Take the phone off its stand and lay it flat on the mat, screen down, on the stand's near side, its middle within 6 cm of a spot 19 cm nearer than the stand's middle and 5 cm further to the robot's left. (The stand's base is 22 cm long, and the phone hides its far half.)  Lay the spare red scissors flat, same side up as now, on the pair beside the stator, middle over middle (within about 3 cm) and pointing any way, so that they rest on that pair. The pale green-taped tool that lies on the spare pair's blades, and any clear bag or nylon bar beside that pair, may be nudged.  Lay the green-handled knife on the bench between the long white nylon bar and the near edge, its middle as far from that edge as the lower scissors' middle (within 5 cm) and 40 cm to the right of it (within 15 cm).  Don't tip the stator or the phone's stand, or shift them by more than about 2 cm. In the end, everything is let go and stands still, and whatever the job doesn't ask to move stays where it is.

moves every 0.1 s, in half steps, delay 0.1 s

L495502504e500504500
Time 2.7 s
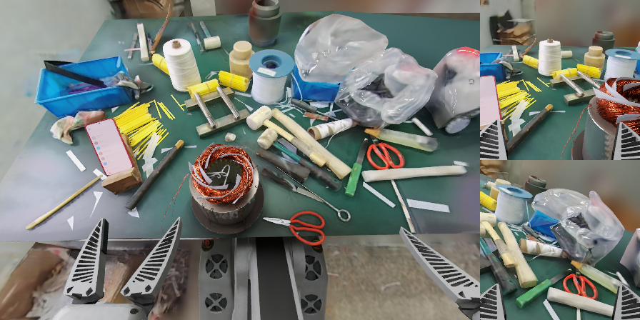C560 R591590266503535594593465510119e603548104 L457587269498534594600499503119e406529126

L477510513502496504500e504516501
L452520526501492508500e509536502
L428524541500488513500e513552503
L410528555502484514500e517568508
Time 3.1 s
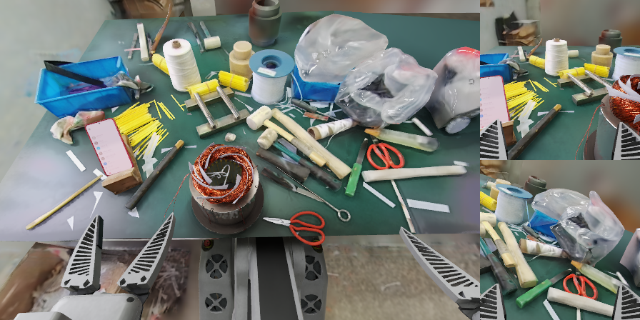C560 R591590266503535594593465510119e603548104 L449591273492534594600504507119e407535127

L396530564503480512500e519582517
L385530571503478510500e524590528
L382528578502476507500e528598539
L387530582500476503500e531602554
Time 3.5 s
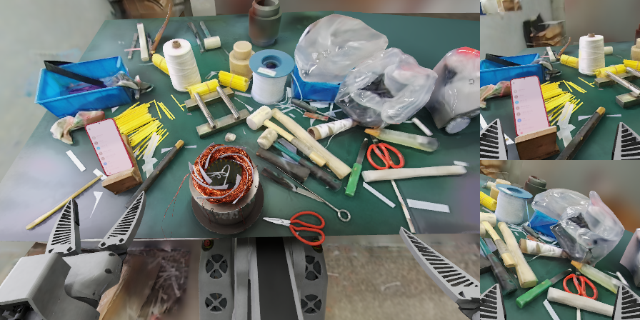C560 R591590266503535594593465510119e603548104 L426598286475532591597512522119e411551132

L396526586498476499500e532600570
L409524589499478494500e532596583
L427518592499480492500e534588594
L447516593499484489500e535576600
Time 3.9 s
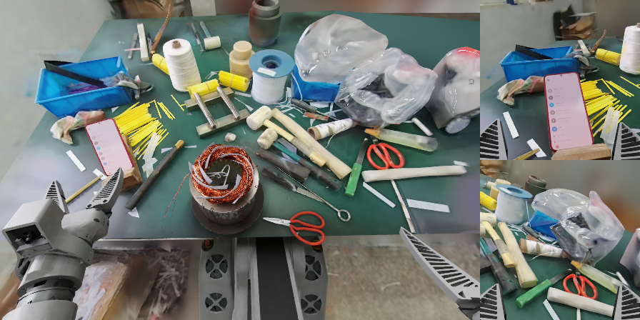C560 R591590266503535594593465510119e603548104 L407605303462535586592511536119e418569146

L465510592499486484500e533562601
L483506585499490484500e530548599
L496498578498494486500e527536589
L504496566500498487500e522526577
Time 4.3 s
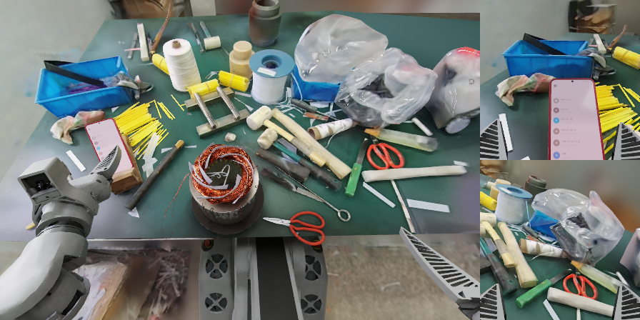C560 R591590266503535594593465510119e603548104 L402608319459540582590504543119e423580163

L510494553500498490500e516516558
L508498532499500494500e509508537
L506498515e505504516
L502500504
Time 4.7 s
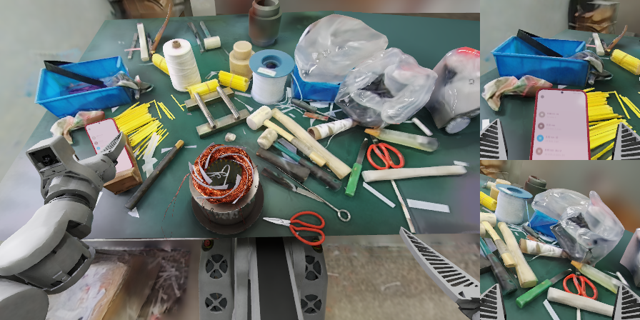C560 R591590266503535594593465510119e603548104 L403607326461542582590499543119e426582172

hold
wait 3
L492516517500500500495
L486530532500500500495
L481530541500500500491
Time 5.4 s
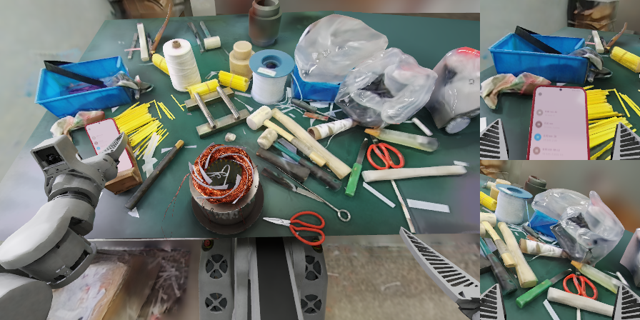C560 R591590266503535594593465510119e603548104 L402611329461543582590499543114e426582175

L479528544502500501493
L481520541503500500491
L483512535503500500494
L489502521502500501488
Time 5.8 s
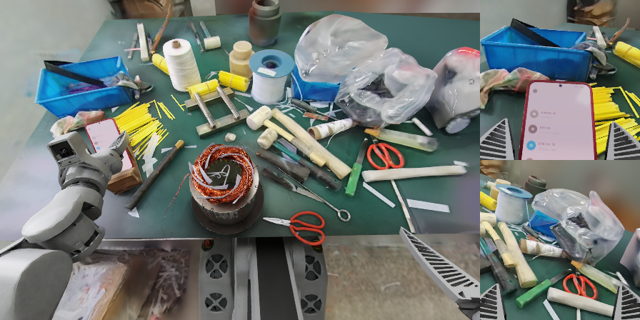C560 R591590266503535594593465510119e603548104 L399617336462543582590499543101e425582180

L494496508502500501488
L498494503502500501488
L499494502502500501488
L499496502502500501488
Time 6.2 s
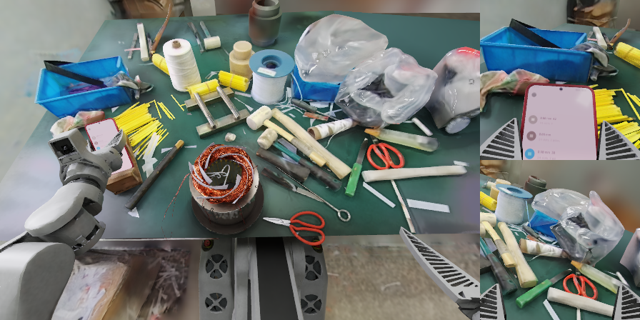C560 R591590266503535594593465510119e603548104 L398617337462543582590499543084e425581182

L499496502502500501488
L499496502500500500494
L500498500500500500494
L500482500500500500494
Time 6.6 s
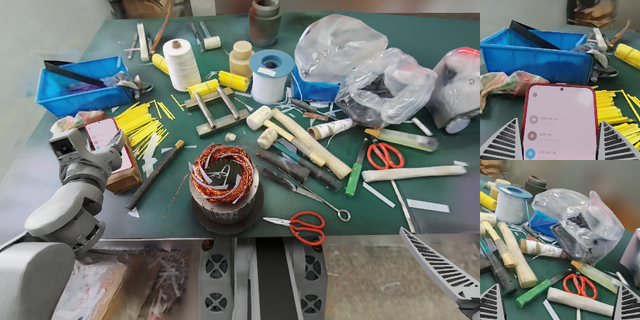C560 R591590266503535594593465510119e603548104 L398617337461542582590499543083e424581182

L500466500500500500504
L502454501494500498500
L503448502488500493500
L504448505486500492500
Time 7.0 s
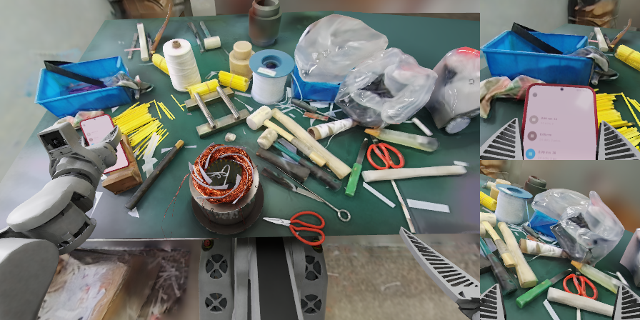C560 R591590266503535594593465510119e603548104 L398610336462547579590500544083e424580185

L505456506488500493500
L508474506494502495500
L506486505
L506496502
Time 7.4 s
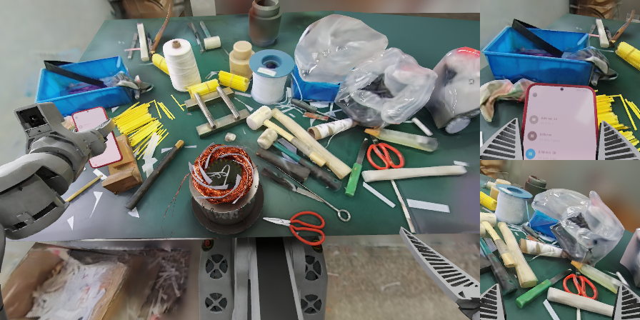C560 R591590266503535594593465510119e603548104 L398605337463553577590500544083e424579192

L506496502
L506496502
L504498501
hold
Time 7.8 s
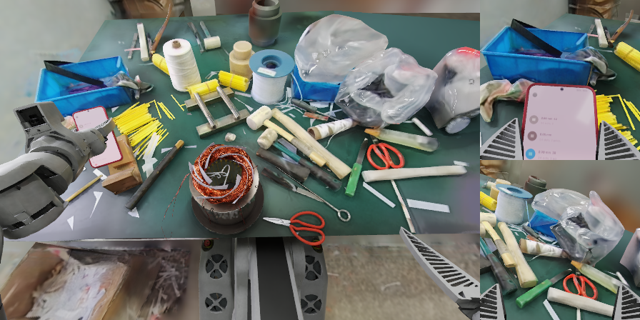C560 R591590266503535594593465510119e603548104 L398605337464553577590499543083e423578192

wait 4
L497500478490504497500
L496500456479510494500
L489496441475514493500
L490496434472516491500e420428492
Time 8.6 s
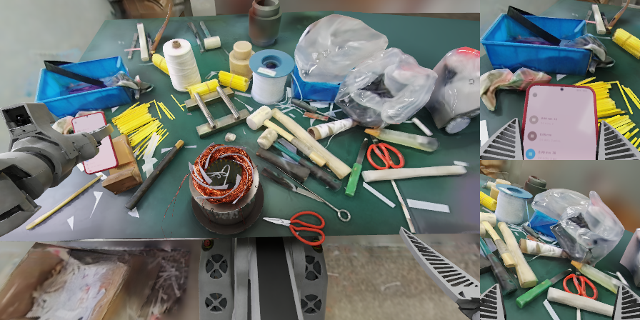C560 R591590266503535594593465510119e603548104 L399605329472563572593499537083e419574192

L482496448478510496500e418422482
L469500438480508500500e420418464
L468508427482510501500
L470512421483512499500
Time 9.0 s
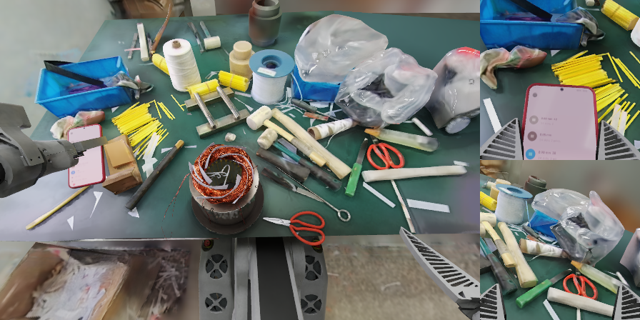C560 R591590266503535594593465510119e603548104 L397604318481573566596499528083e406561188

L482514448487508500500e456434459
L483518447489508501500e468448453
L484516435493512500500
L485522421492514501500
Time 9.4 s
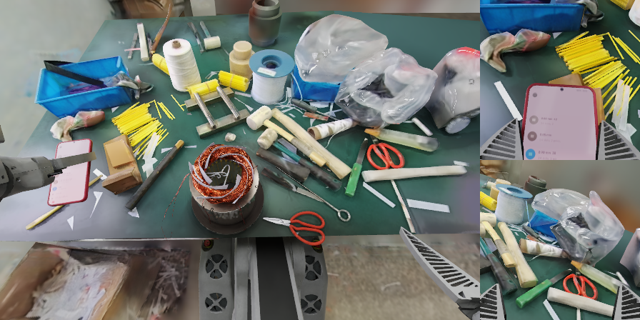C560 R591590266503535594593465510119e603548104 L395604307488577563598499520083e399550178

L491528440492510501500e483458447
L489534441492510501500e487460447
L481532435493512502500
L486540423493512502500
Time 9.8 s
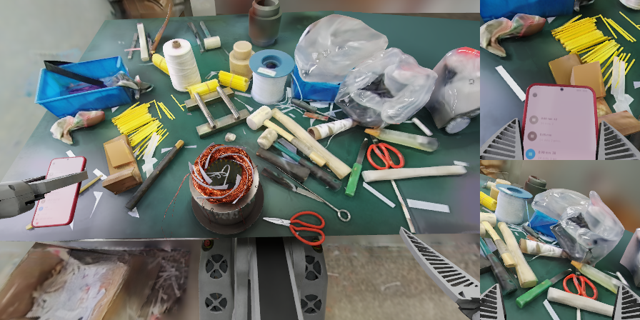C560 R591590266503535594593465510119e603548104 L393607296494579561599499511083e397544166

L494534445494508501500
L497556468494504501500e493462470
L492566484e491458476
L488580476496502502500
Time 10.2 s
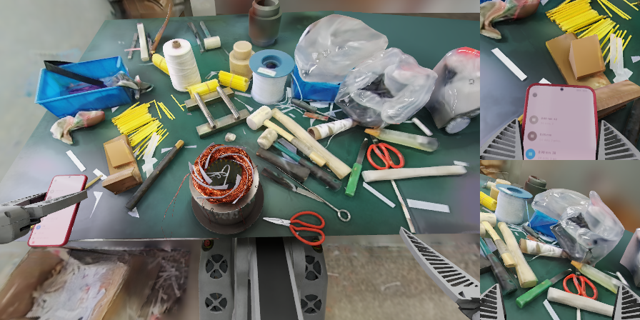C560 R591590266503535594593465510119e603548104 L393615289496580560600500507083e396540158

L492558481
L492552491
L491564498
L491550496e500496500
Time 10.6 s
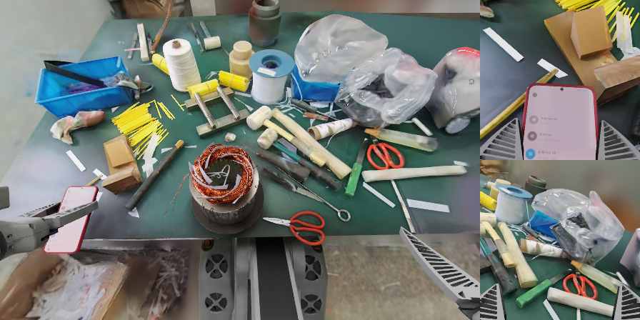C560 R591590266503535594593465510119e603548104 L393628286497581558600500505083e396538157

L490530500e497494500
L493528500
L494522498
L490510500
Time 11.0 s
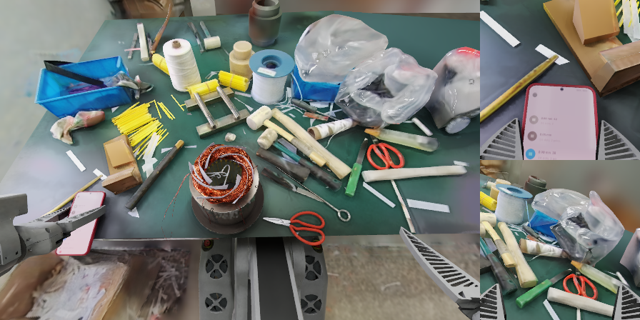C560 R591590266503535594593465510119e603548104 L393633286497581558600499505083e396539157

L490504500502498501527
L491504498502498501527
L492504497499498502516
L493504500
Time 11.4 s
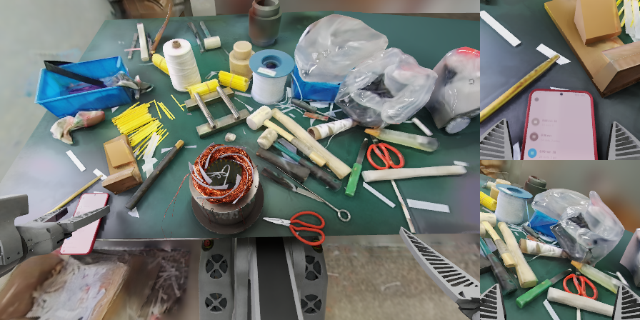C560 R591590266503535594593465510119e603548104 L393634286497581559600500506108e396539157

L496504499
L497502498
hold
L499500482512500501500
L500500464524500501500
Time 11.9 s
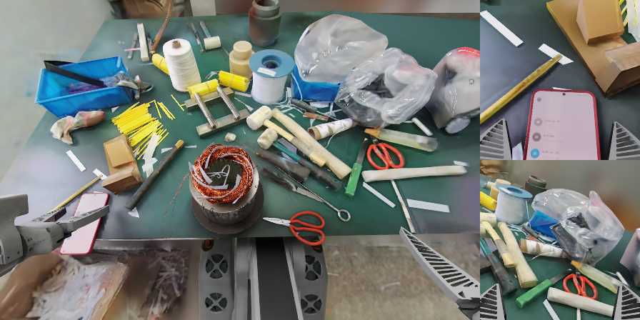C560 R591590266503535594593465510119e603548104 L392632286496579562600501506109e398540152

L508508440533500500500
L507508432536500500500
L505506428538498499500
L502504431536498500500
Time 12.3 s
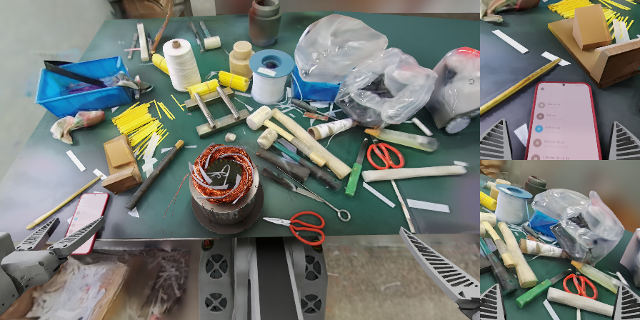C560 R591590266503535594593465510119e603548104 L393633276496560580600500505109e407544133

L498502453523498500500
L495502464520498500500
L499498469524498501500
L496500466523498500500
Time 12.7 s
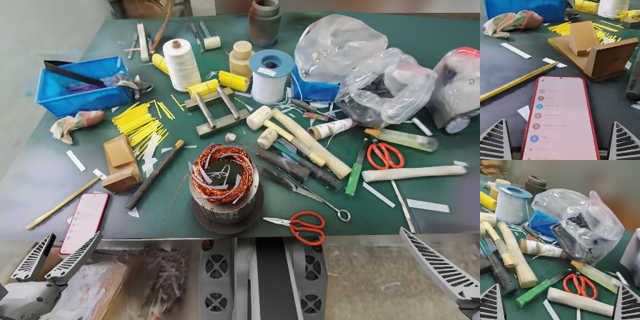C560 R591590266503535594593465510119e603548104 L393633268495545589600499506109e416548122

L497496478517498501500
L497498485523500503500
L500502490530500503500
L495500494524498501500
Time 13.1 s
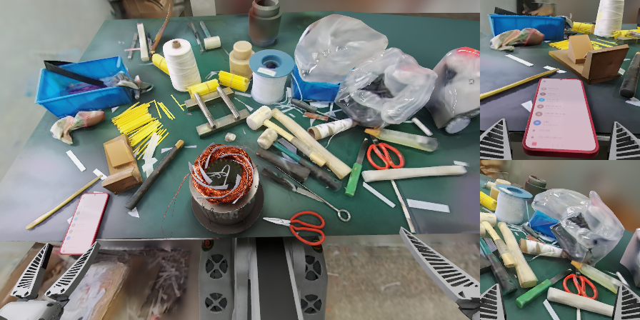C560 R591590266503535594593465510119e603548104 L393634263495530595600499505109e423555121

L496498502524498501500
L500502507527500501500
L500504510529500502500
L497502510529498502496
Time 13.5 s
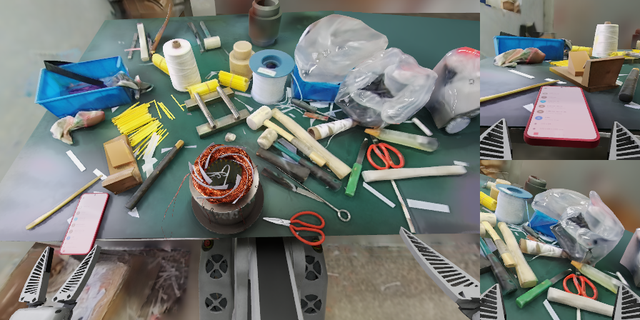C560 R591590266503535594593465510119e603548104 L393635263495513599600499505109e429567128

L497500510530498500500
L497498510520498500500
L497494510507498500500
L499494504
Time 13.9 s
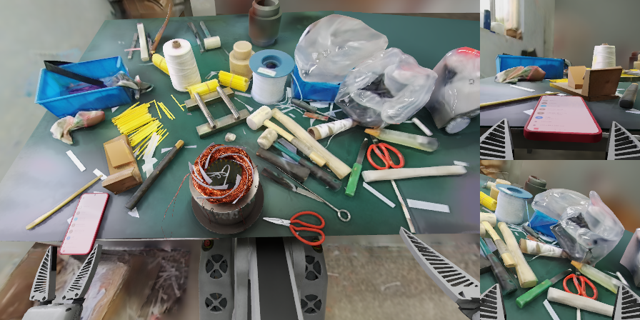C560 R591590266503535594593465510119e603548104 L393635264495501600600499505105e431576138

hold
hold
hold
L504502505
L507502510500502500500
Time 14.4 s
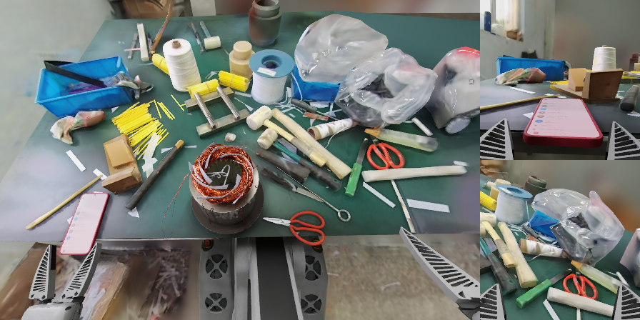C560 R591590266503535594593465510119e603548104 L393635264494500600600498506105e431576138

L506502509500502500492
L505502506500502500492
L505502504500502500484
L503500502502502501484
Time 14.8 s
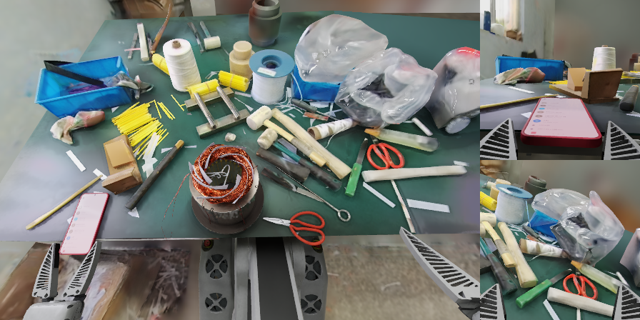C560 R591590266503535594593465510119e603548104 L394636265495500600600498505089e431577139

L502498504502502501484
L500498503500500500484
L500498503500500500492
L503500500500500500492
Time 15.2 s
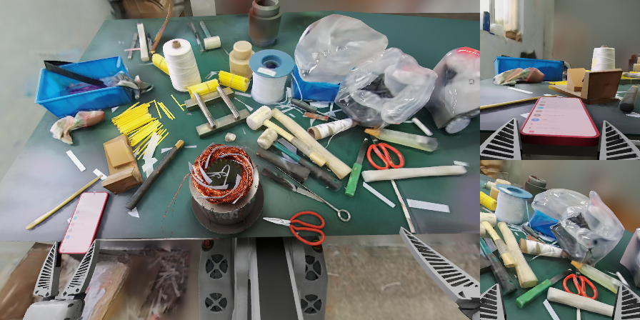C560 R591590266503535594593465510119e603548104 L394635265495500600600498505087e431576138

L502476497500500500492
L502450494
L501430486
L502418481
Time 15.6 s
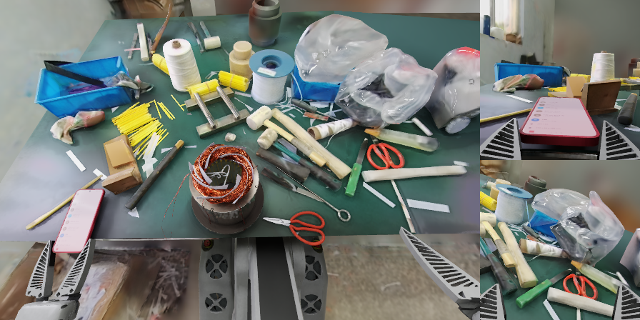C560 R591590266503535594593465510119e603548104 L394626265495499600600498505087e431572132

L501424483
L499434484
L497464490498500546490
L496490495495500585490
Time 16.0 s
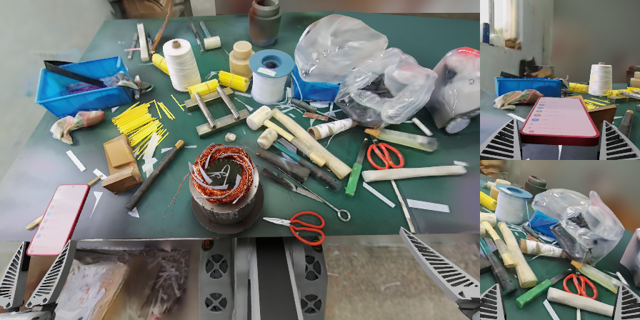C560 R591590266503535594593465510119e603548104 L394615263496501600599512504087e430565123

L497490498502500560490
L494486501504498554490
L496492502502498547490
L496486502503498552490
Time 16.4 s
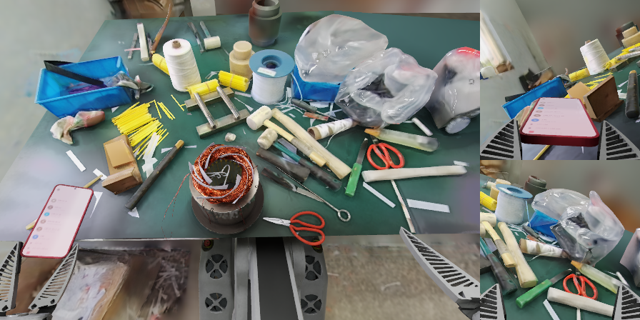C560 R591590266503535594593465510119e603548104 L394615262496500600585553503087e432567124

L499490502501500548490
L498486503503500552490
L499490502502500547490
L501484506504498551490
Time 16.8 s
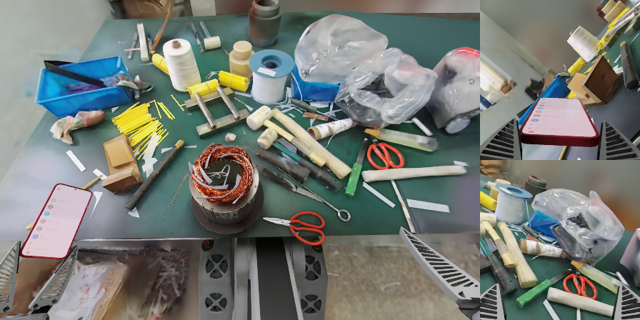C560 R591590266503535594593465510119e603548104 L393616262496501600558581501087e436569124

L502486504502500550490
L502484504503500555490
L502486504503500548490
L496484505503498558490
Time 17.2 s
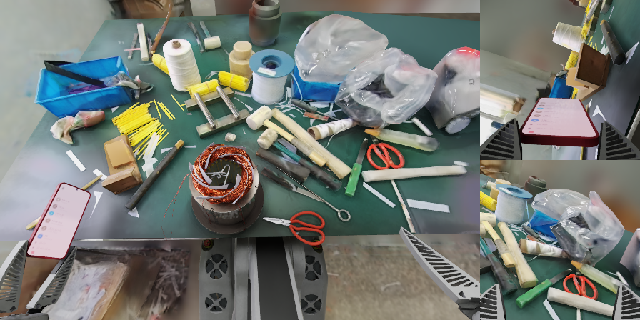C560 R591590266503535594593465510119e603548104 L394616262497500600523597500087e441571124

L496488502502500550490
L494482501503500565490
L494492498498498594490
L496484499500498606490
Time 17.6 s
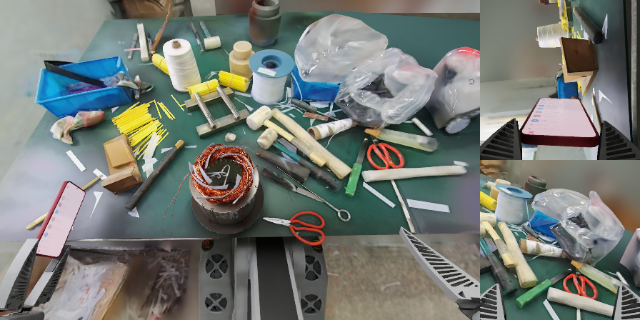C560 R591590266503535594593465510119e603548104 L394616263498501600470595499087e443571123

L495484496501500607490
L495484496501500607490
L497484498501500607490
L497486498500500606490
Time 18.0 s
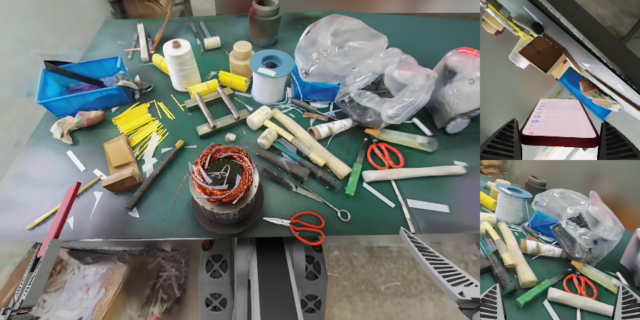C560 R591590266503535594593465510119e603548104 L393615263498501600411546498087e445571121

L498488499500500606490
L499486502504500561490
L500484503505500516490
L502494501
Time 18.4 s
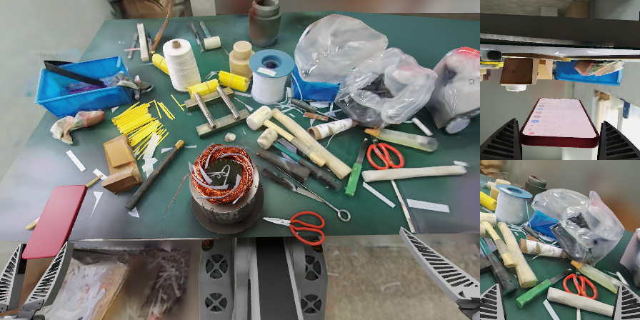C560 R591590266503535594593465510119e603548104 L392614262498501600400502498087e446572123

L503494502
L503494502
L502494501
L502494501
L502496501
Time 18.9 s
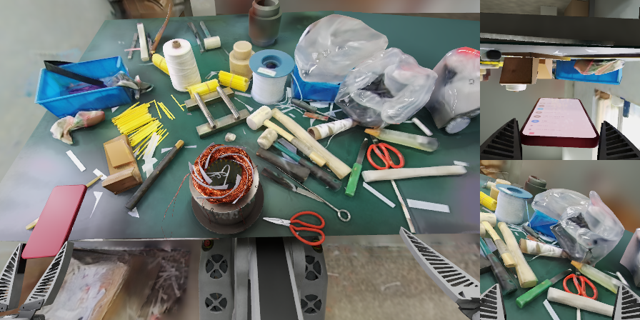C560 R591590266503535594593465510119e603548104 L392614262498500600400502498087e446573123

hold
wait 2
L509506504498490499490
L517514508498482499490
L525524507498472499490
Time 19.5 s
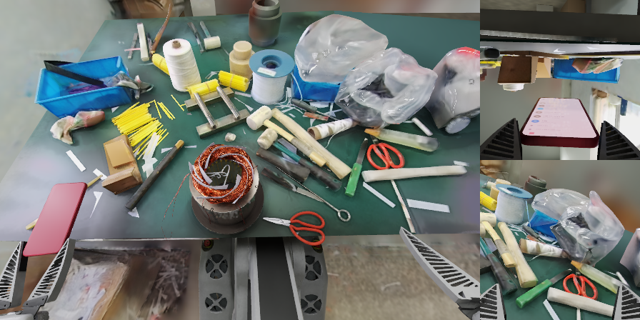C560 R591590266503535594593465510119e603548104 L394614264492501600400501492087e450573122

L526526509498466499490
L527522508500466497490e559504495
L524520508500464497490e547502501
L525522507498466499490
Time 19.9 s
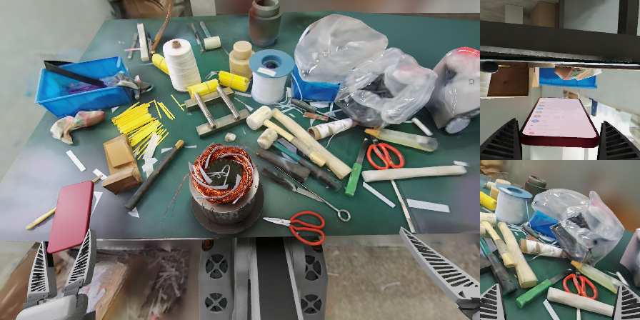C560 R591590266503535594593465510119e603548104 L400620267468502595405501468087e462576123

L525524507498466499490
L520528510498466496490e448510515
L513532510497472498490
L506532505494482501490
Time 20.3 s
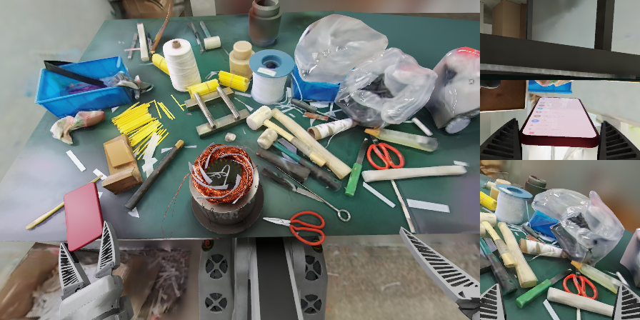C560 R591590266503535594593465510119e603548104 L405626268446505584416503446087e461578126

L500522507496490502490e442510529
L496518509497494500490e458510526
L492520507497494500490
L494518505
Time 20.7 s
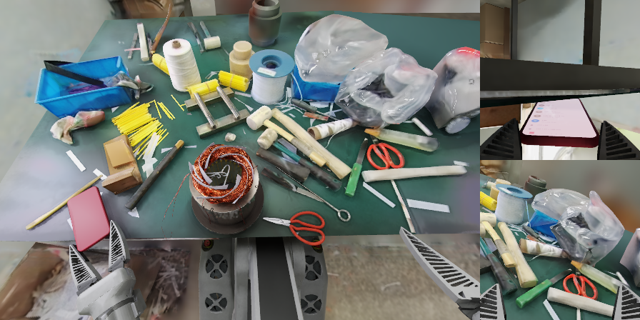C560 R591590266503535594593465510119e603548104 L405630269441506581419502441087e451580131

L496516505498496499490e467504520
L499514504e457502523
L494508505500498500490
L493510502498496499490
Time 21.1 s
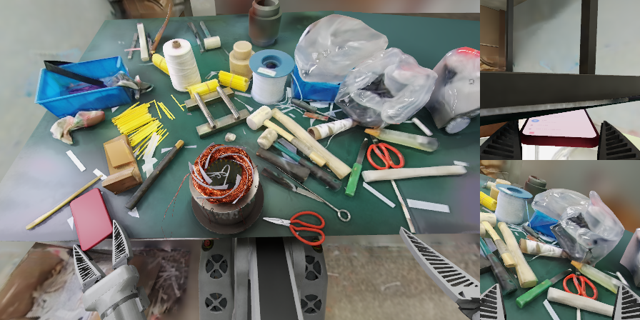C560 R591590266503535594593465510119e603548104 L405632270440507580420501440087e446581134

L496512502e469502521
L497512500e468500518
L492502504
L494502501
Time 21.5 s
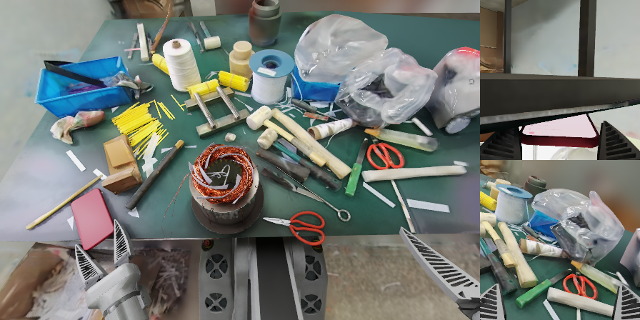C560 R591590266503535594593465510119e603548104 L405633270439507579421501439087e443581136

L496502499
L496504499
L496504499
hold
hold
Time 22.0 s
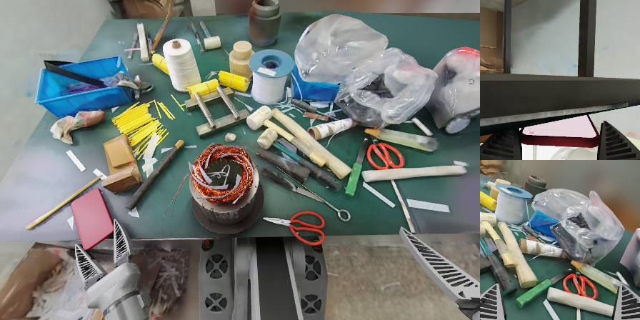C560 R591590266503535594593465510119e603548104 L405634270439508579421502439087e443581137

L498500499500498500519
L498500499500498500519
L500502500500500500513
hold
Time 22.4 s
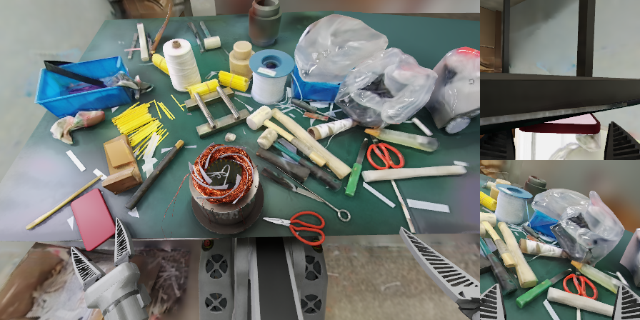C560 R591590266503535594593465510119e603548104 L404634270438508578421502438103e443581136

hold
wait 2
L516482482
L531464466
L540464455e477470465
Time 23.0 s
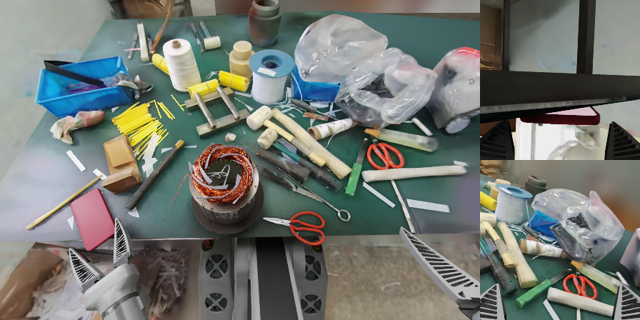C560 R591590266503535594593465510119e603548104 L407629268438506579421503438104e442579134

L538466451e468466470
L521478473
L509496489
L502502497
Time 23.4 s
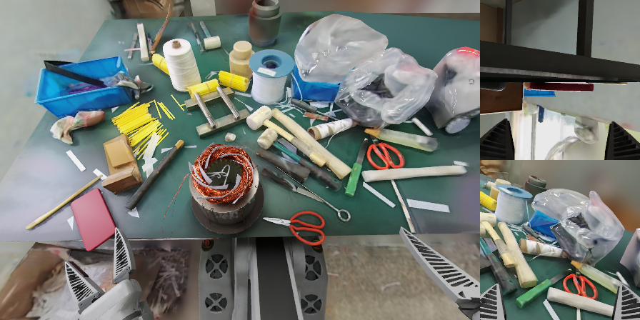C560 R591590266503535594593465510119e603549105 L411625262438507578422503438104e440575130

L502502497
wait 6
R512514524493500502492
R525530547485500506492
R518514539492500504500
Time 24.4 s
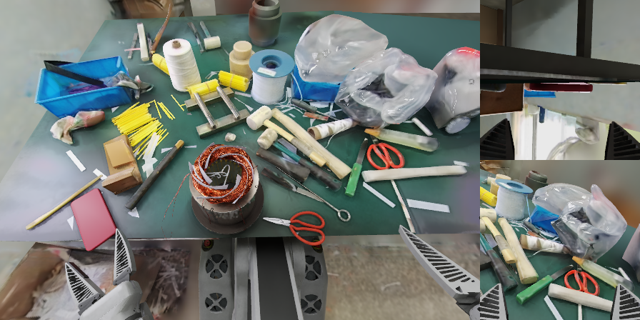C560 R593595269502541591594468512111e604555110 L412625262438507578421502438104e440575129

R518510542492500504489
R522530550485500506489
R531528562484500505500
R530524563485500506489
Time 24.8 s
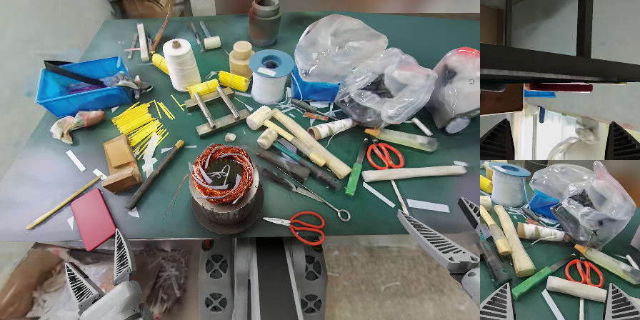C560 R597600278500550587595473515099e607571127 L412625262438507578421502438104e440575129

R531522564485500506489e538556628
R531524564485500506495e543536624
R537522566485500503489
R536522565485500503489
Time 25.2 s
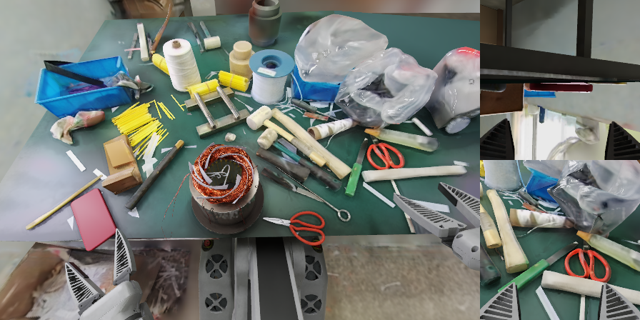C560 R604607289498560580596480518082e614581151 L412625262438507578421502438104e440575129

R530524563485500506495
R528524562485500506489e543486598
R528526562484500508489e551472595
R540524563485500503495
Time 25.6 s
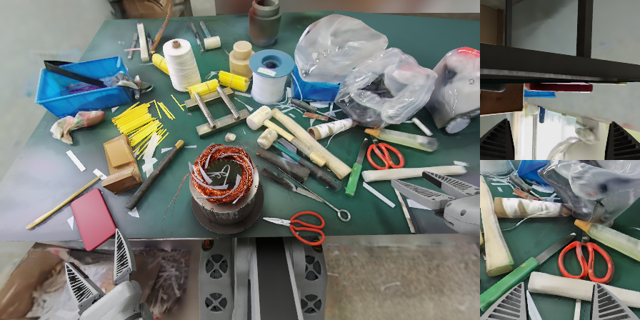C560 R608614301494569572597488520064e620580171 L412625262438507578421502438104e440575129

R540522563485500503489
R529520558485500506489
R527512551488500506495e537454566
R521508541490500503500e539452550
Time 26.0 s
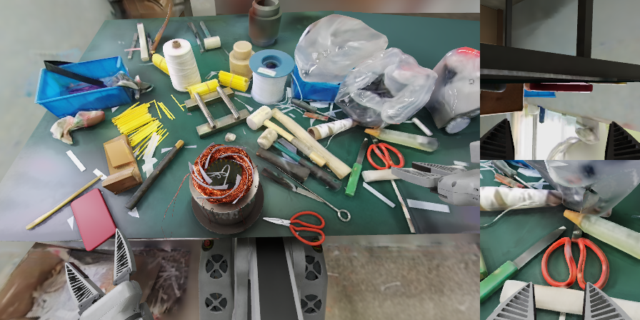C560 R613621310489577563597495523053e626574186 L412625262438507578421502438104e440575129

R527496531
R518494526499502502493
R509504522495500504493
R510502523e527462521
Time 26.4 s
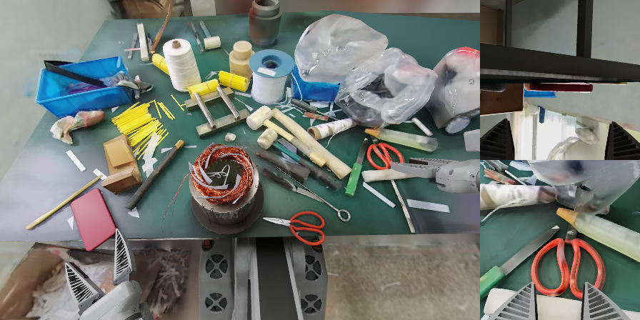C560 R616623315490580559597496522046e631568192 L412625262438507578421502438104e440575129

R511498521499500502500e530458513
R521494519
R514494518498502499500
R503500515
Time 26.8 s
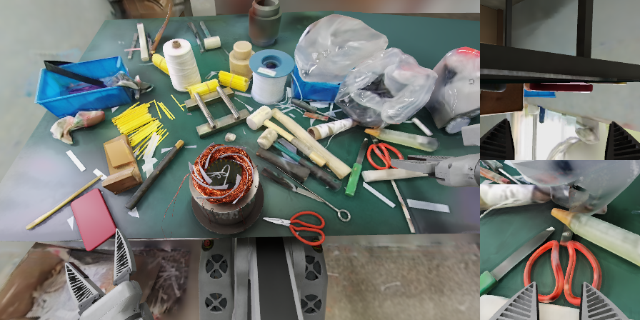C560 R618624318490581558598497522046e635563195 L412625262438507578421502438104e440575129

R505500514498500503500e517470513
R504502511e521466509
R516488515
R506490509
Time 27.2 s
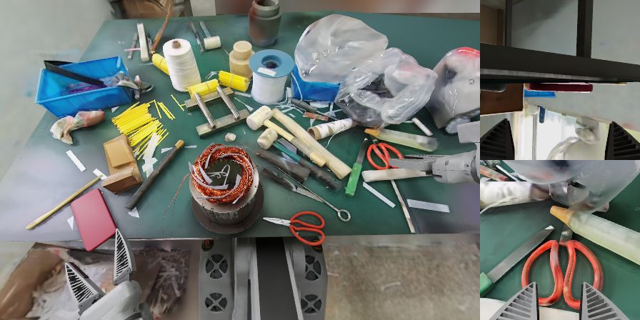C560 R619625320489582557598498522046e636560197 L412625262438507578421502438104e440575129

R498498503
R496498502
R496498502
R496498502
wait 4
R497516510
R497528518
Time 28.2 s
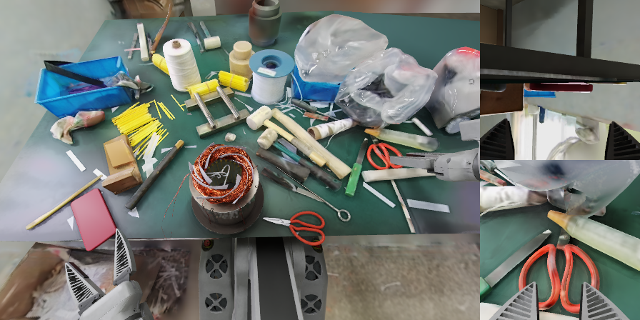C560 R618626320488582556598499522046e636560198 L412625262438507578421502438104e440575129

R500524523
R501510518
R502508514e501492511
R502512514e503490512
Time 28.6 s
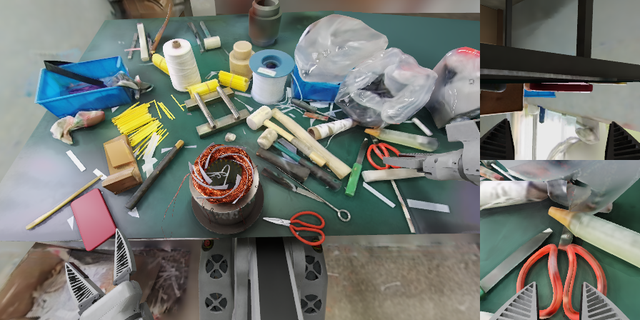C560 R617631323488582556597499522046e635561199 L412625262438507578421502438104e440575129

R506506515
R506502512
R504506508
R504508508
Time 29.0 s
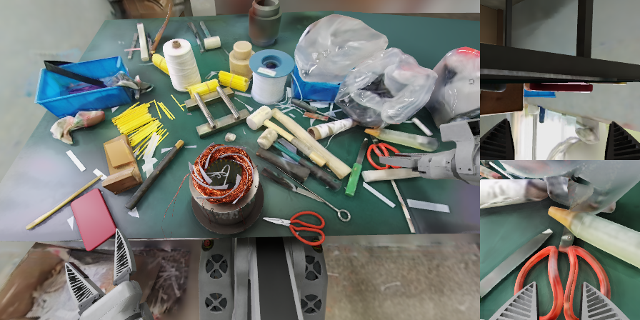C560 R617632325488581557598499522046e635560200 L412625262438507578421502438104e440575129

R503508510
R501506508
R502504507
R504504505e502492507
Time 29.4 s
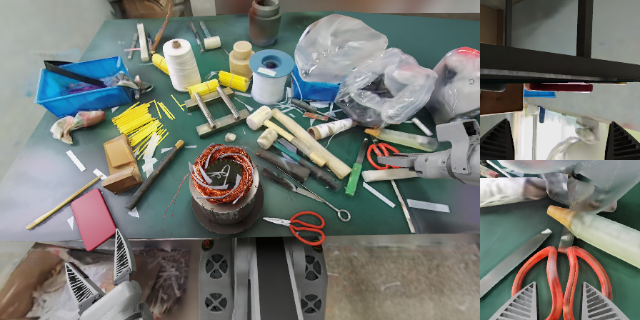C560 R617634326488581557598499522046e634561201 L412625262438507578421502438104e440575129

R505502504e502492507
R506494505
R506496502
R506498502
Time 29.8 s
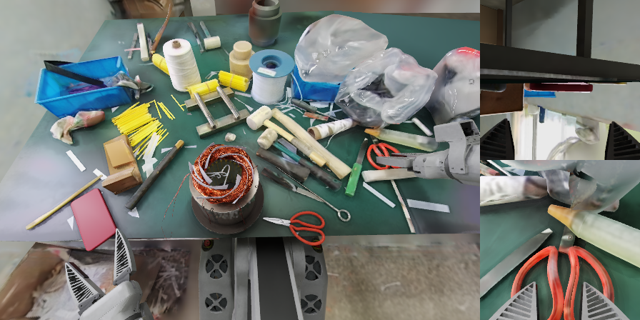C560 R617634326488581557598499522046e634560201 L412625262438507578421502438104e440575129

R504498501
R503498502
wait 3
R500502500498500499492
R500504500498500499492
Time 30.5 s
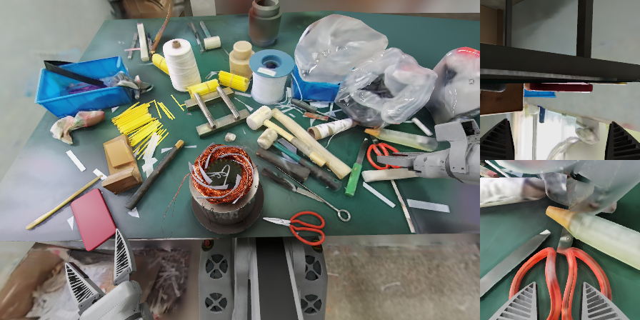C560 R617634327488581557598499522042e634560202 L412625262438507578421502438104e440575129

R501504498498500499484
R502504497498500499484
R502504497498500499484
R502504497498500499485
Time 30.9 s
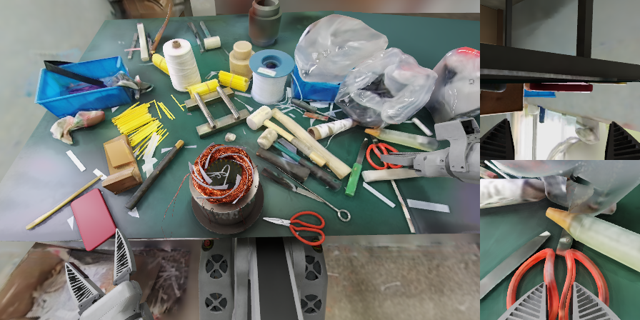C560 R617634327489582557598499522025e634560202 L412625262438507578421502438104e440575129

R501504498500500500492
R501504498500500500492
R500492500494500498492
R500480503490500497490
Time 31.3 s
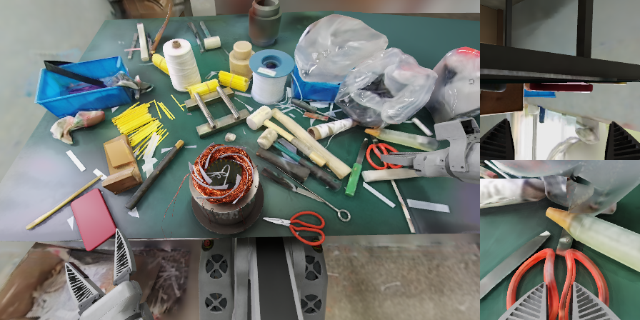C560 R617634326489582556598498522024e633560205 L412625262438507578421502438104e440575129

R499472504484500498490
R500464510484500498490
R487460507487494497490e495456556
R474460505490488497490e502452547
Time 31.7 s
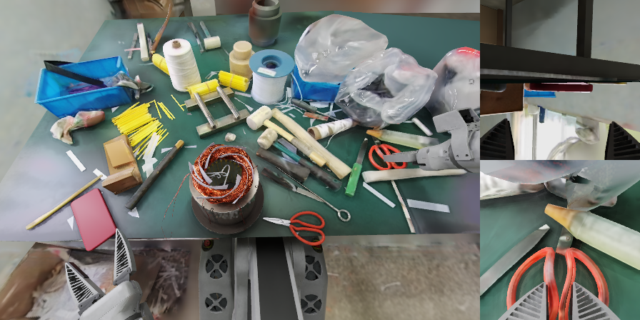C560 R617632325491590544597498524024e631556213 L412625262438507578421502438104e440575129

R462460501496480499490
R450468497502474501490
R454462485509472504490
R461444478514472508490
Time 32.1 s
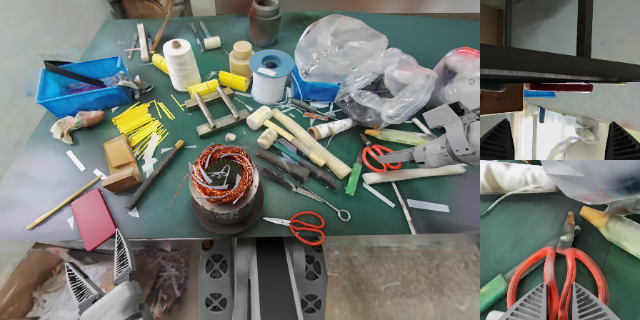C560 R607626322483590540592499540024e635549214 L412625262438507578421502438104e440575129

R482446471515478507490e557454433
R492448471517484508490e552454429
R496466482511492506490
R500492490
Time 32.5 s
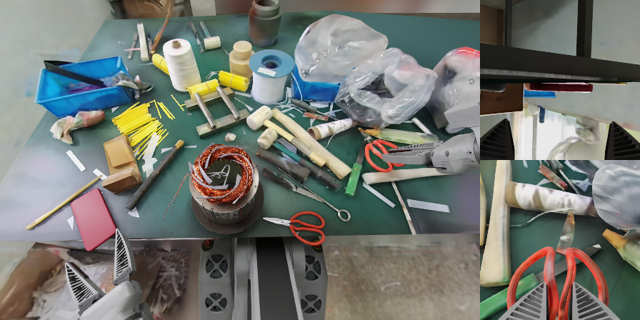C560 R606616318475585547586498551024e642543205 L412625262438507578421502438104e440575129

R492500497
R492496501
R492496501
R494496501
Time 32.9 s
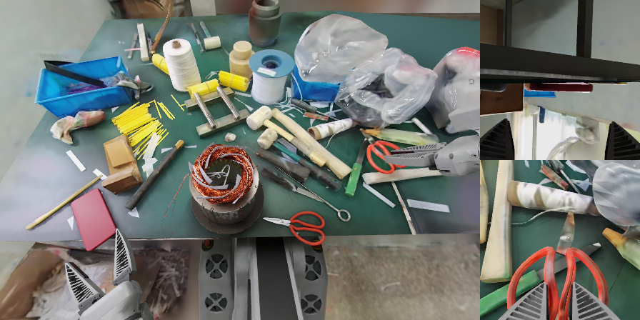C560 R605617317474585546586498551024e643542203 L412625262438507578421502438104e440575129

R496496502
hold
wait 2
R476500482500494500490
R451502465500488500490
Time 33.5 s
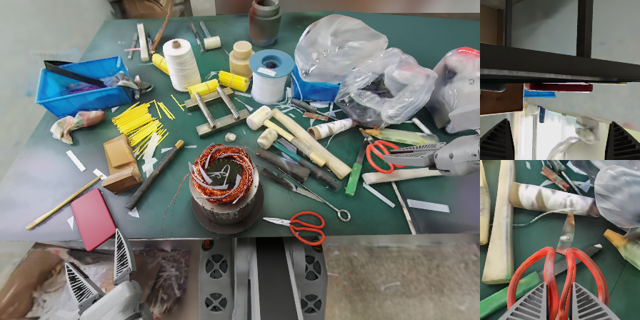C560 R603616316473584546585499552024e644542202 L412625262438507578421502438104e440575129

R446508456500484500490
R447508454502484501490
R447506454502486501490
R448508453500486500490e502512481
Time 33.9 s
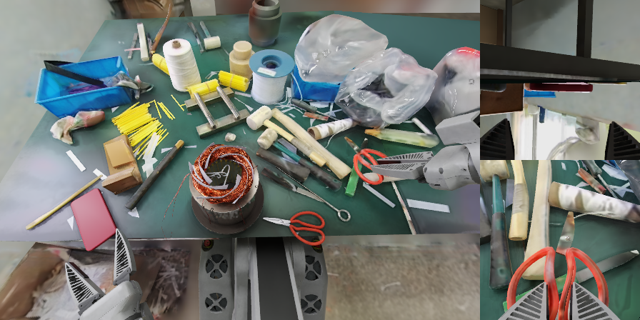C560 R591617307467584544579499561024e645541198 L412625262438507578421502438104e440575129

R447508454500486500490e498518483
R446530439496486499490
R447524444496484499490
R447510454500484500490
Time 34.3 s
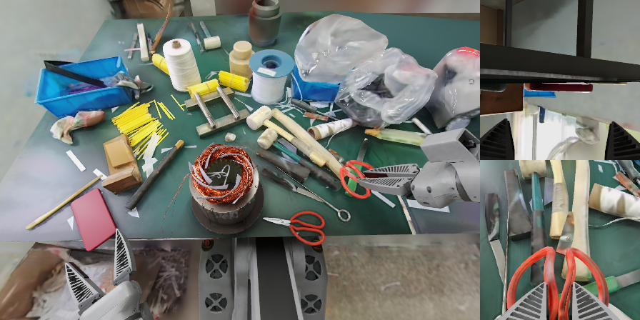C560 R579617298462583540572500569024e645542195 L412625262438507578421502438104e440575129

R447506457503486500490
R448510455501486498490e494526488
R447508454500486500490e489536491
R445524440497484500490
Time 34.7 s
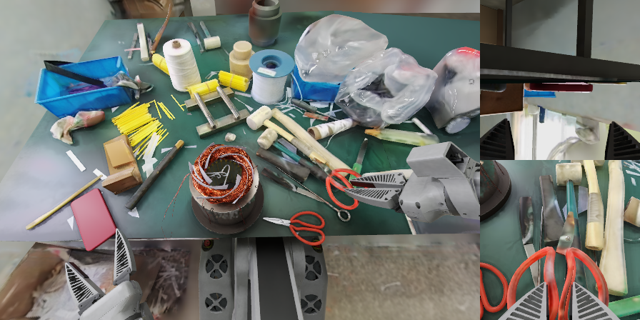C560 R568617291457582538565498576024e645544194 L412625262438507578421502438104e440575129

R444520445497484500490
R444510455500484500490e487530497
R446508456500486500490e486536499
R448522453499488502490
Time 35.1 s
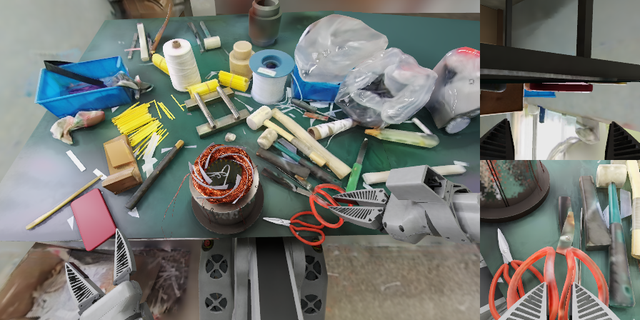C560 R556619281453582533556499583024e643549193 L412625262438507578421502438104e440575129

R458530463500490500490
R465530470501492498490
R470522480503492500490
R484524488
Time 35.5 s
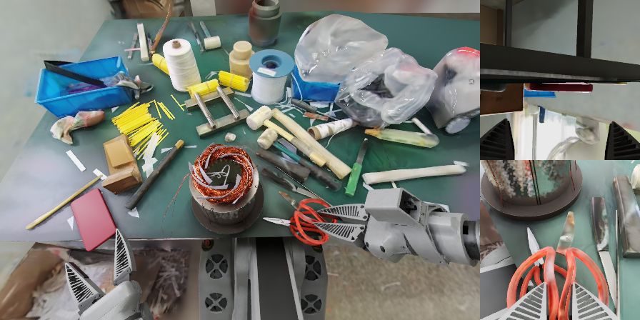C560 R548624275451582530550499586024e641554192 L412625262438507578421502438104e440575129

R490526493e488526493
R494524495e488526493
R496524492
R502520494
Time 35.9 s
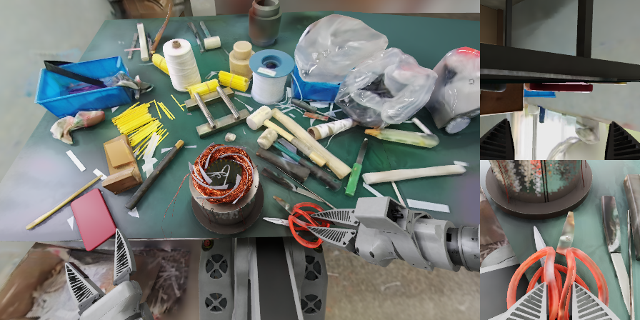C560 R546627274450581530549499587024e640557191 L412625262438507578421502438104e440575129

R502518497
R500516500
R498514499
R500514500
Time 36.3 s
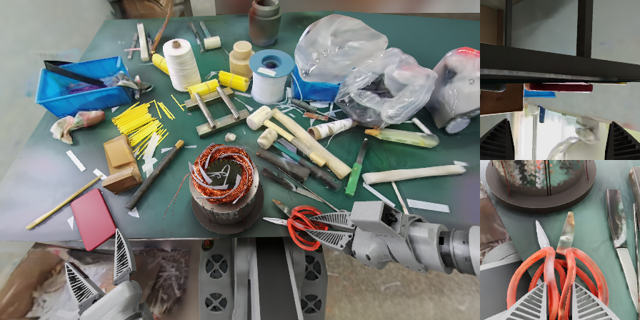C560 R546630272450581529549499587024e639558190 L412625262438507578421502438104e440575129

R502512501
R503506502501502498519
R504504505501502498519
R502504501498500499513
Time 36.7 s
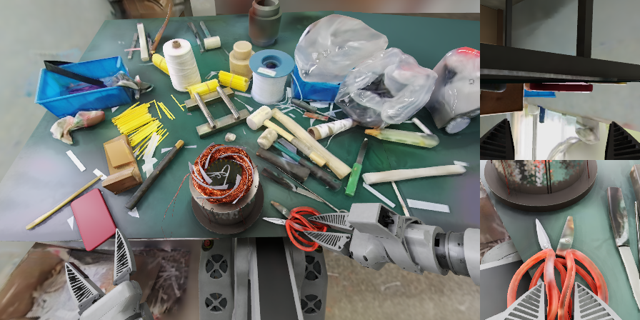C560 R545631273450581530550499587039e639559190 L412625262438507578421502438104e440575129

R504504501
R504504501
R504502501
R504502501
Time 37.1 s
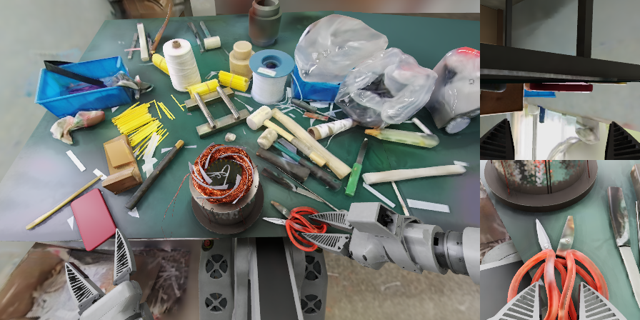C560 R546631273450582529550499587040e639559190 L412625262438507578421502438104e440575129

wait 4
R505474496
R513448493
R521450499504512501500
R528468503507522500500
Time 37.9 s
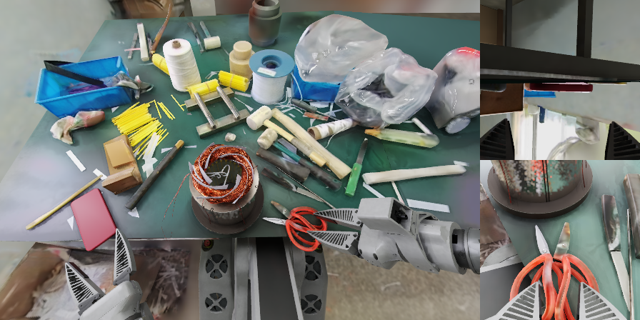C560 R548622275451581534553497585040e640557189 L412625262438507578421502438104e440575129

R527496501506530502500
R525512507508534503500e486538436
R519516505508536506500e476552433
R517516501508536506500
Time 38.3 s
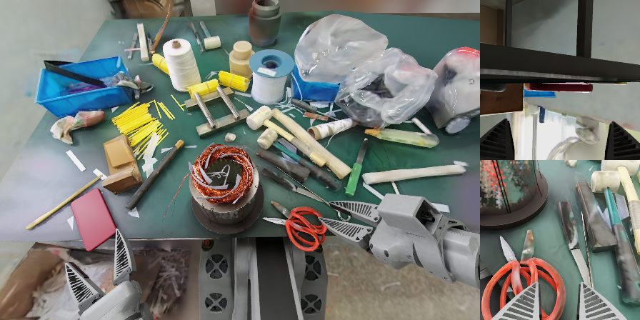C560 R556620279461577551572490569040e639560180 L412625262438507578421502438104e440575129

R518514506510536507500
R516508512511536509500
R518506516510538507500
R523502520511538506500
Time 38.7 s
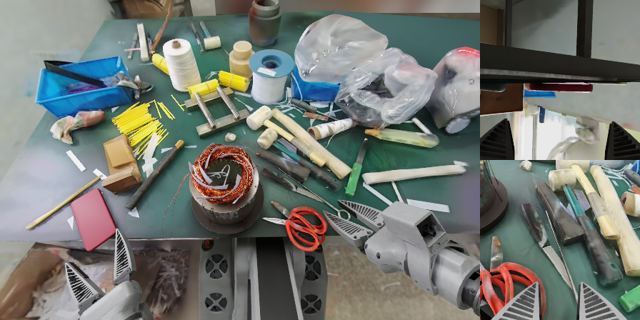C560 R561622282475571566587487547040e632570169 L412625262438507578421502438104e440575129

R520500520512538507500e450544457
R523500523514538505500
R523500523514538505500
R526498525514538508500
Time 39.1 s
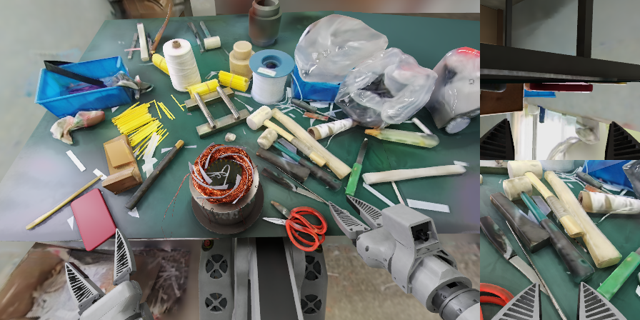C560 R566623287492563577597486521040e620579161 L412625262438507578421502438104e440575129

R527500523514538508500e403550459
R529502522514538505500e389550460
R522510517510538507500
R527506521511540509500
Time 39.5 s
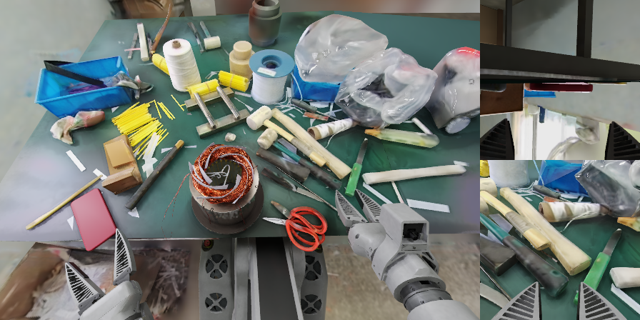C560 R571624292512556582599488494040e603587155 L412625262438507578421502438104e440575129

R529498528514540505505e397524489
R528498526514538505505e388520492
R510502513507524508500
R511502511505520506500
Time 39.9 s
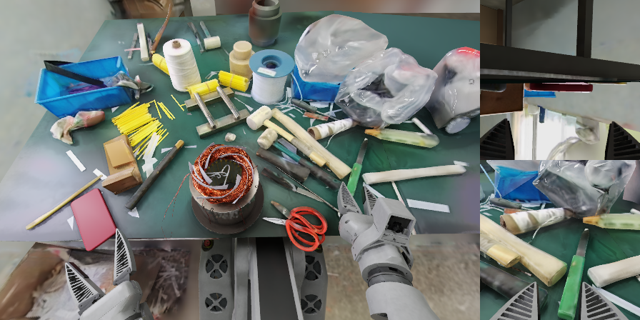C560 R575624296529550582595492471044e585591154 L412625262438507578421502438104e440575129

R519498515508522503500e430502499
R516500512509522504500e427498497
R507504508506516505500
R505506504504512505500
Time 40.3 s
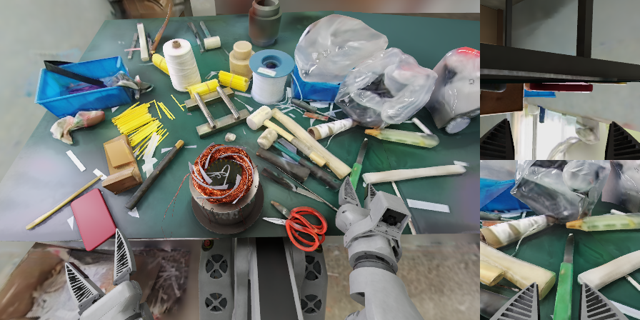C560 R578624299539546579591495458044e573591154 L412625262438507578421502438104e440575129

R511500506503514502500e444492500
R511496509506514502500e433490499
R506506505504512505500
R509508502503512502500
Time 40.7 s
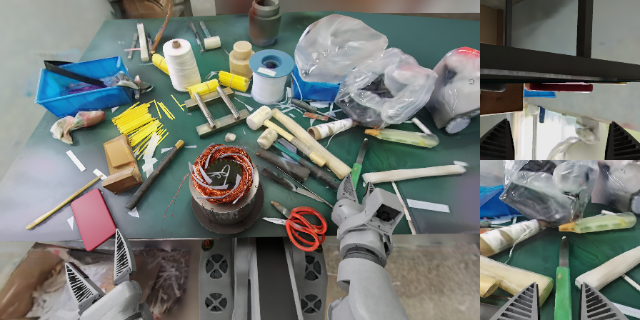C560 R579624301545544577587497451044e565590155 L412625262438507578421502438104e440575129

R512502501502508501500e467492500
R504498501e475492496
R501504496
R504504495
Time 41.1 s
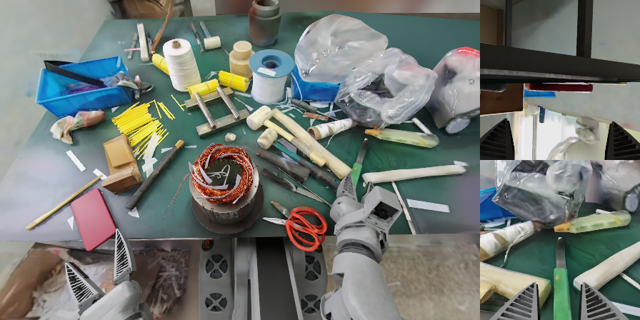C560 R580624302547544576585498448044e560589155 L412625262438507578421502438104e440575129

R504504495
R504504495
R504502498
hold
hold
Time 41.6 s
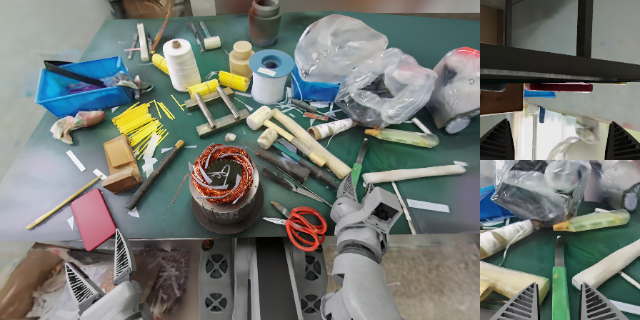C560 R581624301548544576585498448044e560589156 L412625262438507578421502438104e440575129

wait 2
R511502519492498504500
R520504536486496509500
R508494532492496507496e480502543 Le502500501
R510492543488496509500e468496561
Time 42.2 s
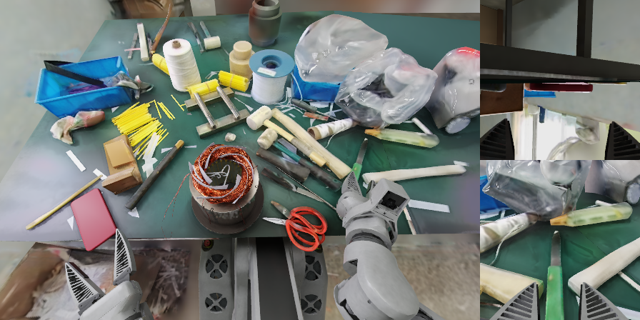C560 R584625305545551574586497450043e558590162 L412625262438507578421502438104e440575129

R511498531491498506500e485500552 Le502500501
R508488542491496508500
R510496536488496509500
R514494541491496508500
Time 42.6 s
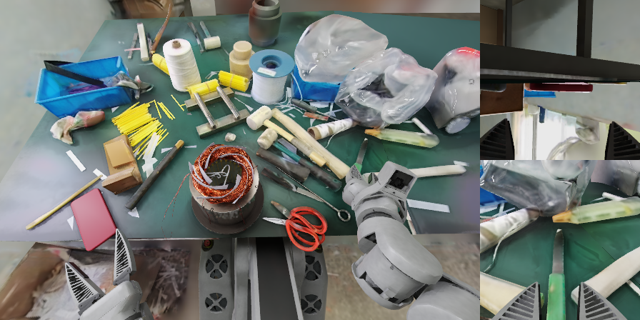C560 R589626311541560569587497451041e556590174 L412625262438507578421502438104e440575129

R507500540491496508500
R508498536492496507500
R501496531494496505500
R500496523496498505500e486488535
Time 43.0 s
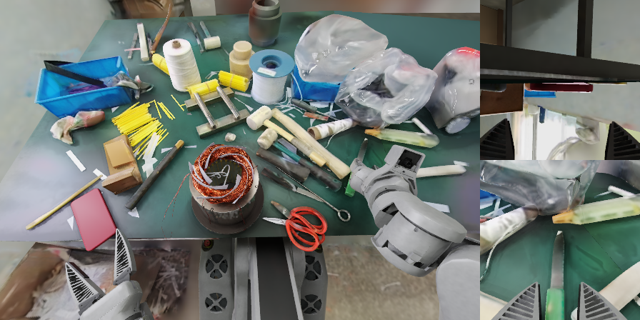C560 R592627317537566566588497453041e554588184 L412625262439507579421502438104e440575129

R498500516499498502495e488492519
R500506510500498500495
R501508508
R506506509
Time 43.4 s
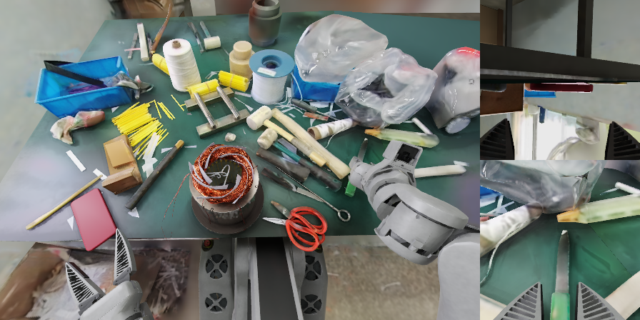C560 R591629318535567565589498454036e554588188 L412625262439507579421502438104e440575129

R507504510
R507504510
R507502510
R507498508
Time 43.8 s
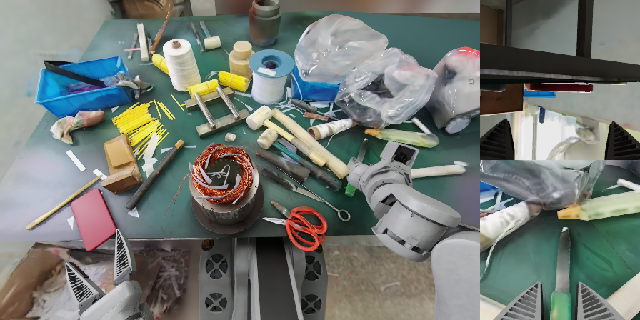C560 R591631319535567565589498455036e554588188 L412625262438507578421502438104e440575129

R506494505
R505492506
R505492506
R506492505
R503496502
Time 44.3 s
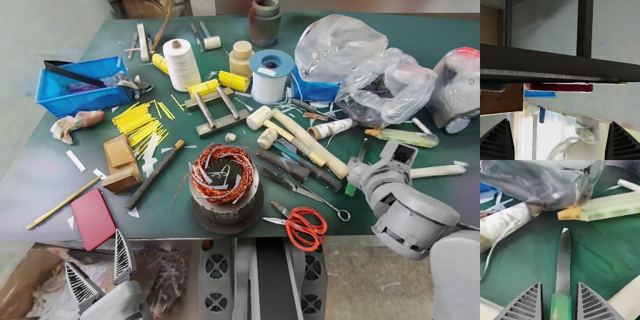C560 R592630320535567566589498454036e555588188 L412625262438507578421502438104e440575129

hold
hold
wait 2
R502508501
R502516501
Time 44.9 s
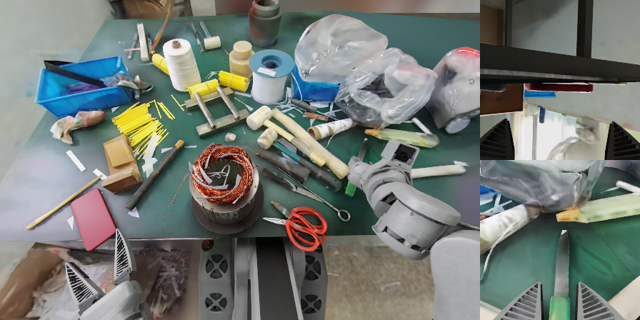C560 R592630320536566566589498454036e555588188 L412625262438507578421502438104e440575129

R500516500
R498516496
R496516495
R495514496
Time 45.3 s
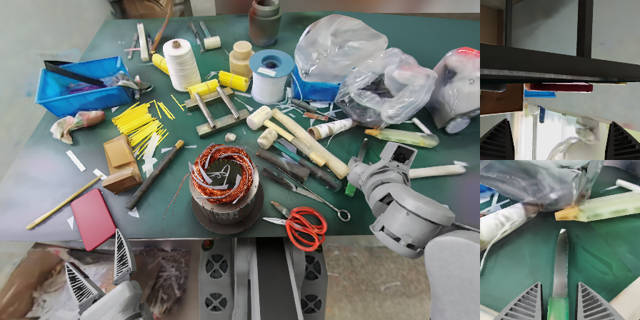C560 R593632320536566566589498454036e556588188 L412625262438507578421502438104e440575129

R495510496499500502492
R495506496499500502492
R495506496499500502484
R497506498499500502484
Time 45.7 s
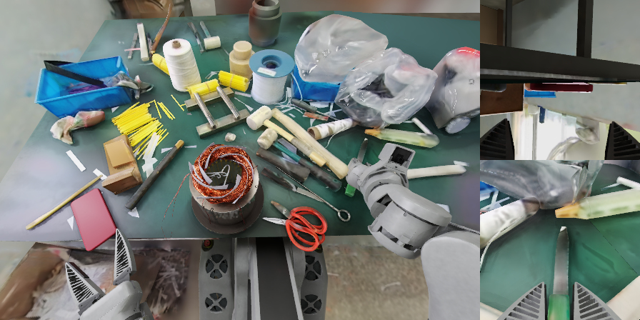C560 R592633320536566566589498454021e556588187 L412625262438507578421502438104e440575129

R498504496499500502487
R498504496499500502492
R498504499498500499492
R501478496498500499492
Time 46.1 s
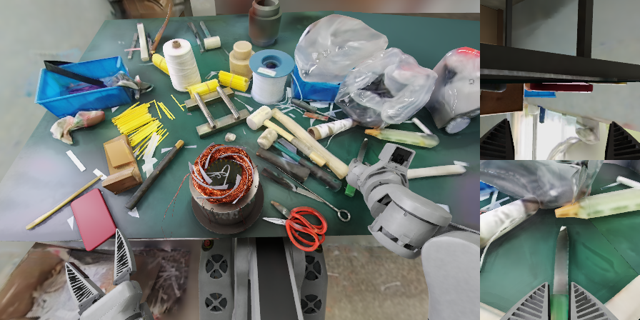C560 R592633320536566566588499453020e555588188 L412625262438507578421502438104e440575129

R505452494
R506432499
R503430502
R500454503
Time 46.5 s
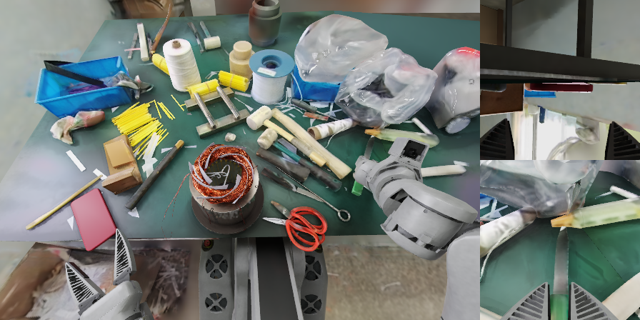C560 R594623319536567565588497453020e553587190 L412625262438507578421502438104e440575129

R498480503
R496494502
R498496503
R498496503
R498496503
hold
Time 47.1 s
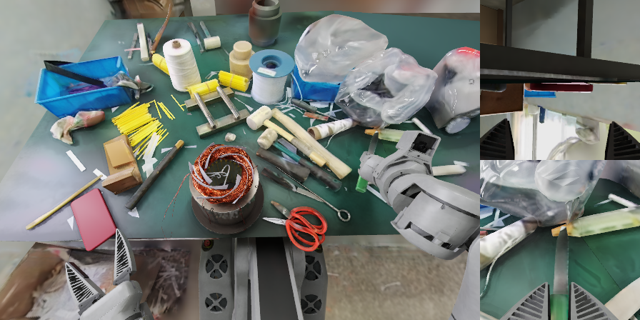C560 R594621319536567565588498453020e552586192 L412625262438507579421502438104e440575129

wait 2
R527500485500508500490
R553500470500514500490
R538502476500510500490
R539504475500512500490
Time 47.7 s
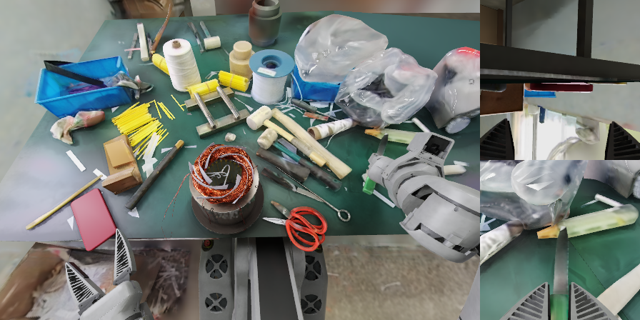C560 R600620316540567563586498448020e552586192 L412625262439507579421502438104e440575129

R557502465500518500490
R568500461500520500490
R568500461500520500490
R569502460500520500490e484492498
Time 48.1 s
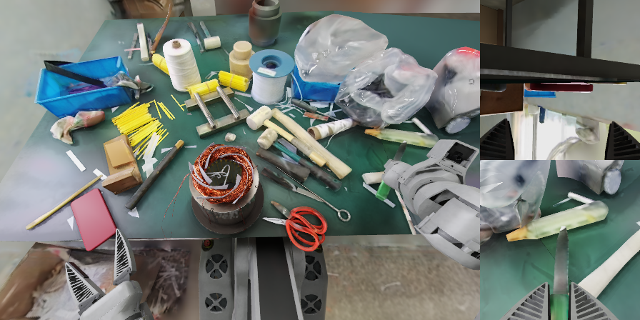C560 R611620310546567558579499438020e551585191 L412625262439507579421502438104e440575129

R569502460500520497490e483492499
R559502462500518500490
R561500463500518500490
R566498463501520498490
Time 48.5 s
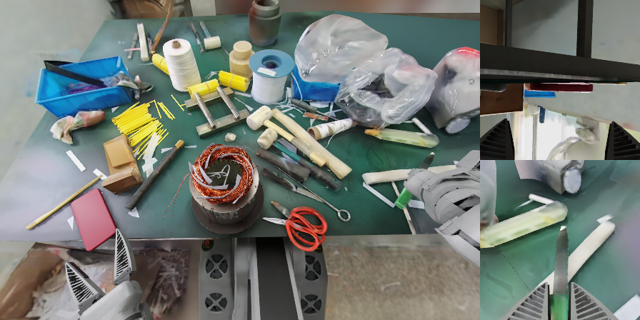C560 R624621302554568551570498429020e549584192 L412625262439507579421502438104e440575129

R568494464501520498490
R568494464501520498490
R567494466501520498490
R568494464501520498490
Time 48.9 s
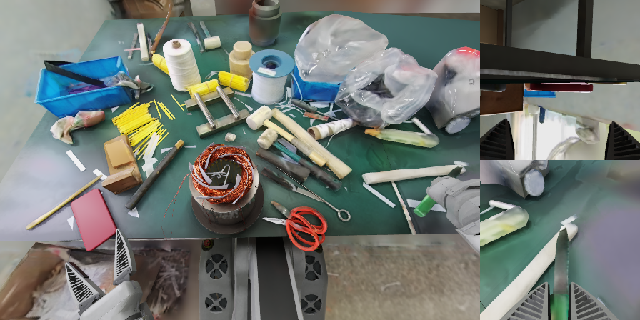C560 R637621294560567543560498420020e549584194 L412625262439507579421502438104e440575129

R570494465501520498490
R570492465501520498490e498490529
R564506466501518498490e499492522
R547518478502514501490
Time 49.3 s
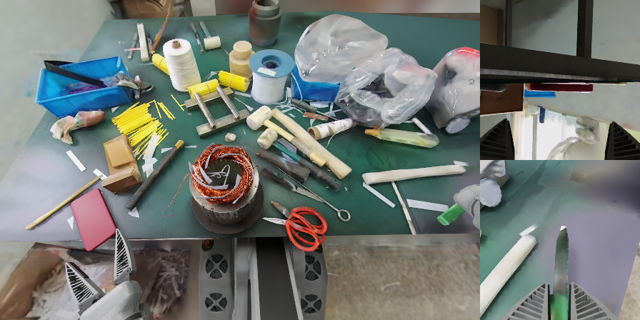C560 R651622287566567535548498412020e550583198 L412625262439507579421502438104e440575129

R543520480500512500490
R535512484501508498490
R526514489
R518520493
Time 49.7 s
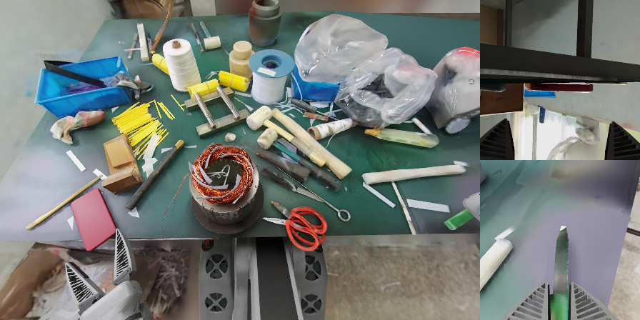C560 R657626284567567531543499410020e551583199 L412625262439507579421502438104e440575129

R513522493
R510518493
R509514494
R508512496
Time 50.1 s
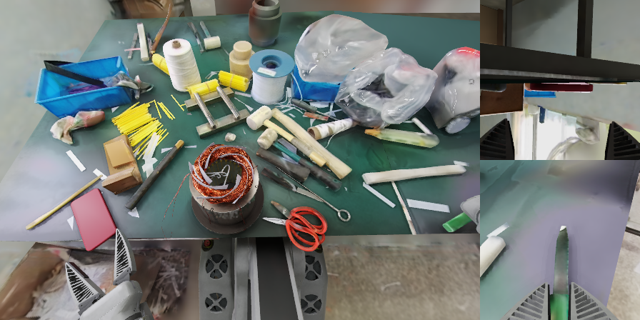C560 R658629283567567531543498410020e552584197 L412625262439507579421502438104e440575129

R507512498
R507512498
R508512496
R505508496
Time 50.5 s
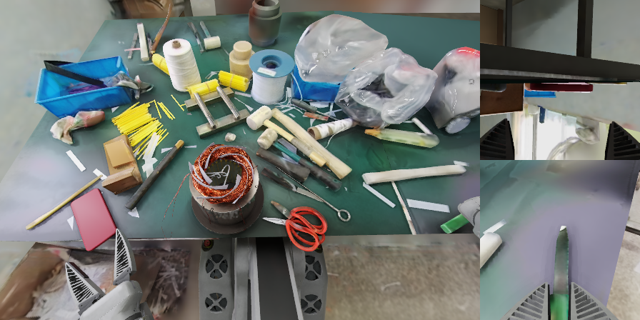C560 R659632283567567531543498410020e552585196 L412625262439507579421502438104e440575129

R504504498
hold
hold
hold
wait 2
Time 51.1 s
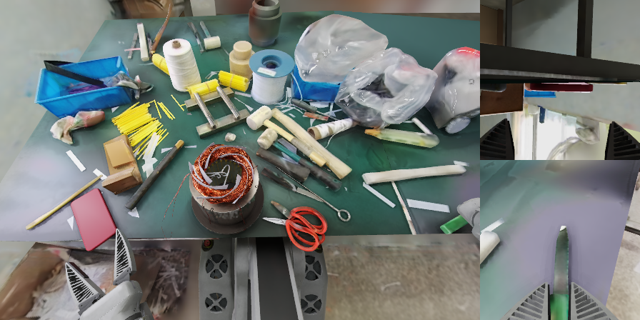C560 R659632283568567531543498410020e552585196 L412625262439507579421502438104e440575129

R501500498500500500518
R501500498500500500518
R501500498500500500513
hold
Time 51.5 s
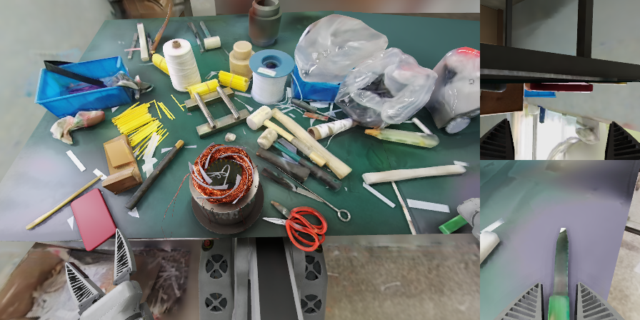C560 R659632282568567531543498410036e552585196 L412625262439507579421502438104e440575129

hold
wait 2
R498480499
R496460499
R481446495500502500522
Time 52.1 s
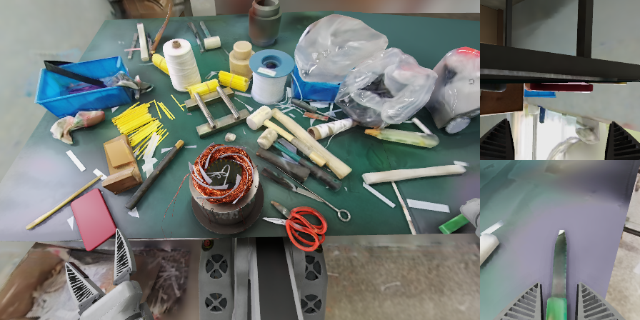C560 R660629282568567531543498410037e552584196 L412625262439507579421502438104e440575129

R468442493500500500522
R465448490500500500527
R470454487500500500518
R480474493500500500509
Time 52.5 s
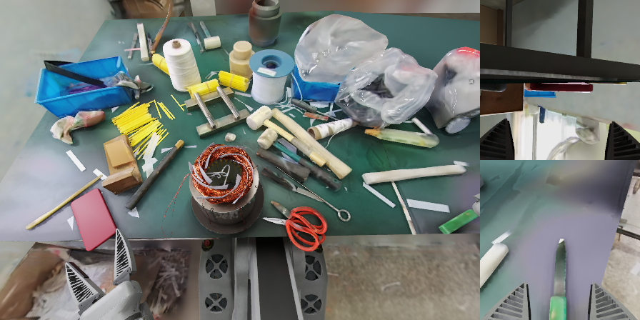C560 R654618280568567531543498410072e548582197 L412625262439507579421502438104e440575129

R493490500
R497498500
hold
R496498502
R496498502
hold
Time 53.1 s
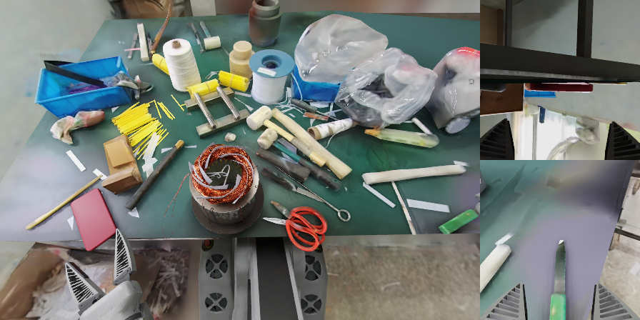C560 R653617279568567531542499409073e547582197 L412625262439507579421502438104e440575129

hold
hold
hold
hold
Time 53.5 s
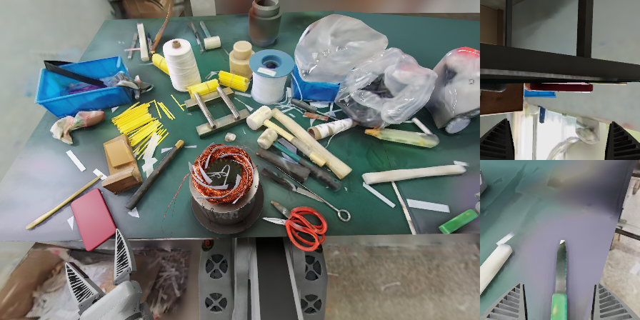C560 R653617280568567531542498409073e547582198 L412625262439507579421502438104e440575129

hold
hold
hold
hold
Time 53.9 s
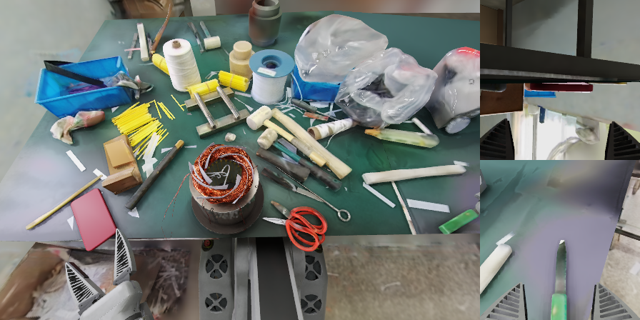C560 R653617279568567531542498409073e547582198 L412625262439507579421502438104e440575129

hold
hold
hold
hold
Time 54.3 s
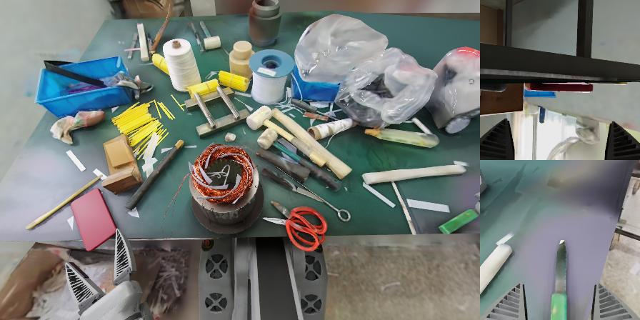C560 R653617279568567531542498409073e547582198 L412625262439507579421502438104e440575129

done
